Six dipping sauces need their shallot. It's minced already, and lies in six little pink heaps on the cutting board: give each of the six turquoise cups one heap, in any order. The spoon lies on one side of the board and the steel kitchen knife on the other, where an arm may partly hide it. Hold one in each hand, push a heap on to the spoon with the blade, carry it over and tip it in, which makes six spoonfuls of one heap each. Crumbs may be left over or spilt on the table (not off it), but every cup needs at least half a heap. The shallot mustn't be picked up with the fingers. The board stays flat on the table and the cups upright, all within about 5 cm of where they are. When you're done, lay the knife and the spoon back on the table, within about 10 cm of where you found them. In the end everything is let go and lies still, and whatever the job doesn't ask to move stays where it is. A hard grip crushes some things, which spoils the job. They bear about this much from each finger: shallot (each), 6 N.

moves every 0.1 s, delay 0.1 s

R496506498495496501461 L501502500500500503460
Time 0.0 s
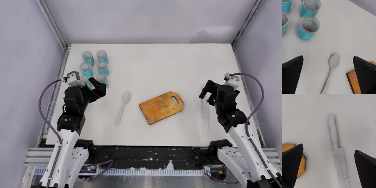C560 R585702366517549586594518471089 L443689368509532594588453507090

R492513496490493503461 L501505501500500506460
R492520495481491504471 L507512501499503510460
R495522496475490503500 L512518502497505514484
R499522499467490503500 L520526502496509517488
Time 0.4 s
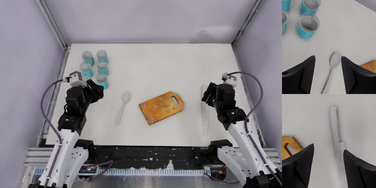C560 R584707365512559580595517473051 L445692368510534593590456506043

R501524500462490502500 L526529503496511519500
R503524501457490502500 L531535503495514521500
R504523499455490502500 L533536504495515521500
R505519498454489503500 L534537504495516521500
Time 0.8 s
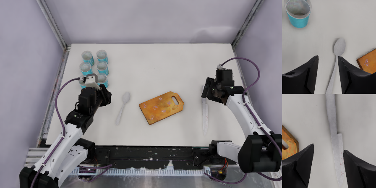C560 R584715369505585552596509474051 L455704366517546587596473495036

R506516496454489503500 L534538503495516520500
R506516501456490503500 L531536502494515518500
R506516504459491503500 L528531502495513516500
R505514508467492503500 L521523503497510512500
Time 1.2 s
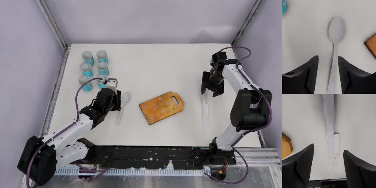C560 R586722376501599514598502480051 L466721364522562576597491479036

R505512510473494503500 L518514505499508509500
R504507506482495502500 L513500508502504504500
R504503505488497501500 L510491510504502501500
R503498496492498501500 L508486512506501499500
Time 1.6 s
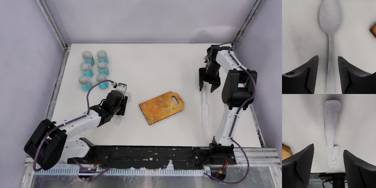C560 R587728385499600493599500485051 L469730362520570568596500471036

R503495492494499501500 L507483513506501498500
R502495489494499501500 L507483512506501498500
R502495489495499501500 L507484511505500498500
R502495490495500501500 L507484511505500498500
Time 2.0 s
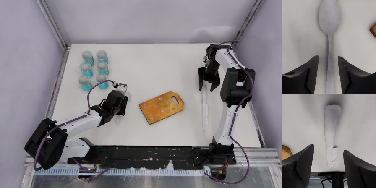C560 R587729386499600491599500486051 L469730362520570568596501471036

R502496490495500501500 L506486510505500498500
R502496492496500501500 L504491507504500499500
R502498494 L501497503
R501499496
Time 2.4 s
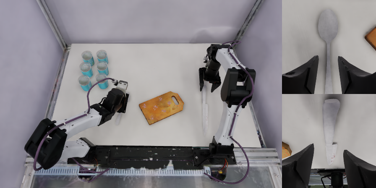C560 R588728384498599488599500486051 L471727365522567571596500471036

hold
hold
hold
hold
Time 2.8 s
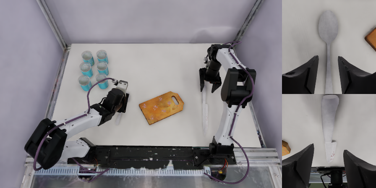C560 R588727383498599486599501487051 L471726365522566572596500471036

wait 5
R500504505502500499500 L502498503502500499500
R499508509505499499500 L505497506504499497500
R499514509505499499500 L506502507504499497500
R498520507505499500500 L505509506503499497500
R497526500502499500500 L501521500500499499500
R497528496500499500500 L496529495498499501500
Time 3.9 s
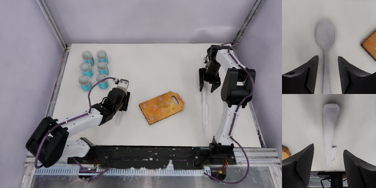C560 R588730385498599490599501487051 L473725368524562575596499471036

R497526496499499500500 L493532491496499502500
R498523496 L493529490496499502500
R498518497499499500500 L495521493497499501500
R498514497 L496516494
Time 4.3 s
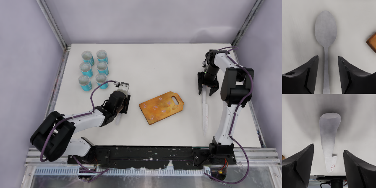C560 R588737383498599488599501487051 L472732367522564573596500471036

R498511499 L495515494
R498510498 L494516492497499501500
R498509497 L493516491496499502500
R498508496 L494514492496499502500
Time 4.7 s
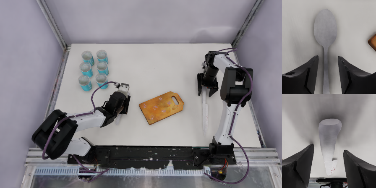C560 R588739383498599488599501487051 L473734367522564574596500471036

R498507496 L494512492497499502500
R498505497 L494511492497499501500
R498504498 L494511492497499501500
R498504498 L494511492497499501500
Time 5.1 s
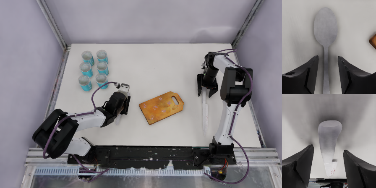C560 R588740383498599488599501487051 L472735367522564573596500471036

R498503498 L495510493497500501500
R498502498 L497506496
R499501499 L499503498
R499501499
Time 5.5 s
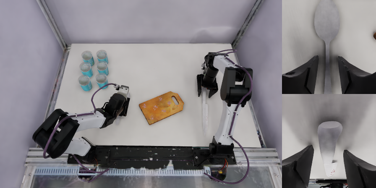C560 R588741382498599488599501487051 L471737365521566572596501471036

R499502499
R499502499
R499501499
R499501499
R499501499 L501501500
R499502499 L500502500
R499502499499499500460 L500502500500500500463
R499501499499499500460 L500501500500500500463
R499501499499500500460 L499501499500500500476
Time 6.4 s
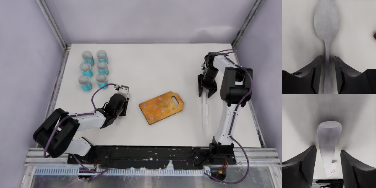C560 R588741382498599487599501487032 L471737365521566572596501471016

R499501499499500500478 L499501499500500500494
R499501499499500500478 L499501499500500500494
R499501499499500500478 L499501499500500501494
hold
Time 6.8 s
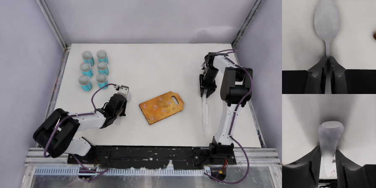C560 R588741382498599487599501487023 L471737365522566572596501471007

hold
R499498499 L499498499
R499495499 L499495499
R499487499 L499486499
R499478500 L499476499
R499465499 L500465497498501501494
R498453499 L504454499498502500494
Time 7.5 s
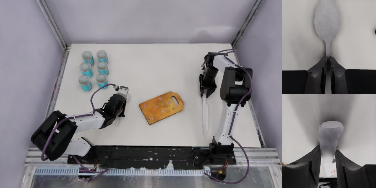C560 R588740382498599486599501487023 L470736363521568571596502471007

R494447501503504504490 L512454488495509499494
R489443503506507507490 L516461474491515500494
R482442512512513512490 L527472453485527500494
R477441520518517515490 L537478438481536499494
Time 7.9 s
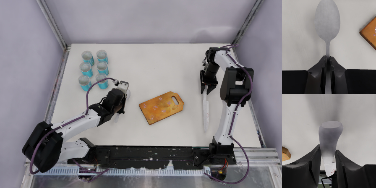C560 R586732383494599486599504486023 L473724361526569568594499465007

R475442525523521517490 L544479432481542497494
R476444527526522518490 L546479431481545496494
R479447527528523518490 L547478436484544496494
R483452523527524518490 L547475442486543495494
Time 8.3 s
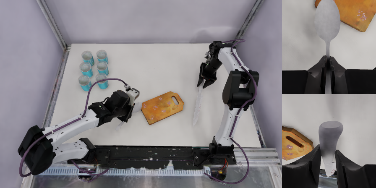C560 R578721388480598503594520473023 L484720343548578540575487436007

R484455521527524518490 L545478453489538496494
R485456522527524518490 L541481462491533497494
R484457521528523518490 L532484475494524498494
R484456521529523518490 L526485484497518498494
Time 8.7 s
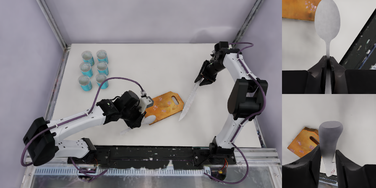C560 R573715389469592523583538460023 L497717330558581512550476417007

R484458519530524517490 L517486492499512498494
R484458519531524517490 L512486496501508497494
R482458518533524517490 L509486498501506497494
R480457519534524518490 L508487498501505497494
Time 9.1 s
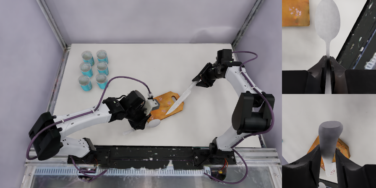C560 R569712388466583545568555451023 L500716327558581505543474414007

R476461514533522517490 L508487498501505497494
R477465511533522517490 L508487498501505497494
R480475508528518515490 L507488498501504497494
R482484505525515514490 L504493499501503498494
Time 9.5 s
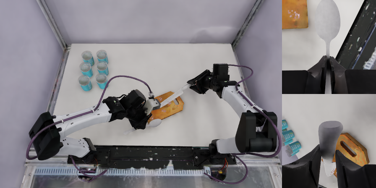C560 R560713384466569564551571451023 L502714327559580504541474412007

R487490506518511511490 L501498499
R491496504514507508490
R496489508512506505490
R500483512512505504490
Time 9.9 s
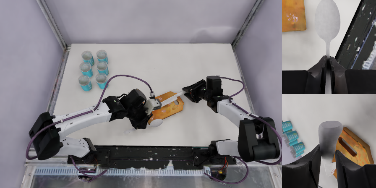C560 R555721379466564569542576451023 L502713327560580503538474411007

R501478515512504503490
R501476515512503502490
R502477514511503502490
R502478513511503502490
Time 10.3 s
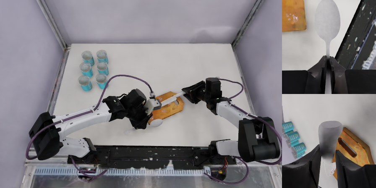C560 R555721379466563570541577451023 L502713327560580503538474411007

R502479513510503502490
R502479513510503502490
R502480512510503502490
R502482510508502501490
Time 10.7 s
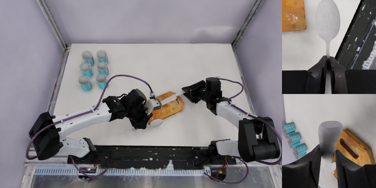C560 R555720380466561572540579453023 L502713327560580503538474411007

R501486507506501501490
R500492503503501500490
R500498501
hold
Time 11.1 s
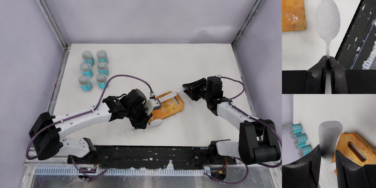C560 R555716382467555576538582457023 L502713327560580503538474411007

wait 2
L507500503502499497494
L514499505504497495494
L518507503505498493494
L518516500504498493494
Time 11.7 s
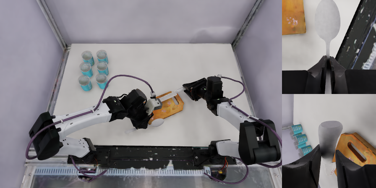C560 R555716383467555577538582457023 L504712327563578504537475411007

L509533497501498497494
L500545496499498501494
L495547499498498503494
L494543501498499503493
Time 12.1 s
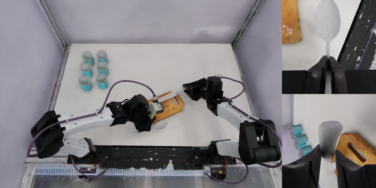C560 R555716383467555577538582457023 L507719325565576504535475410007

L491536504498498503493
L488532505498498504493
R500503498499499500490 L488525504499498503493
R501506496498498500490 L489519503499498503493
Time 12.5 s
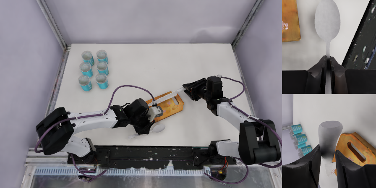C560 R555716382467556576538582457023 L506728326563578503537474411007

R501509493497497501490 L491514501
R500512490496496501490 L492512501
R501512491496496500490 L491513501
R501512491496496500490 L491513501
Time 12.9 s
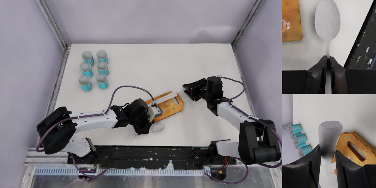C560 R555716382466556576538582457023 L506729326563578504537474411007

R501512491496496500490 L490514501499500503493
R501512492497497500490 L490514500499500503493
R501511492497497500490 L490514500
R500511492497497500490 L491513499
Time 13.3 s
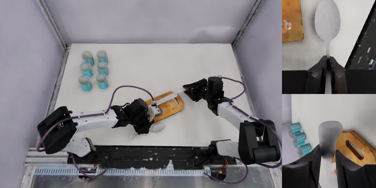C560 R556717381466557575539581456023 L506730327563578504537475411007

R500511492497498500490 L491513500499500502493
R501511492497498499490 L492512501499500501493
R501511492497498499490 L489515502498501502493
R501511492497498499490 L488517502497501503493
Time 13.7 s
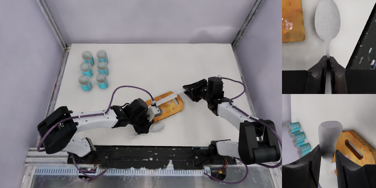C560 R555717381465557574539581456023 L505731327563578505538475411007

R501511492497498500490 L489513504498501502493
R501510492497498500490 L490510506
R501509493498497499490 L491507505
R501506496500497498490 L493506504499500501493
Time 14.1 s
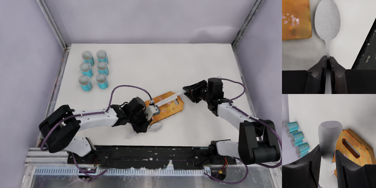C560 R556719380465558573539580455023 L503733330562579504538475411007

R501506496500497498490 L495505501
R501505497500497498490 L496505499
R501504497501497498490 L496505499
R501504498501497497490 L496505499
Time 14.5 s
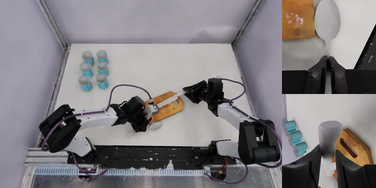C560 R556719379465559573542580456023 L502733331562579504538475411007

R501504498501497497490 L496505499
R500502499501497497490 L496505499
R500502499501497498490 L497504499
R500502499501497498490 L497504499
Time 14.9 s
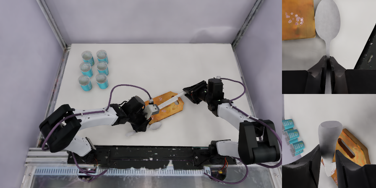C560 R556720379465559573545579458023 L502734330562579504538474411007

R500502499501497498490 L497503499
R500502499501498498490 L498502499
R500502499501498498490
R501502499501498498490
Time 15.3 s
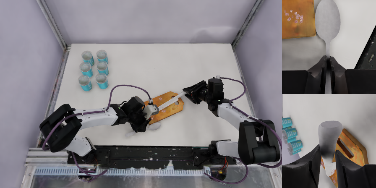C560 R556720379464559572547578460023 L502734330561579503538474411007

R500502500501498498490
R500502500501498497490
R500501500501498498490
R500501500501498498490
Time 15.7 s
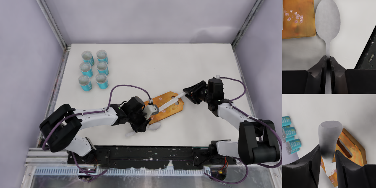C560 R556720378464559572549578461023 L502734330561579503538474411007

R500500500500500500490
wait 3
R501501500500499499490
R501502499501498497490
R501503496500498497490
R502503492500498497490
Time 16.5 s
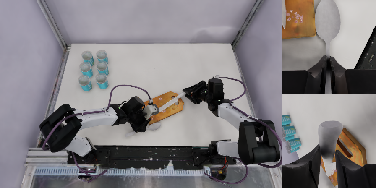C560 R556720378463559572549578462023 L502734330561579503538474411007

R503504487499498497490
R504504483499498497490
R505504480499499498490
R505504479
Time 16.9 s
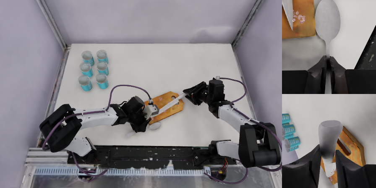C560 R556720376463558572550578463023 L502734330561579503538474411007

R504505478497499498490
R504505478497499498490
R503505479497499499490
R504505479497500500490
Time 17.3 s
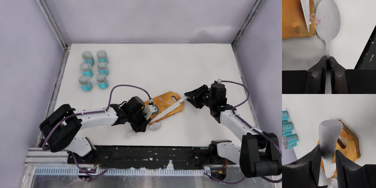C560 R558720371463558572552578464023 L502734330561579503538474411007

R503504482
R502501486498501502490
R500498491498502503490
R500498494498503505490
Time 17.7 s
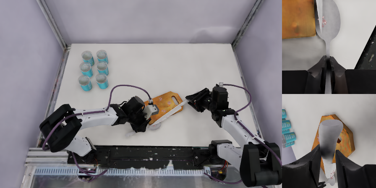C560 R559720367464559572552577464023 L502734330561579503538474411007

R499502494495503505490
R499506492493503504490
R499504487490503504490
R499501483487502503490
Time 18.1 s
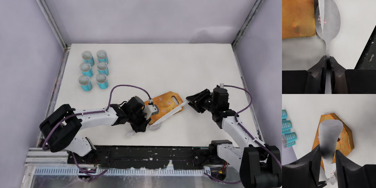C560 R559721366464559572551577462023 L502734330561579503538474411007

R499480491492502503490
R498457503499502503490
R495440520508502504490 L499498498
R492437529512501504490 L498497496
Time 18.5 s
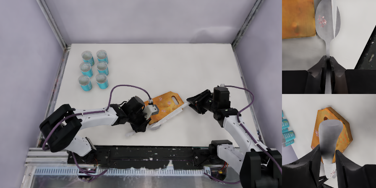C560 R559716364464563569550575457023 L502734330561579503538474411007

R491458535508499505490 L497488491504500502493
R490476540504497505490 L495479486508500504493
R493490546500496505490 L495464482514500506493
R496494550499495505490 L495452482517499507493
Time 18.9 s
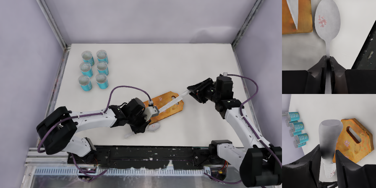C560 R558706374462558572549579463023 L500732328559581507538480410007

R505489551502495505490 L488443491516496508493
R511484551505495504490 L483437501514493508493
R515485545505495504490 L470440512508488507493
R516488540504495503490 L459448517504485506493
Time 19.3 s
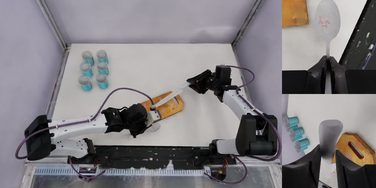C560 R561709388459561568547578459023 L499716324554582519537497407007

R516489537504495503490 L449459523501482503493
R517490536504495503490 L444466529500481499493
R517491536504495503490 L441476532501481496493
R518492537504496502490 L442482533503483494493
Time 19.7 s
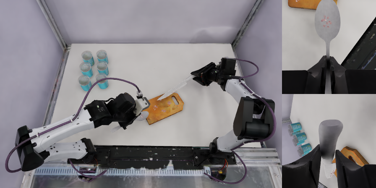C560 R568710399457559568547579461023 L484705332547582533556501417007

R515495533505497502490 L445488533504484493493
R512498529505497501490 L447495532505486494493
R506503519504498501490 L446500534505485495493
R503505515503498501490 L447500538506485495493
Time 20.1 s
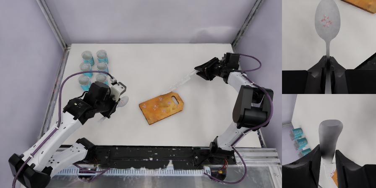C560 R574712408456558569547580462023 L463701345539578549577502436007

R500504509502498502490 L446497542508484496493
R499503506501498502490 L446495547510484496493
R498499504 L446494550510483497493
R498496504502499502490 L444495552510482497493
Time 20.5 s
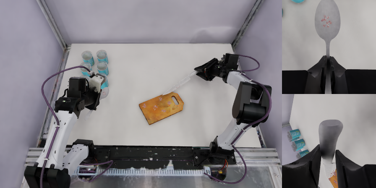C560 R575716410456559568547579462023 L442703356524576560591503459007

R498494504502499502490 L444495553510482498493
R498495503502499502490 L443492554511481498493
R497495503 L447489553511483498493
R497495503 L451484552511484498493
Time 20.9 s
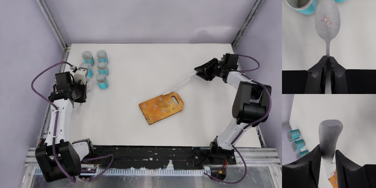C560 R575716410456558568547580462023 L423709367509577563598502483007

R498496502 L459481548511487499493
R498497502 L467481542510489498493
R499497502 L477483533509493499493
R500498502 L483483526508495499493
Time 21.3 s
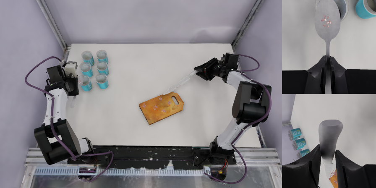C560 R574715410455557568547580463023 L412710377502576565600501496007

R500498502 L490483520508497499493
R500497502 L493482517508498500493
R501497502 L494482515508498500493
R501498501 L494482515507499500493
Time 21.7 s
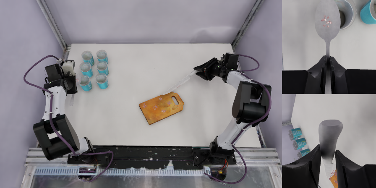C560 R574715410454557568546581464023 L410710379501576565600500499007

L495483514507499500493
L495483514507499500493
L496485512506499500493
L498490509505500499493
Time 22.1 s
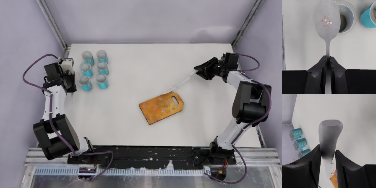C560 R574714411454557568546581464023 L409708381499573568600501500007

L500495505
L502499502
L503501500
L503501500
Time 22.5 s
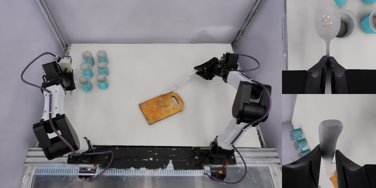C560 R574714411454557569546581464023 L408706382499571570600501501007

L502500499
hold
hold
hold
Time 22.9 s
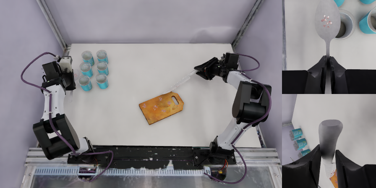C560 R574714411454557569546581464023 L408706383500571571600500500007

hold
R499502500 L496500499499501506493
R499503500 L491500499499502511493
R499507501 L486496501500508523493
R499511502501501499490 L481492504501513534493
R499515502 L482488507502521545493
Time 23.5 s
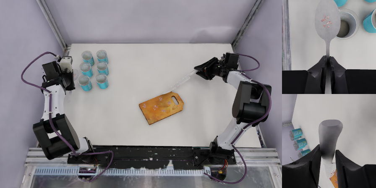C560 R574714411454557569546581464023 L406705383497571570600508497007

R498519502501502499490 L484486508503527551493
R498519501 L486487507503530555493
R498516501 L486488508503531557493
R498511501 L489486510503532558493
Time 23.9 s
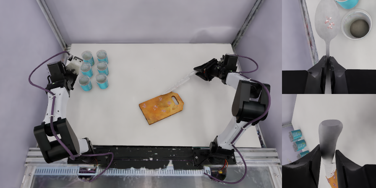C560 R574717411455556570546582465023 L403702386488564576584547474007

R498509500 L492483512503532558493
R498509499 L497481512504532559493
R498509498 L501480512504532558493
R497510498 L504487508503529553493
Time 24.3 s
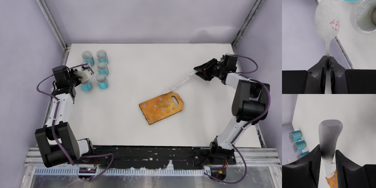C560 R574718412455555571546582466023 L402700389484555582541579455007

R497510498 L506492504501526547493
R498509498 L506499500500519536493
R499506499 L506503498498514526493
R498502500 L505503498499509516493
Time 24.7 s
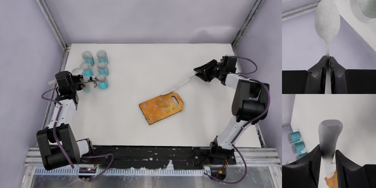C560 R575720411456556571546581464023 L402699390484548586497587451007

R498500500 L505503497499506510493
R498499500 L506509493496504505493
L506515489492502502493
L506508486490501500493
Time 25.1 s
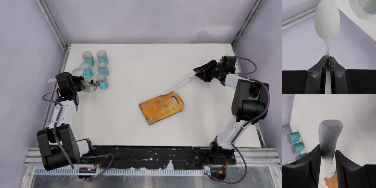C560 R575720412457556571546581464023 L402698391484547587486586451007

L506501484488500499493
L507480485490498499493
L508461488493496499493
L518466483491493497493
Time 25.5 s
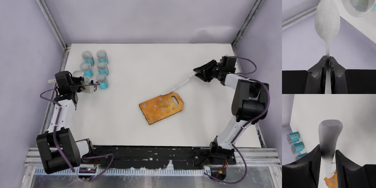C560 R575720412457556571546581464023 L403696388485553583487582445007

L525482475487491494493
L539504464481490489493
L546516457477489486493
L556514455477489484493
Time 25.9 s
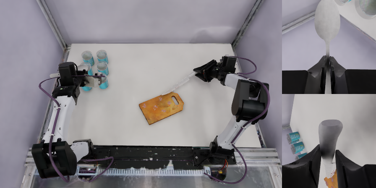C560 R575720412457556571546581464023 L414685386488559580493580440007

L562509455478490482493
L565507456478490481493
L565510458476490480493
L565514459475489481493
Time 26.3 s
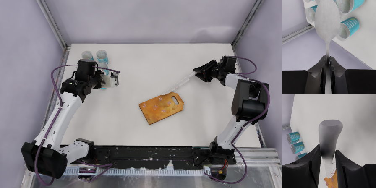C560 R575720412457556571546581464023 L438683377502572569506569428007

L566514459474489481493
R500500498 L567512458475490481493
R500500497 L568510459475490481493
R501503491499498499490 L571510460476491480493
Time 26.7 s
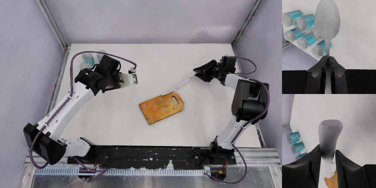C560 R574720411457556570546581464023 L462684369516583553520550416007

R503504486499496498490 L575510461476492479493
R503502488500496498490 L579511463477493478493
R501498490501496498490 L583510466478494477493
R503494494502498498490 L588515468479495475493
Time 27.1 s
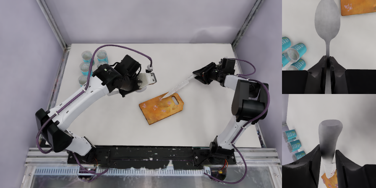C560 R574723409456558568547580462023 L486686359532588536531526409007

R503492496502498499490 L593518471480496473493
R503492496 L593529471481497473493
R504491497 L592539471481497474493
R504491497 L580554470482498479493
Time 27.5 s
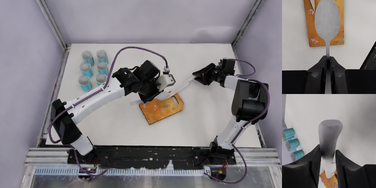C560 R574724408455559567548579463023 L513692351552583521536502407007

R504491497 L570563471483498484493
R503492497 L553566476486498489493
R503492497 L540565479488498493493
R503492497 L523558485492499496493
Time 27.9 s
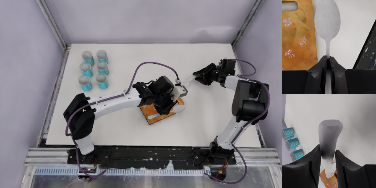C560 R574724407455559567549579463023 L531711343561579509537482409007

R503493497 L512552488494499499493
R502496498502499498490 L502543493496500500493
L496537495497501502493
R500503498501497497490 L493530497498501503493
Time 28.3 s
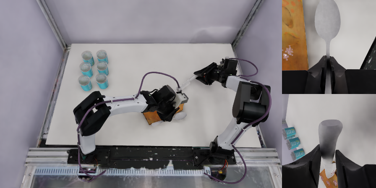C560 R575721407455557568549580465023 L535726341562578505538476411007

R500504499501497497490 L491525497498500503493
R501503497501497497490 L491519497499500503493
R501503496501497498490 L490515497499500503493
R503502492501498498490 L491514497499500503493
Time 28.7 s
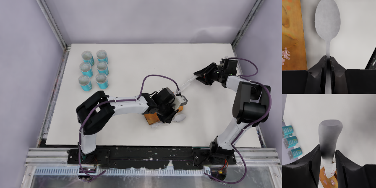C560 R575722406455558568552579468023 L535730340562578504537475411007

R505502489 L491514497499500503493
R506502486 L490514497499500503493
R506501486 L490515497498500504493
R506502485 L491513497499501504493
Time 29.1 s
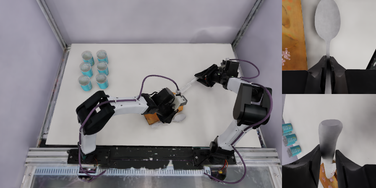C560 R576722403454557568552579468023 L534731340562578504538475411007

R506503485 L495508499
R506503485 L497504499
R506504485 L498502500
R505503487 L498503502
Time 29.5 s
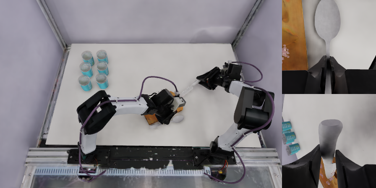C560 R578721398454557568553579469023 L533733340560580503538475411007

R504503489 L497505503
R503503493499500500490 L495505505
R502503496 L494505506499501500493
R501503497498501501490 L495504507
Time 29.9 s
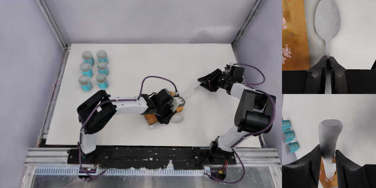C560 R579721395455557568553579469023 L532734341560580503538475411007

R500503498 L496504507500500501493
R500503499 L498503504
R500502499 L499502502
R500502500 L499502502
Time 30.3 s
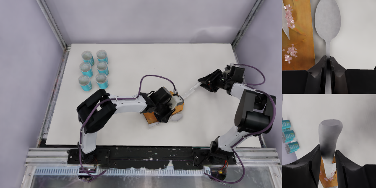C560 R579721395455557568553579468023 L531734343560580503538474411007

R500502500 L499502501
R500502500 L499502501
L499502501
L499502501
L499502501
L499502501
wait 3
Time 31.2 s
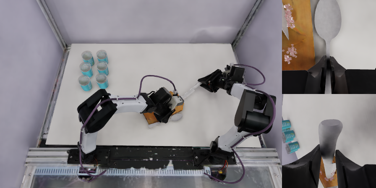C560 R579721395455558568552579468023 L531735343560580502537475411007

L500499502
L500498502
L500499501
L500499501
hold
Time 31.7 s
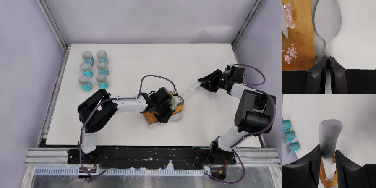C560 R579721395455558568552579468023 L531735343559580502538475411007

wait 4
R501502499501499498490
R501503499502497497490
R501503496502497497490
R502502494502496497490
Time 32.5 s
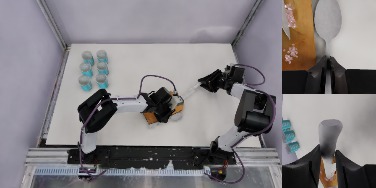C560 R579721395455558568552579468023 L531735343559581503538475411007

R502502489502497497490
R503501486502497497490
R503500483502497497490
R504494483504497497490
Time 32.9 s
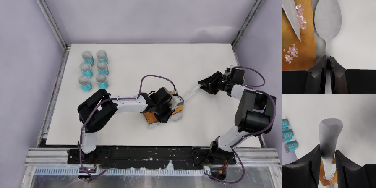C560 R579724392454559566552578466023 L531735343559581503538475411007

R504490484505496496490
R503490484506496496490
R502490485505497497490
R501492486504498499490
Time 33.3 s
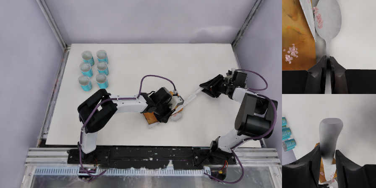C560 R581724387455560566553578466023 L531735343559581503538475411007

R500491491503499500490
R499489495502500502490
R497489497502500503490
R497490496501500503490
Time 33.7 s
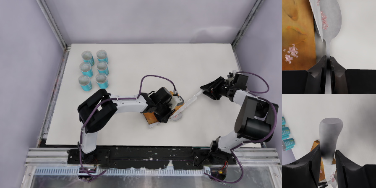C560 R582724385456560567553577465023 L531735343559581503538475411007

R495490492498500504490
R493489488495500505490
R494476490496500504490
R495463494498500503490
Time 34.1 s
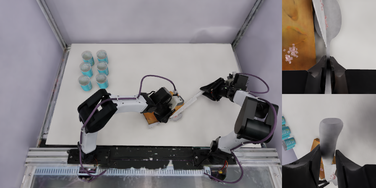C560 R581725382455562564550577461023 L531735343559581503538475411007

R498448508505500500490 L500499499
R501439521510501498490 L499498498
R497450529510501497490 L498492494502500500493
R492464532508501498490 L497486490504500501493
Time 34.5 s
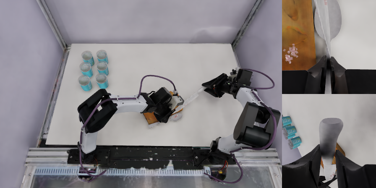C560 R581713385456561566550578462023 L531735343559581503538475411007

R486479531504500499490 L495473484510499504493
R483489532502499500490 L494461480516498506493
R487491533 L491449480518497508493
R490489532504501499490 L487443487518495509493
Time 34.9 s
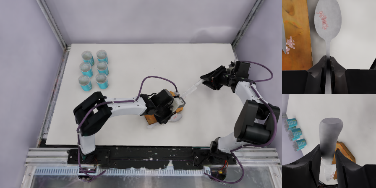C560 R578709392455560566550578463023 L530729339556583510538485409007

R491485528507503499490 L476441502513492508493
R491483525509504499490 L468442512509489506493
R486484521510504499490 L454451520505486504493
R482486518510504500490 L446458527503484502493
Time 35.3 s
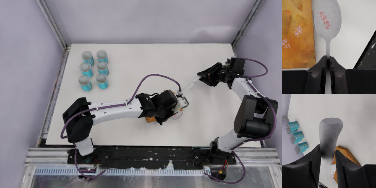C560 R575709397456560568549579462023 L526712337551583522541499409007

R479493512509503500490 L437470534502482500493
R479498507508502501490 L433479536502481498493
R485502504506502501490 L430492533501482499493
R490503504506501501490 L427503528500484500493
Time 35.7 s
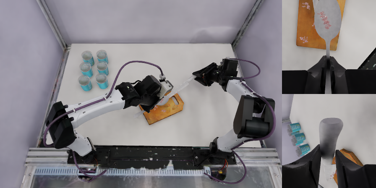C560 R569711398457558569548580463023 L508701349547581534558500419007

R494502505505501500490 L429508528500485501493
R496503504504500500490 L432508527500487500493
R496500505504500499490 L435506528501487499493
R496499505504500499490 L437505528502488498493
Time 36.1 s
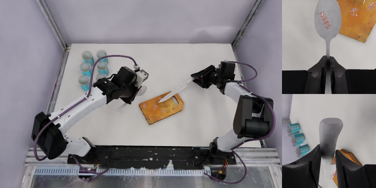C560 R568714397457557570546580463023 L484701360538581544575501434007

R496497505504500499490 L438506529502488498493
R496496505504499499490 L439505531502488498493
R496495505504499499490 L440504534503487498493
R496496505504499499490 L441504536504487498493
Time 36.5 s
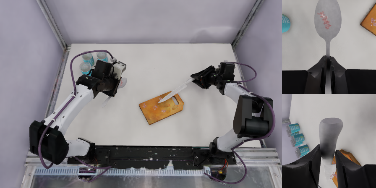C560 R568715397457557570546580463023 L462702370528581551587501450007

R497496505503499499490 L442505538504487498493
R498497503 L442506541504487499493
R500499502 L441503543504486499493
R501499501 L441497547506486499493
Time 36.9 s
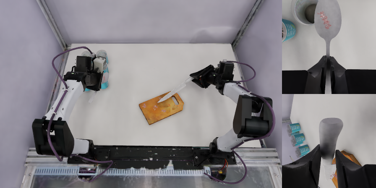C560 R567714398457556571547581465023 L441705379517582555595501469007

R500499501 L441493549507486499493
L441494549507486499493
L446496546506487499493
L450497544505488499493
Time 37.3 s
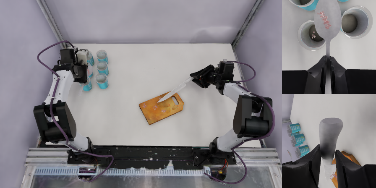C560 R567714399457556571547581465023 L421706391506581558599501488007

L460497539505491499493
L467496535505493500493
L478495526505495500493
L486495521505497499493
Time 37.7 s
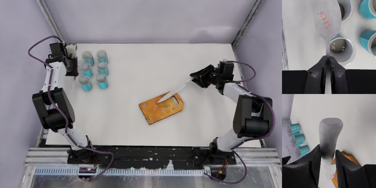C560 R567714399457556571547581465023 L408707401500581559600501498007

L492495515505498499493
L495495513505499499493
L497495511504499499493
L498495511504499499493
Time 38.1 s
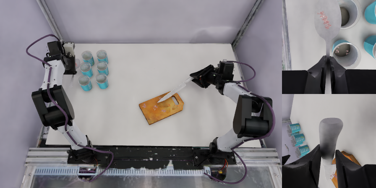C560 R567714399457556571547581465023 L405707403499581559600501500007

L499496511504499499493
L499497510504499499493
L499497508504500499493
L500497507
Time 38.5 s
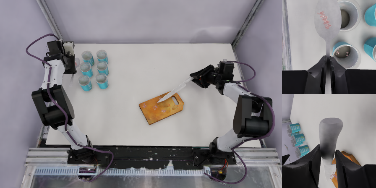C560 R567714399457556571547581465023 L405707404499580560600501501007

L500497504
L501498502
hold
hold
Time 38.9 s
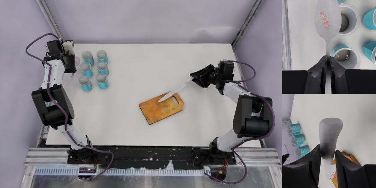C560 R567714399457555571547581465023 L405706406499578563600500501007

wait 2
R500501500 L496498501500501505493
R500503500 L492497504501503511493
R500506500501501500490 L488493508503510522493
R499510500 L484489511505517533493
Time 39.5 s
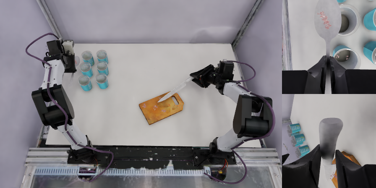C560 R567714399457556571547581465023 L404706406498577563600503500007

R499512500502502499490 L483488513506525543493
R499516499502503499490 L487488512506530549493
R499516498501503500490 L489486509505533553493
R500513499502503500490 L489479511507534555493
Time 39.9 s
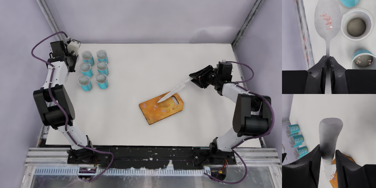C560 R566716399458555572548581466023 L400705410489572569592534479007

R501508500 L490473513509535556493
R501505500 L493472514509535556493
R501504499 L498472514509535557493
R501505498 L503472514509535557493
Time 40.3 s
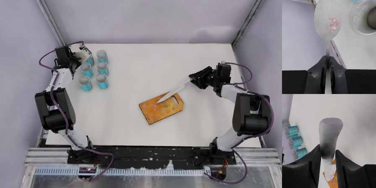C560 R566718400459554573548581467023 L398703413484561578556571457007

R501506497 L507478509507533553493
R500506496 L510483505505531548493
R500505497 L510490501503524537493
R501503498 L508495497501517528493
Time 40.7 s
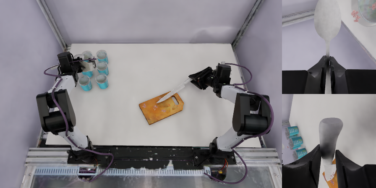C560 R566719399459554574548581466023 L398701416485551585507586450007

R500500500 L507496496501511518493
L506496495501507512493
L506499493498504507493
L506504490496503504493
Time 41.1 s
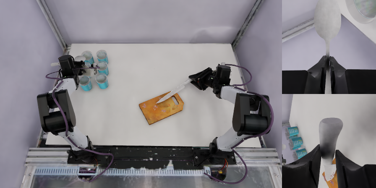C560 R566719399460554574547582466023 L399701417486548587487586450007

L506502486493502502493
L507498483490502501493
L508481483490500500493
L508462486493499500493
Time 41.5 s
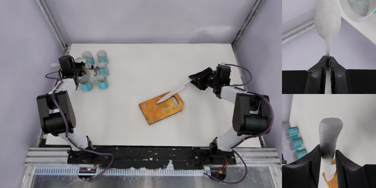C560 R566719399460554574547582466023 L399702414487553584486583446007

L515456483494497498493
L521464476492494497493
L536489462485493492493
L545508452478491489493
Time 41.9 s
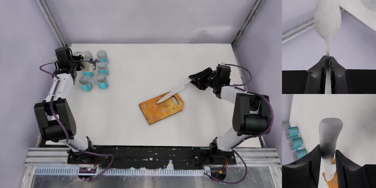C560 R566719399460554574547582466023 L403687413487554583488582445007

L553515444476491487493
L557511439476490486493
L560506438477490485493
L561502437478490484493
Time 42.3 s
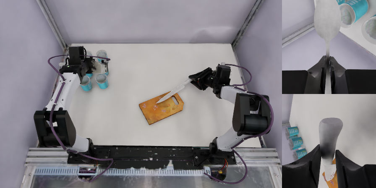C560 R566719399460554574547582466023 L421688401493569572499572430007

L560503438478490484493
L560506437477489483493
L560508437476490483493
L560507439476489483493
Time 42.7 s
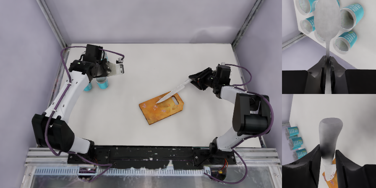C560 R566719399460554574547582466023 L444686388505580559513558420007

L561510440476490484493
L564514442474491484493
L567515442474492483493
L569512445475492482493
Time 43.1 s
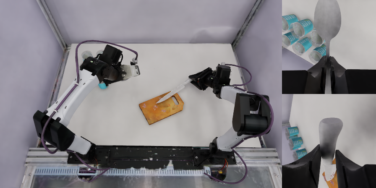C560 R566719399460554574547582466023 L465685374518588545525540412007

L573512448477492480493
L576513450479493479493
R501501497499499500490 L580521451479494478493
R502503495 L584525454480495477493
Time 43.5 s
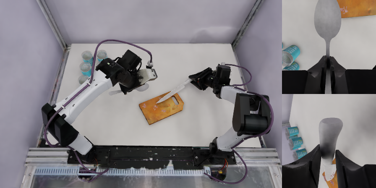C560 R566719399460554574547582466023 L488688361534590529534517408007

R502505490498498499490 L582538454480495478493
R503507486498497498490 L578552453479496480493
R503504488499497498490 L566562455481497485493
R502499492501497499490 L559564460483497487493
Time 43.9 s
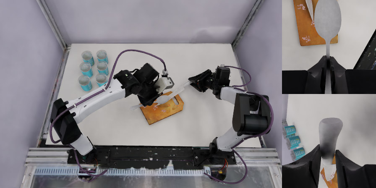C560 R566722396460557572548580463023 L511698347551585514537493408007

R502493497502497499490 L542563467487497492493
R502491498503497500490 L530563472489498495493
R503491499503498500490 L515555480492499498493
R503490499504498500490 L506548485495500500493
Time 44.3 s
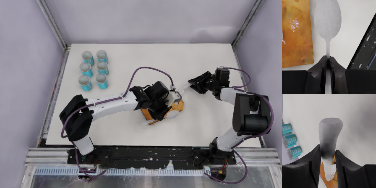C560 R566724395459559570549579463023 L523717338556583504539478410007

R503491500503499500490 L497540491496500502493
R502495499 L492535494497501503493
R501500498 L490528495497501504493
R501501498 L488524495497501504493
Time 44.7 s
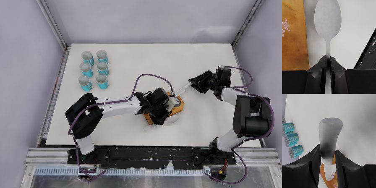C560 R566721395459557571549580465023 L524727336556583502540475412007

R501501498 L489518495498501504493
R502501498 L489515495498501504493
R502501498501498499490 L489514494499501504493
R502501498 L489514493498502504493
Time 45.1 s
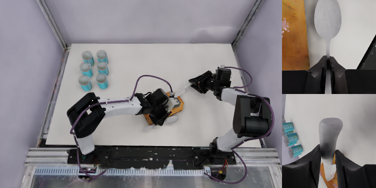C560 R566722394458557571549580465023 L524729337555583502540475412007

R501500499502497497490 L489514494498502504493
R501500499502497497490 L488514494498502504493
R501500498502497497490 L489513494499501504493
R501500496502498497490 L492509496499501503493
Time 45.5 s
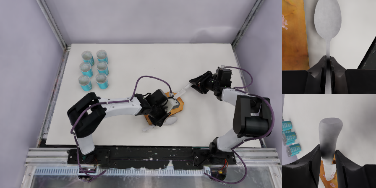C560 R567722394458557571551579467023 L522731336554584500540474412007

R503501492501498497490 L497504499
R504502489501498497490 L501500502501501499493
R505503489 L500502503
R504504489500500498490 L499503505501501500493
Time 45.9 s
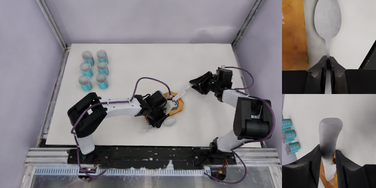C560 R567721392457556571553579470023 L521733335553585499540475412007

R503504492499500499490 L497504506
R502503494498501500490 L495504507
R502503498 L496501507
R501502498 L497501507
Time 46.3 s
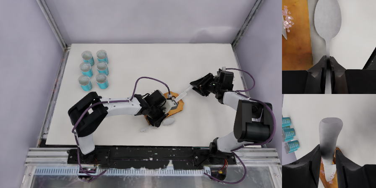C560 R567721390457556571553579470023 L520734337552585500540475412007

R501502499 L499500504
R501502499
hold
hold
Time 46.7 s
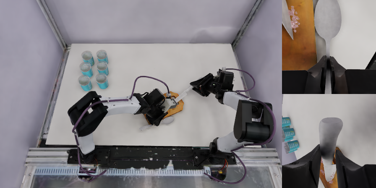C560 R568722389457556571553579469023 L519734338553585500539475411007

hold
hold
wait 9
R501501500501499498490
R502501497
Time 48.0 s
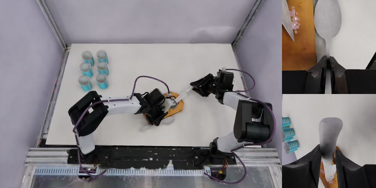C560 R568722389457557570553579468023 L519735338553585499539475411007

R503501494501498498490
R504501489501498498490
R504501486501497498490
R503501484501497498490
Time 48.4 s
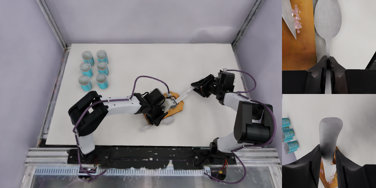C560 R569722388458557571553579468023 L519735338552585499539475411007

R502501482501496499490
R501502482500496499490
R501501482500496499490
R500500485500497500490
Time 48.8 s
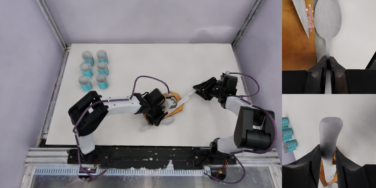C560 R571722384460557572553578467023 L519735338552585499539475411007

R500500487500498501490
R498500491500498502490
R497499495499499504490
R495500495497498504490
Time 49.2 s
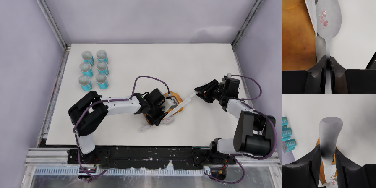C560 R572722380461557572553578466023 L519735338552585499539475411007

R494501493496498505490
R492499489493498505490
R491495485491498506490
R493477492494499505490
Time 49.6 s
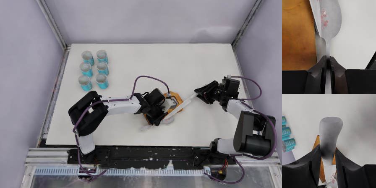C560 R572723378460560569552577463023 L519735338552585499539475411007

R495459502500499503490
R496447519506500501490 L499498499
R495446529510501500490 L498497497
R490462534508501501490 L497489491504499502493
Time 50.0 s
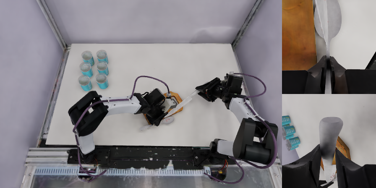C560 R572713380461559570551578463023 L519735338552585499539475411007

R486477538505501502490 L495480486508499504493
R483488543504501503490 L493465482514499506493
R484491550504502503490 L494452480518499507493
R487489552507503504490 L488443488517497508493
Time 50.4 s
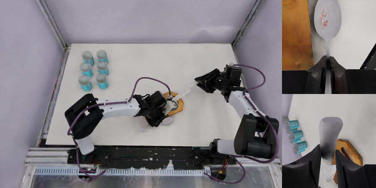C560 R570708388461557573550579465023 L518730335549587506539484409007

R490485552509504504490 L482439497515495509493
R494484549511505504490 L469444511509491508493
R495485545511506504490 L459450518505489507493
R495486542511505504490 L449462528502487504493
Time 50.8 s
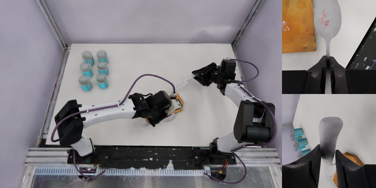C560 R569709400463554576547581465023 L517711334545587519540499409007

R494487540511504504490 L444468538502485501493
R494491535511503504490 L439480543503485499493
R493495530510502503490 L439488544503486497493
R492502522507500503490 L438497543503487497493
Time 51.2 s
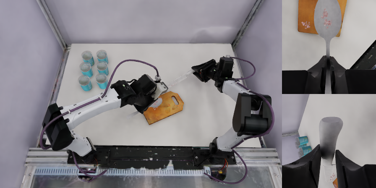C560 R569709408466549580543584466023 L500700347541586530557502418007

R491508516505499502490 L438506539502488498493
R491510510503499502490 L441510538501489498493
R491511506501499501490 L444509540502489498493
R491508504 L447507543503489497493
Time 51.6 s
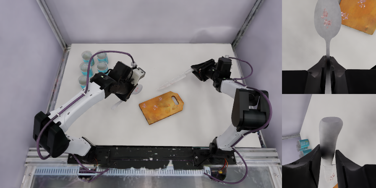C560 R569712411466547581542585468023 L479700362534585540573503432007

R491505504 L447506545504489496493
R492504505 L448507546504489496493
R492503504 L449509547504488497493
R492503504 L450509549503488497493
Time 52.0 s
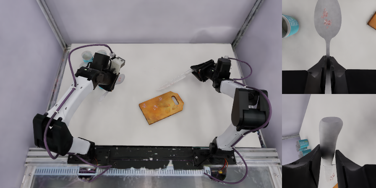C560 R569713411466548581542585467023 L459701376527584547585503447007

R492503504 L451504553505488497493
R493503504 L450499557506487497493
R495501503 L449498558507486497493
R498499502 L449500556506486497493
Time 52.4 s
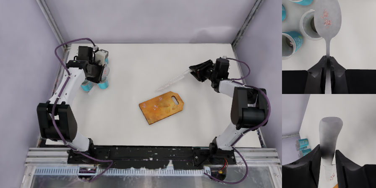C560 R567714412465547581541585468023 L440704389517584551593503464007

R500497501 L449501556506486497493
L449502555505486497493
L449502555505485497493
L453501553505486496493
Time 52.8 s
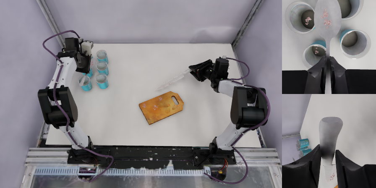C560 R567714412465546581541586469023 L423705405508583555598503480007

L456502551504486496493
L465501544504489497493
L472501537504491497493
L483502525503494497493
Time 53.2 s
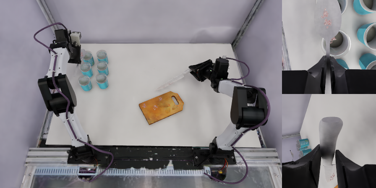C560 R567714412465546581541586469023 L408706421502581559600503493007

L488501518502495498493
L494501511501497498493
L497501507501498498493
L499502503
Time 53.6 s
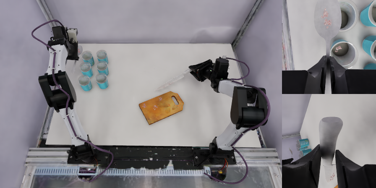C560 R567714412465546581541586469023 L405706426500579561600502497007

L499503502
L499503502
L499503502
L499503502
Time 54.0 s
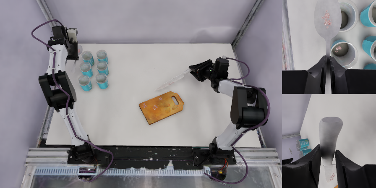C560 R567714412465546581541586469023 L405706426500579561600502497007

L500503503
L501502503
L501501503
L501499503
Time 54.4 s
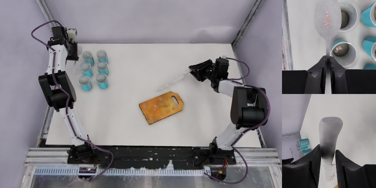C560 R567714412465546581541586469023 L404707426500580560600501499007

L501497502
L501497502
L501498501
L501498501
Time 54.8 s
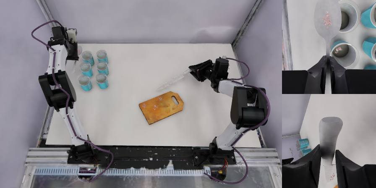C560 R567714412465547581541586469023 L404707427500579561600500499007

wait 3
R500501500 L497498502501502505493
R499502501 L493496504501504511493
R499507501 L487491510504511522493
R498512502 L483487515506517533493
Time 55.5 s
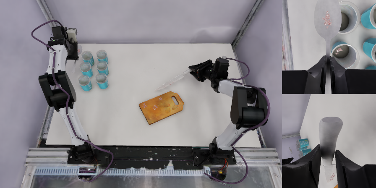C560 R567714412465547581541585468023 L404706427500579562600503497007

R498516502501501501490 L482483518508524543493
R498519502 L485483518508530549493
R497519503 L489481515508533552493
R497516503 L488471515510535554493
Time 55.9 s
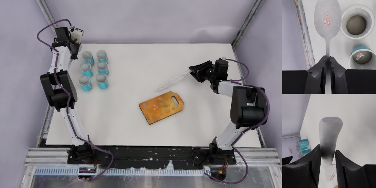C560 R567716412465546582541586469023 L399707432490574567591534476007

R497511503 L490461516512535555493
R497509502 L492457517514536556493
R497510501 L498458517513536556493
R497511501 L503461516513536557493
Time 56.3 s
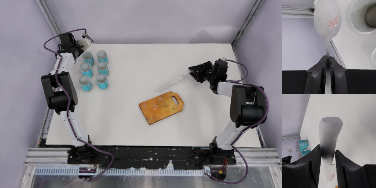C560 R567717412466545582540586469023 L397705435485562577555570454007

R497511501 L507469512510534552493
R497510501 L510476507508531547493
R499507500 L510482502505524536493
L508485498503517527493
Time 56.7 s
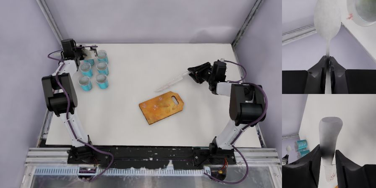C560 R566720412465546582540586469023 L397703438486552584505585448007

R500498501 L505485497503510518493
L505484497503506511493
L505489494501504506493
L506494492498503504493
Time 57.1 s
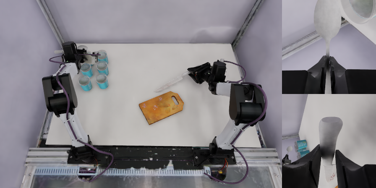C560 R566720413465546582540586469023 L398703439488550586486585449007

L506490488495502502493
L506487485492501501493
L508469485493500500493
L508449488496499500493
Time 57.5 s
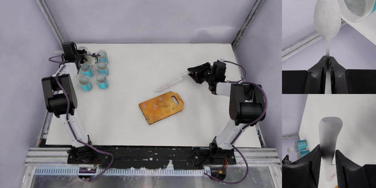C560 R566720413465546582540586469023 L398703437488554583485582445007

L515444484497497499493
L522452476496495497493
L537477461489494493493
L546497450482492490493
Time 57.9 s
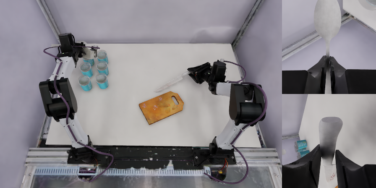C560 R566720413465546582540586469023 L402688434489555583487582444007

L554504441479491487493
L558504435478491486493
R503501495500499499490 L559500432479490486493
R505503490500497497490 L559496431480490486493
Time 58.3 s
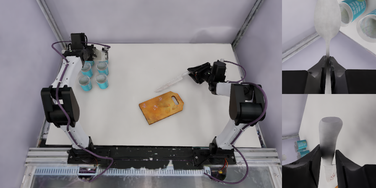C560 R566720413465546582540586469023 L420689421494569572497572430007

R505503489500497497490 L558496431480489485493
R504502490500497497490 L558499431480489485493
R503498493501498498490 L557501431479489485493
R503495494 L557501431479490485493
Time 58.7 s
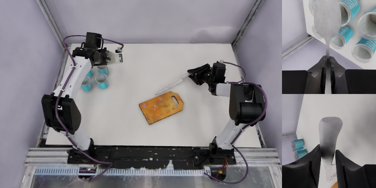C560 R566722411465547581542585468023 L441687406503580560510559420007

R503495494 L557500431479490485493
R504494494 L558500432479490485493
R504494496 L561500431479490484493
R503495498 L562501432479491484493
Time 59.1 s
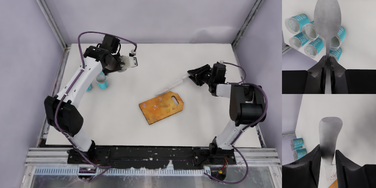C560 R566721410465547581543585469023 L461687390513588546521542412007

R502499498 L564502435479491483493
R501500497 L565503438479491482493
R501500497 L569507441480491481493
R501500498 L574513444480492481493
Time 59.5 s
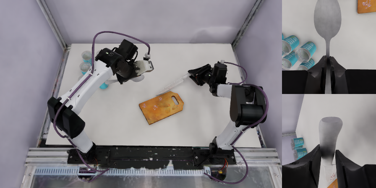C560 R567721409465547581543585470023 L482685373527590533531524408007

R501499499501499499490 L577523445480493480493
L580530448481494479493
R501500500501498498490 L576545447480494481493
R501501500501498497490 L573553447480495482493
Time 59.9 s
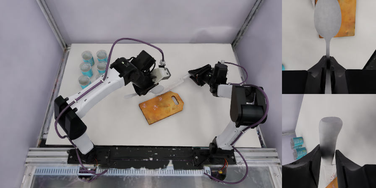C560 R567721409464547581544585471023 L505690357544588520536503407007

R501501499501498497490 L564559452482496486493
R501501498501498497490 L555562457484496488493
R502501495501498497490 L539562466488496493493
R503502492501498497490 L526563472490497496493
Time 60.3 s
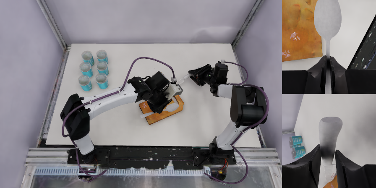C560 R567720409464546581546585473023 L522708342553585506538483409007

R504503488 L514555481493498499493
R505504485 L506548487495499500493
R505504484 L498539493497500501493
R505504484 L492535496497501503493
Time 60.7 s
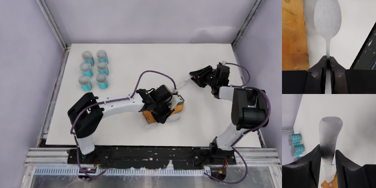C560 R568720405463546581547584474023 L526724337553585501540476411007

R504503485 L491528497497501503493
R504504485 L490523497497501504493
R504504485 L490517497498501504493
R505504485 L490513497498501503493
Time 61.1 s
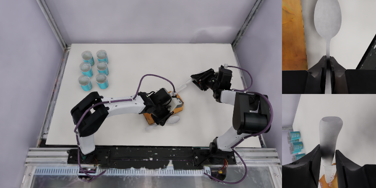C560 R570720400463546581548584474023 L526729337553585500540475412007

R505504485 L490513496499501503493
R504504485 L490513496498501503493
R504504485 L490513496498501504493
R503505484 L490512496498501504493
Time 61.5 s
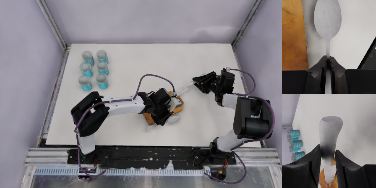C560 R571720396464545581548584475023 L526730337553584500540475412007

R504505484 L490513496499501504493
R503506483 L490512496499501504493
R504506484 L493509497
R503506484497499500490 L498504500500501501493
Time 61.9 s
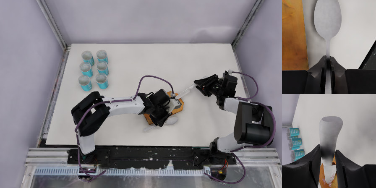C560 R573719391464545582548584475023 L524732336551586499541475412007

R503506486497499500490 L498504503
R502506488 L497505504
R501506492497500501490 L495506506
R500506494497501503490 L494505506
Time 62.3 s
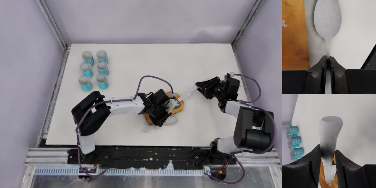C560 R574719387464545582548584475023 L523733337551586499541475412007

R499505497497501503490 L496503504
R499505498497501502490 L498501502
R499504499498501502490
R499504499498501502490
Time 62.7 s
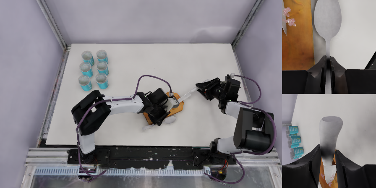C560 R574719386464545582548584474023 L522734338551586499541475412007

R499504499498501502490
R499503500
R500502501
R500502501
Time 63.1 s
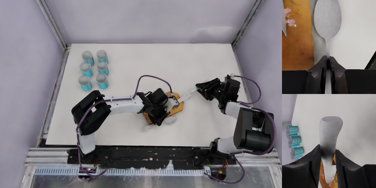C560 R574720386464546581547584474023 L522734338551586499540475412007

R500502501
R500502501
R500502501
R500502501
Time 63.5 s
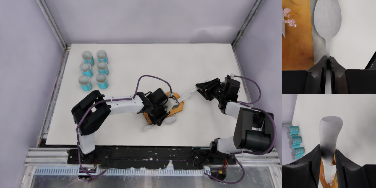C560 R574720386464546581546584473023 L522734338551586499540475412007

hold
hold
hold
hold
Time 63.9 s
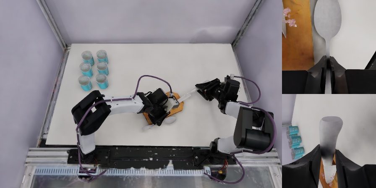C560 R574721386464546581546584472023 L522734338551586499540475412007

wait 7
L499501502
L499500504
L499500504
L499500504
L499500503
L499500503
L499500503
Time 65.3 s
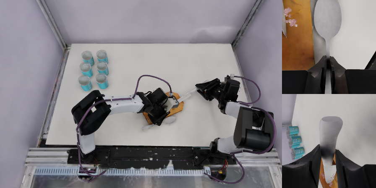C560 R574720386464546581546584472023 L522734339551586498540474412007

L499500503
L500500502
hold
hold
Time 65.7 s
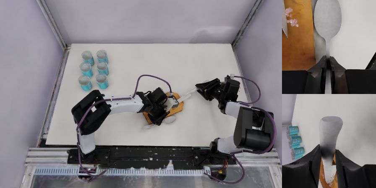C560 R574720386464546581546584472023 L521735339551586498539474412007

hold
hold
hold
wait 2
R500500500500499498490
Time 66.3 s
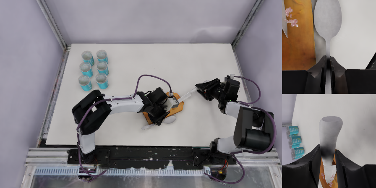C560 R574720386464546581546584472023 L521735339551586498540474412007

R500501499501498497490
R501502495501497497490
R501504491500497497490
R501504486499497498490
R502504481499497498490
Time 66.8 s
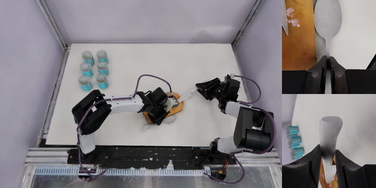C560 R574720386464546581547584474023 L521735339551586498540475412007

R503505477499497498490
R502506473498497499490
R501509471497497500490
R500510471496497500490
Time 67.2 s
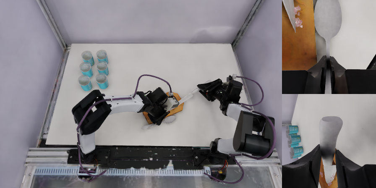C560 R576719384465544582549584475023 L521735339551586499540475412007

R500509473496498501490
R500508475497499501490
R499508479496500503490
R497508482496500504490
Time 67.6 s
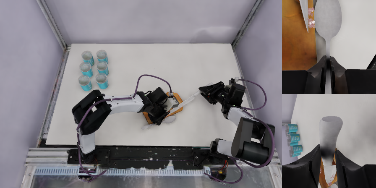C560 R577718380466544583549584475023 L521735339551586499540475412007

R496509485494500505490
R495511485493500506490
R493512481490500507490
R492513477487500508490
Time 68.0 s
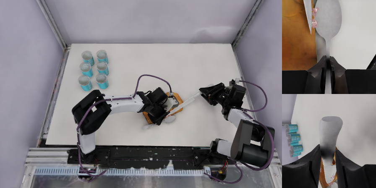C560 R578718378466545582548584474023 L521735339551586499540475412007

R493499479488500506490
R495485483491500505490
R498465498498501502490 L500499499
R501453512505502499490 L500499498
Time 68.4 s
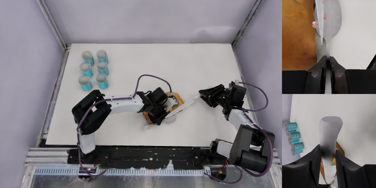C560 R577717375465549580545583468023 L521735339551586499540475412007

R497463520505503499490 L498492493502500501493
R493478523503503500490 L497486489505500502493
R485495523498501502490 L494472485511499505493
R484504525496500502490 L493459480516499507493
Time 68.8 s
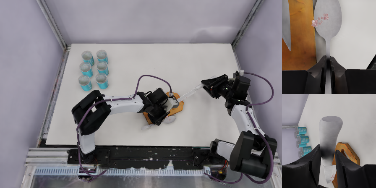C560 R576704382467544584547585474023 L521734338549587500540478411007

R487503525498500502490 L490444484518497508493
R489497523502500502490 L486435492519495509493
R489490521506501502490 L475435506514491507493
R487486521509501502490 L463441513509488507493
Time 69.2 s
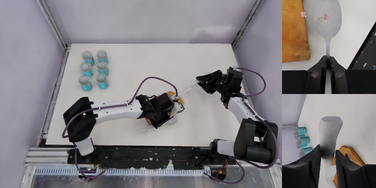C560 R572706389465546582545585472023 L521719333544589513539495408007

R481484523511500503490 L449453521505485504493
R478484526512499503490 L442460529503483501493
R475488526512498504490 L434472536503480499493
R473490525512498504490 L430482538504480497493
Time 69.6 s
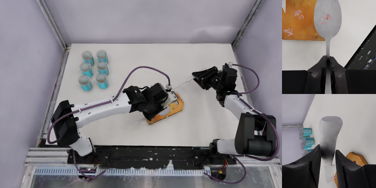C560 R565704395462539584544587479023 L509704339540588524550500413007

R476495521510498504490 L427496534503481498493
R479499518509498504490 L426507530502483499493
R487507512506499503490 L429509531502484499493
R492513508503500502490 L433508531503485498493
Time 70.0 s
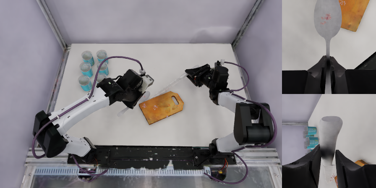C560 R558706400458533584542590486023 L487700352535586537570502429007

R496515502500501501490 L436506533504486496493
R498517498 L439505535505486496493
R499514495498501500490 L440505537506486495493
R499513494 L441504538506486496493
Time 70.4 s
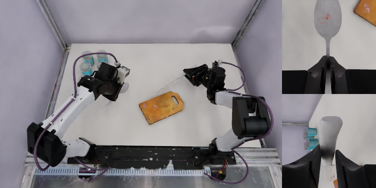C560 R557708403457531585541590488023 L464701363527585545584502446007

R499510494 L441505539506486496493
R498509494 L442506540506485497493
R498509494 L447508539505487498493
R498509494 L451507538505488498493
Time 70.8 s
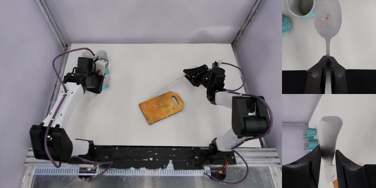C560 R557709403458531585541590487023 L443703374518583552594501466007

R499508495 L461502534505491498493
R500504497 L468496532506492498493
L480493526506496499493
L488493520506498499493
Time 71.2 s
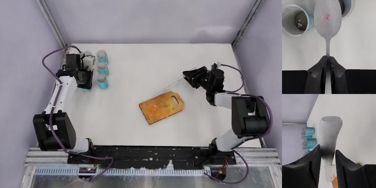C560 R556711401458533585541590486023 L429707381511584553598501479007

L495494514505500499493
L499495511505501499493
L500494510505501499493
L500494510505501499493
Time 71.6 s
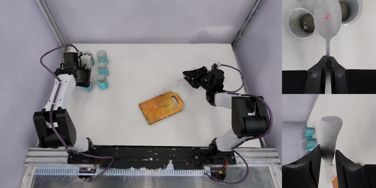C560 R556711401458533585541590486023 L427707383510584554598501481007

L500495510504501499493
L500495509504502499493
L500495509504501499493
L500496506503501499493
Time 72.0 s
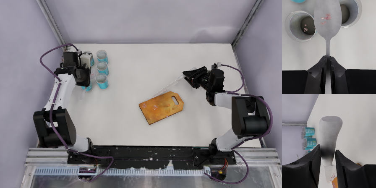C560 R556711401458533585541590486023 L427706384510583555598501481007

L500497503
hold
hold
hold
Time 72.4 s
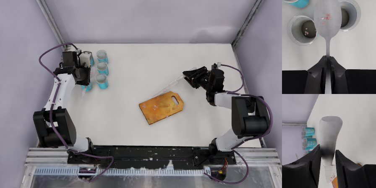C560 R556711401458533585541590486023 L427705386511581557598500480007

hold
R501501499 L497499502501502505493
R501503498 L494498505503504510493
R503506496501503500490 L489494513507511521493
R505509495501505501490 L486491519511517530493
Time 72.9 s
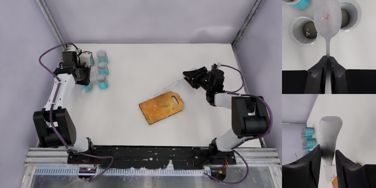C560 R556712401458533585541590485023 L427705386510581558597504478007

R506510494502506501490 L487489522515525538493
R506508496503506501490 L488488522517530543493
R505503499503505500490 L489490517517533547493
R504501501503504500490 L490487515518534549493
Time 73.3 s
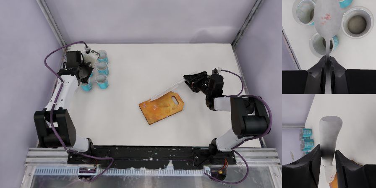C560 R558716398462533586540590483023 L424703393502574567584536458007

R503499503502503500490 L493483516520535550493
R502499503 L496480517521535550493
R501500502 L501479516522535550493
L505478515522536550493
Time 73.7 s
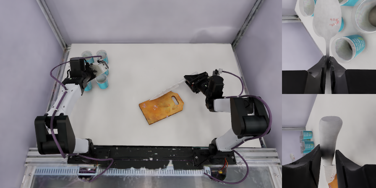C560 R559716398464531588540590484023 L422701397499562579542571444007

L508484510519533546493
L510490505516531542493
L508498500511523532493
L504504495506516524493
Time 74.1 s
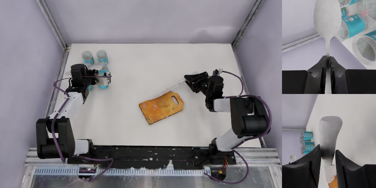C560 R559716398464531588539591484023 L423699400504550587492587451007

L501502495504509515493
L500501495503504508493
L500506492499502504493
L501513488495501502493
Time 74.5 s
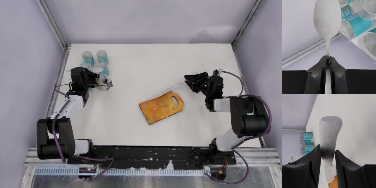C560 R559716398464531588539590484023 L424699400506547588474586456007

L500511484491500500493
L500508480488499500493
L500490480488496499493
L499470483491493498493
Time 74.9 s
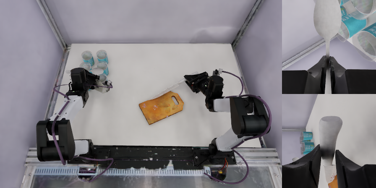C560 R559716398464531588539590484023 L424700398506552585472583451007

L506467478490490496493
L512478470486487494493
L526502454478485490493
L533519443471483487493
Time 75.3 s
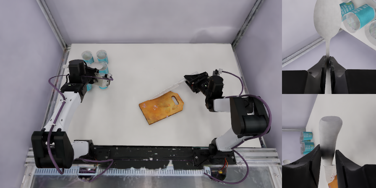C560 R559716398464531588539590484023 L427686395504555583477581447007

R501503496499500500490 L543521436468482484493
R502506492498499499490 L549517432468482482493
R503508490 L553513432468481481493
R503505491498499499490 L554515433467481480493
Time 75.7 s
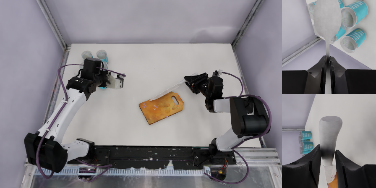C560 R559718397464533587539590482023 L446685382510572569491569428007

R503501494 L556519434465481480493
R502497497 L557517435465481480493
R502496498 L563516437466482478493
R502496498 L569517439467483476493
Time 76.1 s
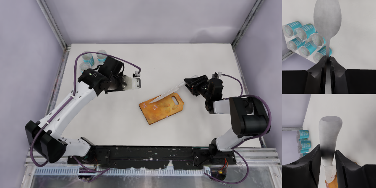C560 R559720395464535587540590480023 L467686367521585548510547413007

R502496498 L574524440467484475493
R502496497 L578529442467485475493
R502496498500499499490 L578538443467486476493
R503498498 L578544446469487476493
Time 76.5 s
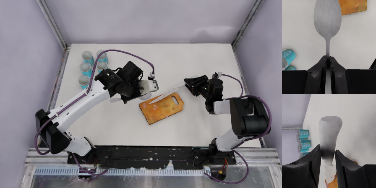C560 R559719395464534587540590481023 L490691352537589526526517405007

R502501498 L567557448471488481493
R502502499 L558563451474490485493
R502501499 L541565460479491491493
R502501499 L529564467483492495493
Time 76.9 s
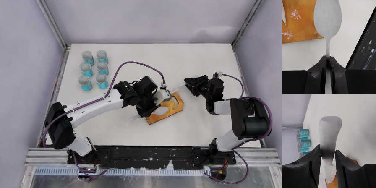C560 R559719394464535587540590481023 L508707337550586507534488407007

R502502499500499499490 L515556477488494498493
R503502499500499497490 L506550483491496500493
R502502498500499497490 L497541489493497501493
R502502498501499497490 L491536493495498503493
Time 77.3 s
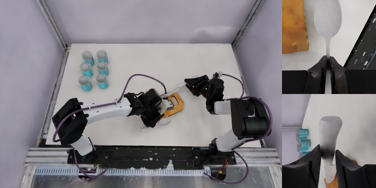C560 R560719394464535586541589481023 L513723332551586500538478410007

R501501496501498497490 L489529494495498504493
R501502494501498497490 L488523495496498504493
R502502490501498497490 L489517495496498504493
R502503486 L489514494497498503493
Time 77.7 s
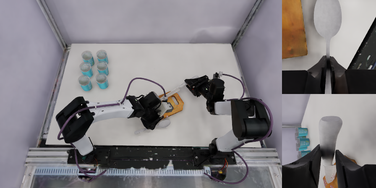C560 R560719393463535586543589483023 L513729331551586499538477411007

R503504484 L489513493496499504493
R503504483 L489514492496499504493
R503505483 L488514492496499504493
R503505483498500498490 L488514492497499504493
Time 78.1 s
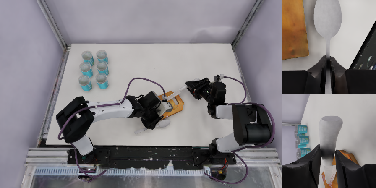C560 R560718388463534586543589484023 L513730332551586499539476411007

R502506483 L489512493497499504493
R502507483497500499490 L492509495498499503493
R503507483497500499490 L494508497498499502493
R503507483 L494508497
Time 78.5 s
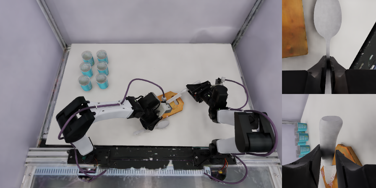C560 R561718384463534587544588484023 L511731331550587498539476411007

R503506485 L493509499
R502505487 L492510500
R501505491498500501490 L491510501498500502493
R500505494498501502490 L490509502498501502493
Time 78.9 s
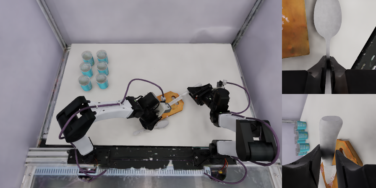C560 R562718380463534587544588484023 L511732332550587498540476412007

R500505497497501502490 L492507503
R500503499 L493506503499501502493
L494505500
L495504498
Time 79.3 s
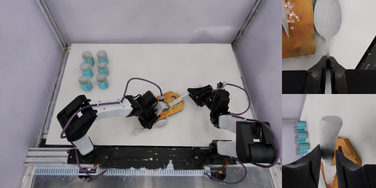C560 R562719378463535586544588483023 L509733334549587498541475412007

L496503498
L496503498
L496503498
L496503498
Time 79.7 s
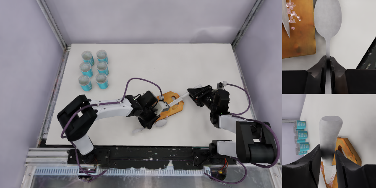C560 R562719378463535586543588482023 L509734334549587498541475412007

L496503497
L496503497
L497502497
L497502498
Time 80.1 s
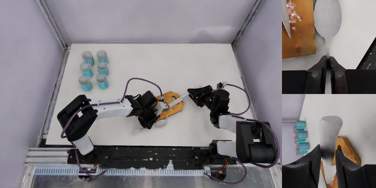C560 R562719378463536586543588482023 L509734334549587498540475412007

L498501498
hold
hold
hold
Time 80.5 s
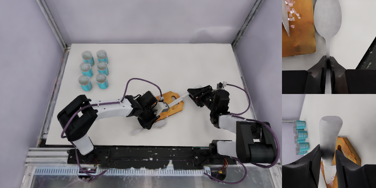C560 R562719378463536586543588482023 L508734333548588497540475412007

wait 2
R500500500501499498490
R500502500502498497490
R500503496501498496490
R501505493500498496490
R501505488500498496490
R502506483499498496490
R502507479499498497490
R502509477498498497490
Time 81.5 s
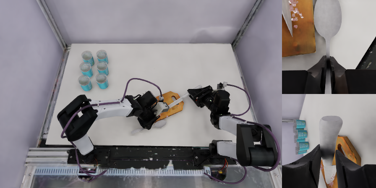C560 R562718377463535586544588483023 L508734333548588497540475412007

R501511476497498498490
R501512475496498498490
R501511476497498499490
R501509478498498499490
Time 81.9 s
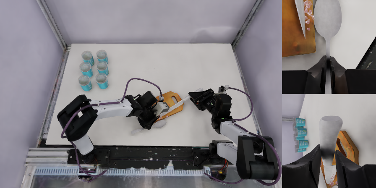C560 R562718372464535586544588483023 L508734333548588497540475412007

R500506483499499500490
R499504487499499501490
R499504490498500502490
R499507492497500503490
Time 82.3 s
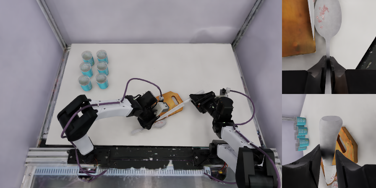C560 R563717369464534587544588484023 L508734333548588497540475412007

R498516488491500503490
R498524483486500503490
R498516482485500503490
R499504484487500502490
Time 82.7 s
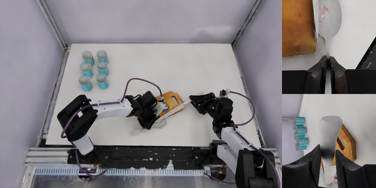C560 R563719367464538585542588479023 L508734333548588497540475412007

R500472498498501501490
R501444512509502500490
R498440523513502499490 L498496496501500501493
R496448528513503499490 L497493493502500501493
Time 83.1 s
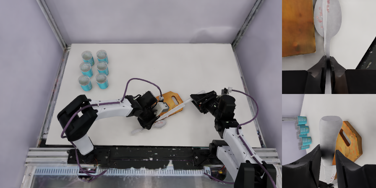C560 R563710367465537586541589479023 L508734333548588497540475412007

R490476529505501500490 L495481488507500503493
R486494530501500500490 L494470483513500506493
R485501528499499501490 L494453485518499507493
R486497525501499501490 L493441490521497508493
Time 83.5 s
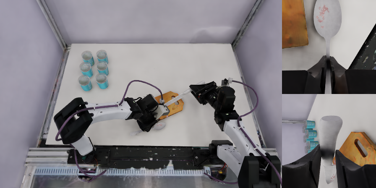C560 R560705375465535587542589481023 L506731328544590500538481409007

R487486523505498501490 L487434505518493507493
R487480522508497501490 L481430516514490506493
R484483523507496502490 L469437529509487504493
R481487523506495502490 L461445538507485502493
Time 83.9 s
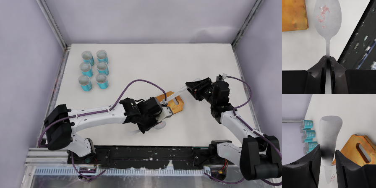C560 R557706381463537585542588479023 L505714326539591513538496408007

R476490527505493502490 L454458550506483498493
R473492529504492503490 L452466556508483495493
R471492532503491503490 L450475558509484494493
R469493531503491503490 L450483558509485494493
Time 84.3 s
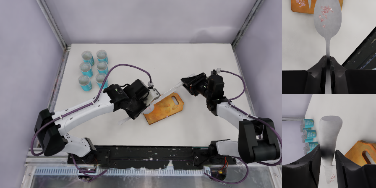C560 R551708388458538582542588480023 L491704341535590524557500418007

R468492531503490503490 L450491555508486495493
R467493529503490504490 L450497555507486495493
R468493530503490504490 L452497557508485495493
R469493530504491504490 L453495560510485495493
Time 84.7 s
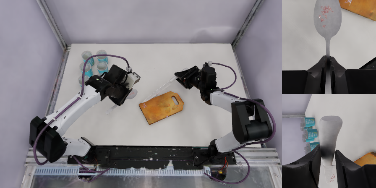C560 R544709398452539579542589481023 L472703357531588535573501432007

R471493527505492503490 L453495562510485495493
R475495524506493503490 L453498564509485496493
R480501516505494503490 L453496566509484497493
R485507511504495502490 L453491569510484497493
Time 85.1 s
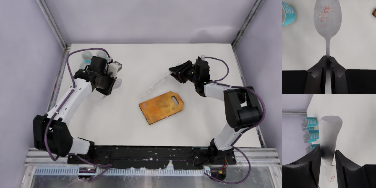C560 R537711407448538576541590484023 L455706372524587542586500449007

R489509504503496502490 L454486572512484497493
R491508500502497501490 L452484573513483497493
R491501499503497502490 L455486569512485498493
R492498498503497501490 L458487565511486498493
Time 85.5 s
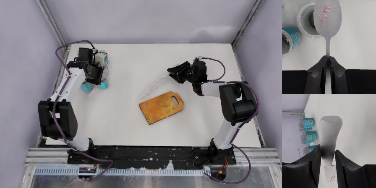C560 R536715409447539575541590483023 L440708388517586548594500467007

R492498497502497501490 L466486557510488498493
R493499496502497501490 L472486550510490498493
R493499496501497501490 L481484540509493498493
R493500496501497501490 L487483532509495499493
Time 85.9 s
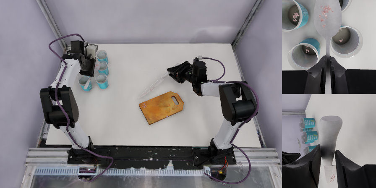C560 R536715409447538576541590484023 L429710401511585551597500478007

R494500496501497501490 L493483525508496499493
R495501497 L496483520508497499493
R498501498 L496484518508497499493
R500502498 L496484517507498499493
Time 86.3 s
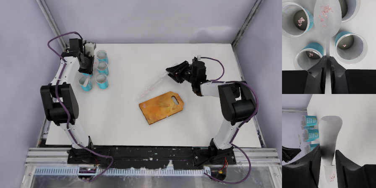C560 R534714409444536575541590487023 L428710404511585552598500480007

R501503498 L496484517507498499493
R501503499 L496484517507498499493
L497486514507498499493
L498491509505499499493
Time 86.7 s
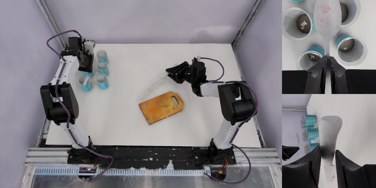C560 R534715408444536574541590487023 L427707407510583555598501481007

L500496505
L500498502
hold
hold
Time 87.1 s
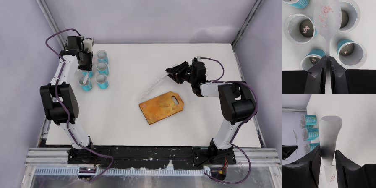C560 R534715408444536574541590487023 L427706409511581557598500481007

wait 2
R500501501 L496499501501502506493
R500503501 L493498503501503510493
R499507501 L488492511506511522493
R498511500 L485488518511517532493
R497512500 L485485522515526541493
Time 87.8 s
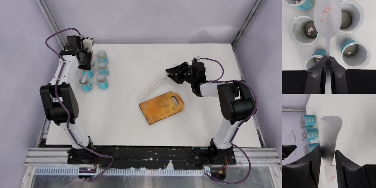C560 R534716409444537574541590486023 L425705410507580559597508478007

R497513499 L488484523517532546493
R496508500 L490485517517535549493
R497503500 L490481515518536551493
L493474516520537552493
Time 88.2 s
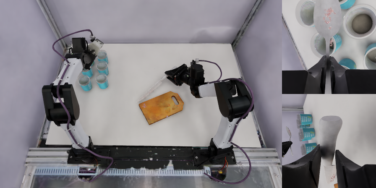C560 R533721408444537574541590486023 L422704416498572569578544456007

L497470518521538553493
L502471517521538553493
L507472515521538553493
L510479509518535549493
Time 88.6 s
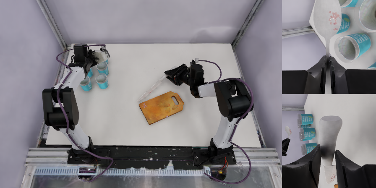C560 R533720408443536574541590487023 L420701421497559581533577445007

L512485504515533544493
L509490499511525534493
R501499501 L506495496507518526493
L503495495505511517493
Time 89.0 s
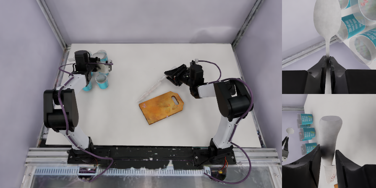C560 R533721408444536574541590487023 L422701422503550587487586451007

L501495494503506511493
L501500491500503507493
L501505488496502504493
L501502484493501503493
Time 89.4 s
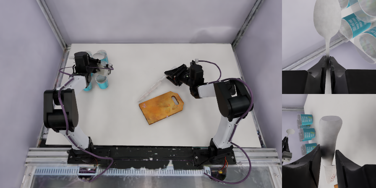C560 R533721408444536574541590487023 L422700423504548588476586454007

L501498481489501502493
L502480481490499501493
L503461483492497501493
R503498498501499499490 L510460476492494498493
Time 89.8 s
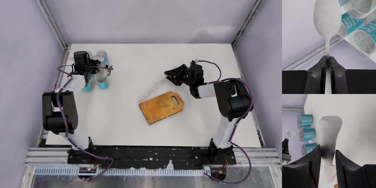C560 R533721408444536574541590487023 L422698420504554584476582448007

R506497495503498498490 L516472466488491496493
R507497495503498498490 L529497448480489492493
R506495496505497498490 L536515436473488490493
R505490499506497498490 L542518427470487488493
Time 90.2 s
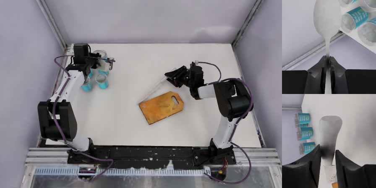C560 R533723406444538573542590485023 L429686414503559581483580442007

R504487501506498499490 L546513422470486486493
R505488501505498499490 L549507421471485485493
R505488500505498499490 L549506420471485484493
R505489500505498499490 L549508419471484484493
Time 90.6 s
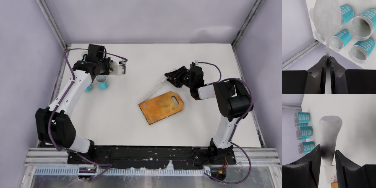C560 R533723406443537574542590487023 L446687397509576565497565424007

R505490500504498499490 L548510419470484484493
R502492500503499499490 L550510421470485484493
R500496500 L553508423470485483493
R500499499 L558512427471486481493
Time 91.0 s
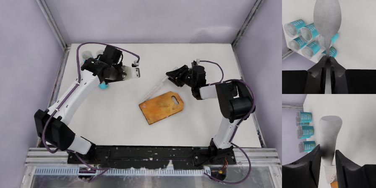C560 R535720406443535574543590491023 L465685377518586548515546412007

L564517430471487480493
L567526431471488479493
R500501499500500500490 L570530433471489478493
R501502499501499499490 L569542434472490479493
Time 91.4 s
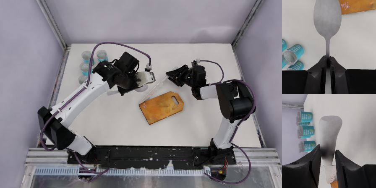C560 R535720406443535574544590492023 L485688359534589530529520407007

R501502499502499498490 L568553434472491480493
R501501500502499497490 L558562439474492484493
R501500500502499497490 L552562445478493486493
R503501497503499497490 L537563456483494491493
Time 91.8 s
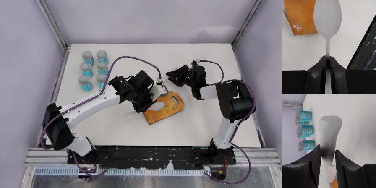C560 R535720406442535574544589493023 L503702340547587510536492407007

R505501495503498497490 L525565463486495495493
R507502491502498497490 L512559474490497499493
R509503489501499497490 L503551482493499501493
R510503487 L496542490495500502493
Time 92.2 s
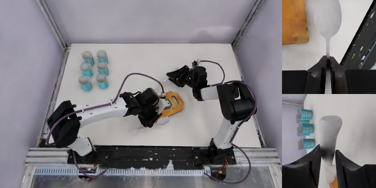C560 R536719404442533574545589495023 L510720330550586501540478411007

R510504486 L491538493496501503493
R510504486 L488531494496501504493
R510505486 L487526495497501505493
R510505487 L487519496497501504493
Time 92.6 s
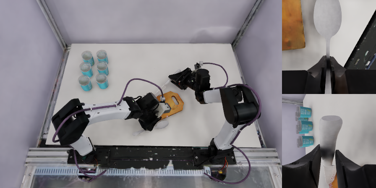C560 R538719400442534574546589496023 L510728329550587499541476412007

R509504487 L488515495498501504493
R509504487 L488514493498502504493
R509504486 L488515492498502505493
R509504486 L487515491498502505493
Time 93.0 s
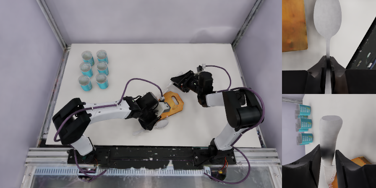C560 R541719396442534574546589496023 L510729331550586500541475412007

R509504486 L487515492498502505493
R509504487 L488514492498502504493
R509505486 L493509496499502503493
R509505487 L497504499
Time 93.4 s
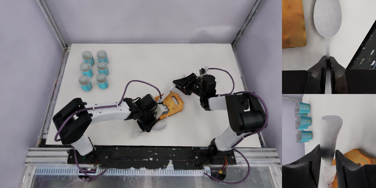C560 R544719391442534574546589496023 L507732329547588498542475413007

R509505486
R508504489 L499501502
R507505490 L498502504
R505505494498500500490 L497503506
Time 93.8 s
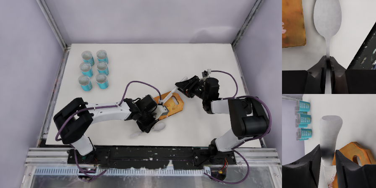C560 R546718388442533575546589496023 L507733329547588497541476412007

R503505495497501501490 L495504507
R501505497497501501490 L496503507
R501505498497501501490 L497501507
R501505499497501501490 L498501505
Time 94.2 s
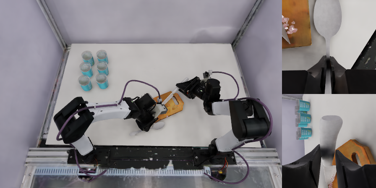C560 R547718386442533575546589496023 L506734331547588497541475412007

R501505500497501501490 L498501503
R501505500497501501490 L499500502
R501505499497501501490 L499500501
R501504500497500501490 L499500501
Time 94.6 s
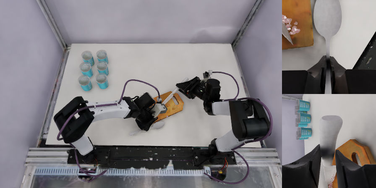C560 R547718386442533575546589496023 L505734331547588497540475412007

R501504500497500501490 L499500501
R500504500 L499500501
R499504499
R498504499
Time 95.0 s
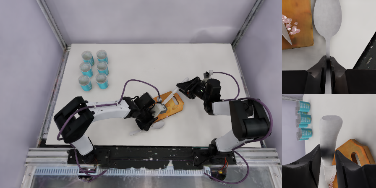C560 R548718386443533575545589495023 L505734331547588497540475412007

R499503499
R499502500
hold
hold
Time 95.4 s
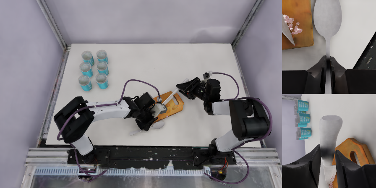C560 R547720386442535574545589493023 L505734331547588497540475412007

R499498502
R499498502
R499498502
R499498502
R499497502
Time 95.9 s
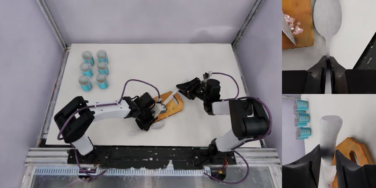C560 R547720386442535574545589493023 L505734331547588497540475412007

R499497502
R500498501
hold
hold
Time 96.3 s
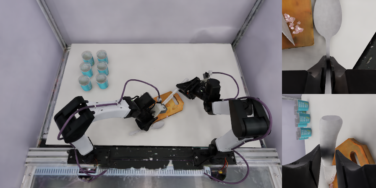C560 R547720386442535574545589493023 L505734331547588496541475412007

hold
R500500499502499498490
R500501499503498496490
R501501496503498496490
R503501494503498497490
R506501489503498497490
R508501485502498497490
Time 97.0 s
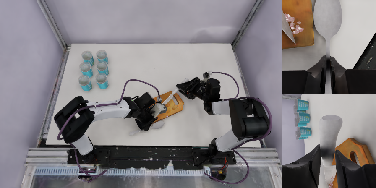C560 R547720386442534574545589494023 L505734331547588497541475412007

R511502481502498497490
R512502480501499497490
R511504479
R511506478
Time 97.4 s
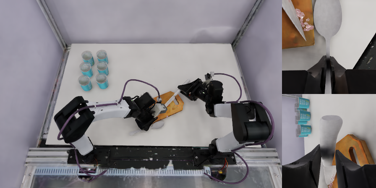C560 R549718383441533574546589497023 L505734331547588497541475412007

R510506480
R510506481498500499490
R508505485497501500490
R506505487497502501490
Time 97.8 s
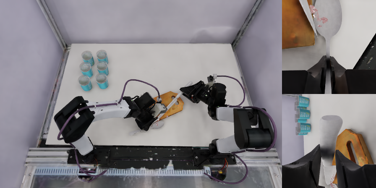C560 R552718379442533574546589497023 L505734332547588497541475412007

R504506490496502502490
R503507490494502502490
R503511487490502502490
R503514483486502502490
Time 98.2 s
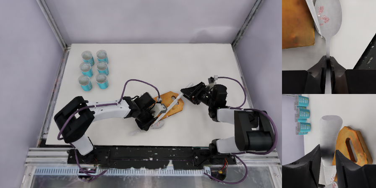C560 R552719378442534574546589495023 L505734332547588497541475412007

R503499485487502502490
R503484488490502501490
R503467497497501500490 L500499499
R502456505502501499490 L499499498
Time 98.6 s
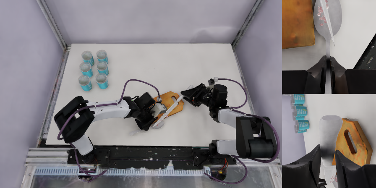C560 R552717375442539571545589488023 L505734332547588497541475412007

R503473505497499497490 L498492493502500501493
R503493502491498495490 L497486489505500502493
R507511500484495490490 L494471484511500505493
R510520499480494487490 L495459480517499506493
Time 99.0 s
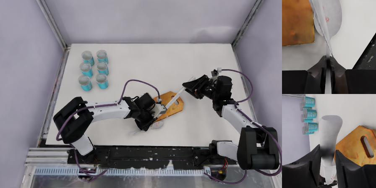C560 R552705379442538572547588492023 L504733330544590499541478411007

R515520500480493484490 L491446486518498508493
R519516498481492483490 L487439495517495509493
R523513496482492481490 L477440511512491508493
R526513494482492480490 L468446520507489507493
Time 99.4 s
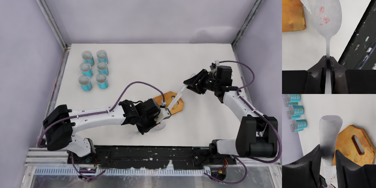C560 R555706383443554562558580483023 L505717325541590512538495408007

R528517490482491478490 L460456534505487503493
R530521487481491477490 L459459548505486498493
R531522486480491478490 L454472557506486496493
R531519485480491479490 L453482560506487495493
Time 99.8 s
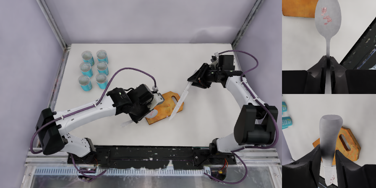C560 R561706386450570551572567480023 L494704337536590523552500415007

R531519485480492479490 L453492559506488495493
R531519483480492479490 L455496558505489495493
R531520482480492479490 L457499558506489495493
R532520481480491479490 L459501560507489495493
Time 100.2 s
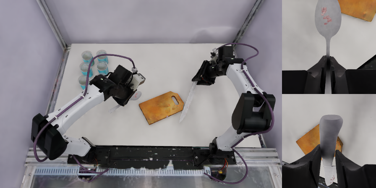C560 R568709387460583538584550479023 L477701356532589534569503428007

R532520480480491479490 L460503563507488495493
R533520479480491479490 L461503566507488495493
R533520478480491479490 L461500569507487495493
R533520478480491479490 L462496571509487495493
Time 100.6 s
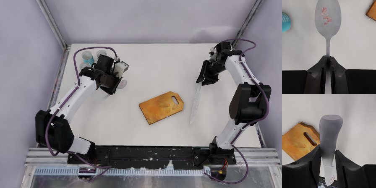C560 R576713388473593525593532480023 L461704373525588540582503442007

R531520479481491481490 L462496571509487495493
R528520480481492482490 L461497570508487495493
R523519482484493486490 L460498570508486495493
R519518484486494488490 L459498570507485496493
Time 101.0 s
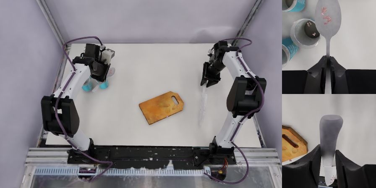C560 R583719387486598513597516484023 L446706392519586547591503458007

R514518485489495492490 L460499569507485496493
R510518488492496494490 L462499568506485496493
R507520488493497496490 L466499563506486496493
R506523487493498497490 L470499557506487496493
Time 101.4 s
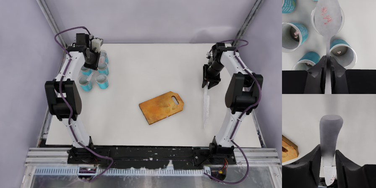C560 R586724388491599508599510486023 L433708412512584552596503473007

R505527482492498497490 L477498545506490496493
R505528478490498497490 L482497536505492497493
R504523478490498497490 L489496524504495497493
R505517479491499497490 L494496517504496498493
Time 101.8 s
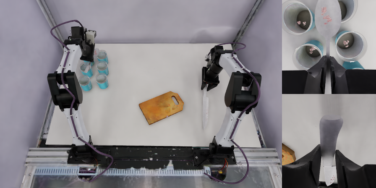C560 R586729387491599507599509487023 L426708426509582557598502482007

R504511481492499497490 L498497509502497498493
R505508481492499497490 L499498505502498498493
R504506481492499497490 L499498505502498498493
R505506481492499497490 L499498505
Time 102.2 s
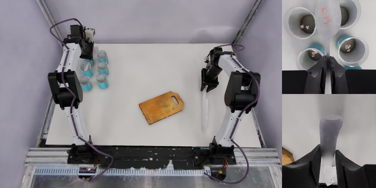C560 R586731387491599506599509487023 L425708428509581557599501483007

R504506481492499497490 L499498505
R504506481492499497490 L499498505
R504505482492499498490 L499498505
R503503486494499498490 L500498505
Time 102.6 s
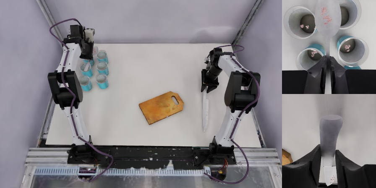C560 R587732385493600504599508487023 L425708428509581557599501484007

R502502490495499499490 L501498505
R500501493497500500490 L501498503
R500501496 L501498502
L501499501
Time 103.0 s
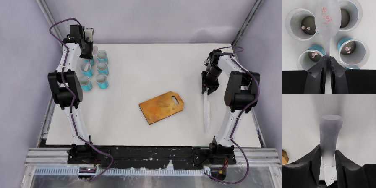C560 R587733383494600500599506487023 L424708429508581559599500485007

hold
hold
R499499501
hold
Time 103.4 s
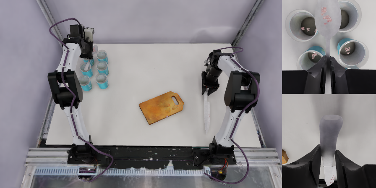C560 R587733382494600499599506487023 L425708429509580559599500485007

hold
hold
R499499501
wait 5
L497495508505502505493
L494490516510504510493
L490489518514511520493
L488490516516517530493
L488492509515524539493
L489484507515529545493
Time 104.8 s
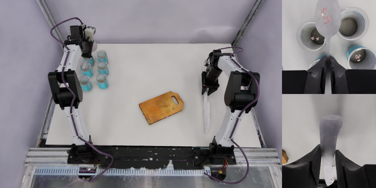C560 R587733382494600499599506487023 L421709434504575566596515476007

L492469512518532549493
L493459517520534551493
L494458517520534552493
L497460516519534553493
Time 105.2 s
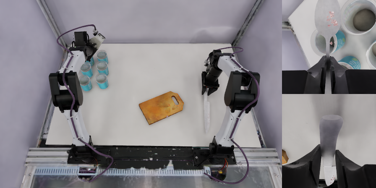C560 R587733382494600499599506487023 L419708436498567574571553453007

L501462514518534553493
L506462513518535553493
L509466509517533550493
L512470505515531546493
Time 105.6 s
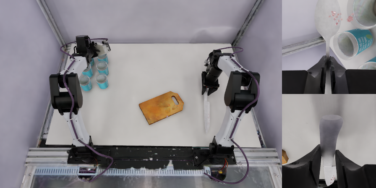C560 R587733382494600499599506487023 L418703440497556583522581446007

L512478500511524536493
L510483498508518527493
L508485496506511518493
L506486495504507511493
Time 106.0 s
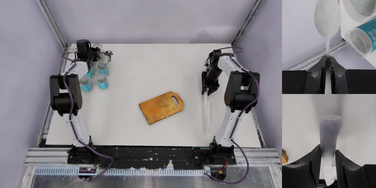C560 R587733382494600499599506487023 L419702442500550586483585450007

L506489493502504506493
L505493491499503503493
L506491487496502502493
L505489484493501501493
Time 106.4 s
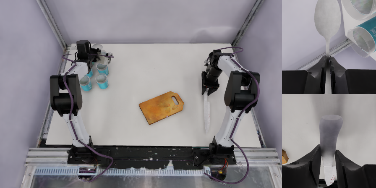C560 R587733382494600499599506487023 L419702442500550587476584452007

L505469485495499498493
L504448488500496496493
L507439485503491491493
L510444477504487485493
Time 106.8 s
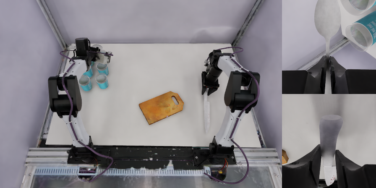C560 R587733382494600499599506487023 L419697440500554584478582447007

L519471459498481478493
L525495446493477471493
L532511431489473465493
L536523419486471461493
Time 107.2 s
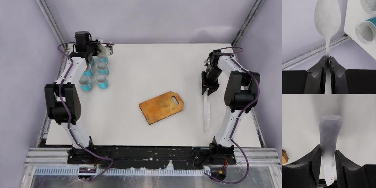C560 R587733382494600499599506487023 L425685432499552585501585448007

L539528412484469458493
L541526410485468457493
L543525410485467457493
L544526410485466457493
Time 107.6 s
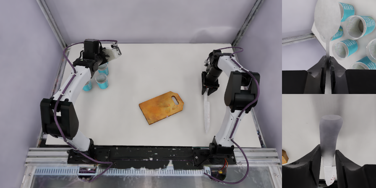C560 R587733382494600499599506487023 L439688410503562579543570443007

L546524413486466457493
L547523416487465457493
L546522424489468459493
L544521432491471461493
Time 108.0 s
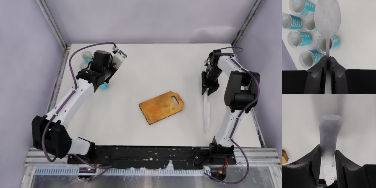C560 R587733382494600499599506487023 L456691386511567573579539452007

L537526445493476467493
L532530455494480472493
R500500502 L524536470497485479493
R500501503 L519537483500489484493
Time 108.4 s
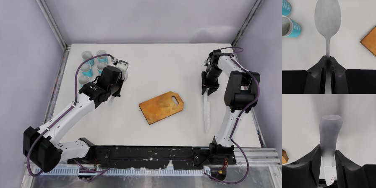C560 R587733382494600499599506487023 L470696369520568570593509465007

R500503504501500500490 L511541495503492489493
R500504505502500500490 L506543502505493492493
R500507505 L502546504505495495493
R500510504502499500490 L501548504505496497493
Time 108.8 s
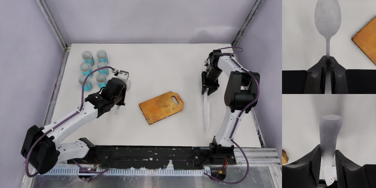C560 R587733382494600500599506487023 L473710365523568570595499470007

R500512502 L499549503503497499493
R500514502 L497550500502497500493
R500514501 L495544498501497501493
R499514501 L495539496500497502493
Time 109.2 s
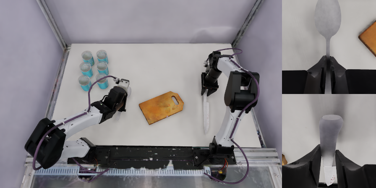C560 R587736383494600501599506488023 L473726364522569569595499470007

R499513500 L493530495499497503493
R500512499 L492526494499497503493
R500510499 L491519493499497503493
R500509499498500500490 L491514494500497503493
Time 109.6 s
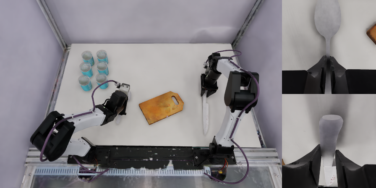C560 R587738382494600502599506488023 L472734363521571567596500470007

R500507500 L492510495500497502493
R500505501 L492508495500497502493
R500505501 L492509494499497503493
R500505501 L491510493499497503493
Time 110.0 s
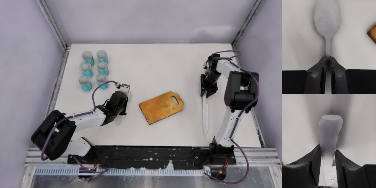C560 R587739382494600502599506488023 L472735364521570568596499471007

R501505501 L492509494499497503493
R500505501 L494506495
R500505502 L498502498
R500505502
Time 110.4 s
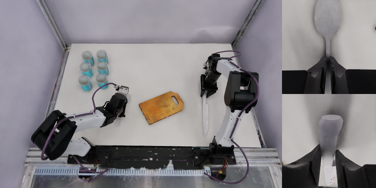C560 R587739382494600501599506487023 L470737362518571568596501473007

R501503502
hold
hold
R500500500501499500528 L501500500500501500529
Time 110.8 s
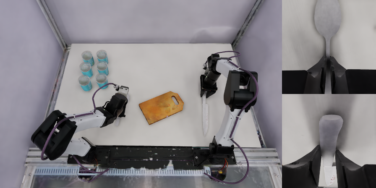C560 R587740382494600500599506487023 L470737362517571568596502474007

R500499500501499500528 L501500500500501500529
R500499500500500500526 L501500500500501500526
hold
R501500499
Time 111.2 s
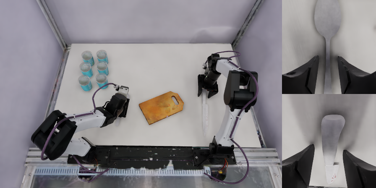C560 R587740382493600500599507487049 L470737362517571568596502474035

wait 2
R501500499
hold
R501500496 L498503496498501501500
R501499494498500499500 L496505493496500502500
R501493490496500499500 L492503488494500504500
R501487486495500500500 L489500484492500506500
R500476485494500500500 L487490481492500507500
R500464486494500500500 L486481479492500507500
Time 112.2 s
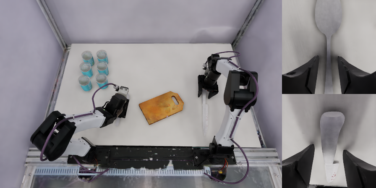C560 R587740381493600498599507487049 L469737360516573566596503473035

R499453493498499500500 L492464487496500504500
R500447498501500500500 L498450496501499500500
R500449500503500499500 L502447502503499497500
R501453502504500499500 L503452503504498497500
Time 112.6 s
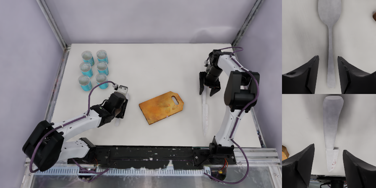C560 R587730381493600496599506487049 L468728357516575565596504471035

R500465501504500499500 L501465502503498498500
R500474500 L501474502502498498500
R500482497 L500482502501498499500
R500485497 L499485503501497499500
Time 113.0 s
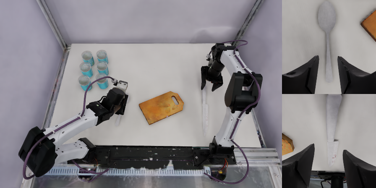C560 R587722384494600500599506487049 L469720358518572566596503471035

R500488496 L499486503502497498500
R500489496 L500487503502497498500
R500489497 L500487503502497498500
R500489498 L500487503502497498500
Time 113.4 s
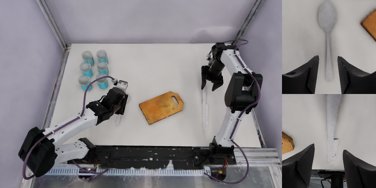C560 R587722383494600499599506487049 L469719358518573566596503471035

R500490498 L500488503502498498500
R500491499 L500491503
R499494500 L499496501
hold
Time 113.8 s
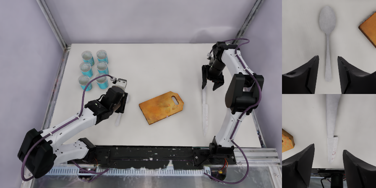C560 R587719383494600500599506487049 L470716359519571568596501472035

hold
R499503500
R499503500
R499503500
R500503500
R500503500
R500503500
R500503500
R500503500
R500503500
R500503500
R500503500
R500503500
R500503500
R500502500
R500502499
R500502499
R500502499
R500502499
R500502499
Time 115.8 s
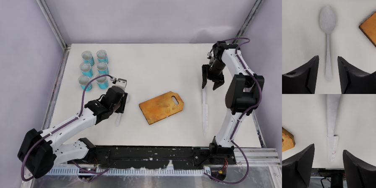C560 R587719383494600501599506488049 L469716358518571568596501473035

hold
hold
hold
hold
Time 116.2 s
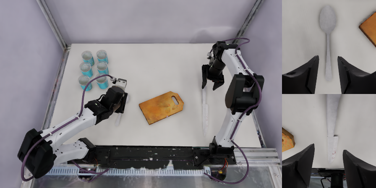C560 R587719383494600500599506488049 L469716358518571568596501473035

hold
hold
hold
hold
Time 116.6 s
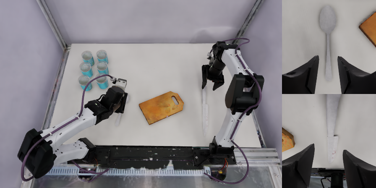C560 R587719382494600500599506488049 L469716358518571568596501473035

done
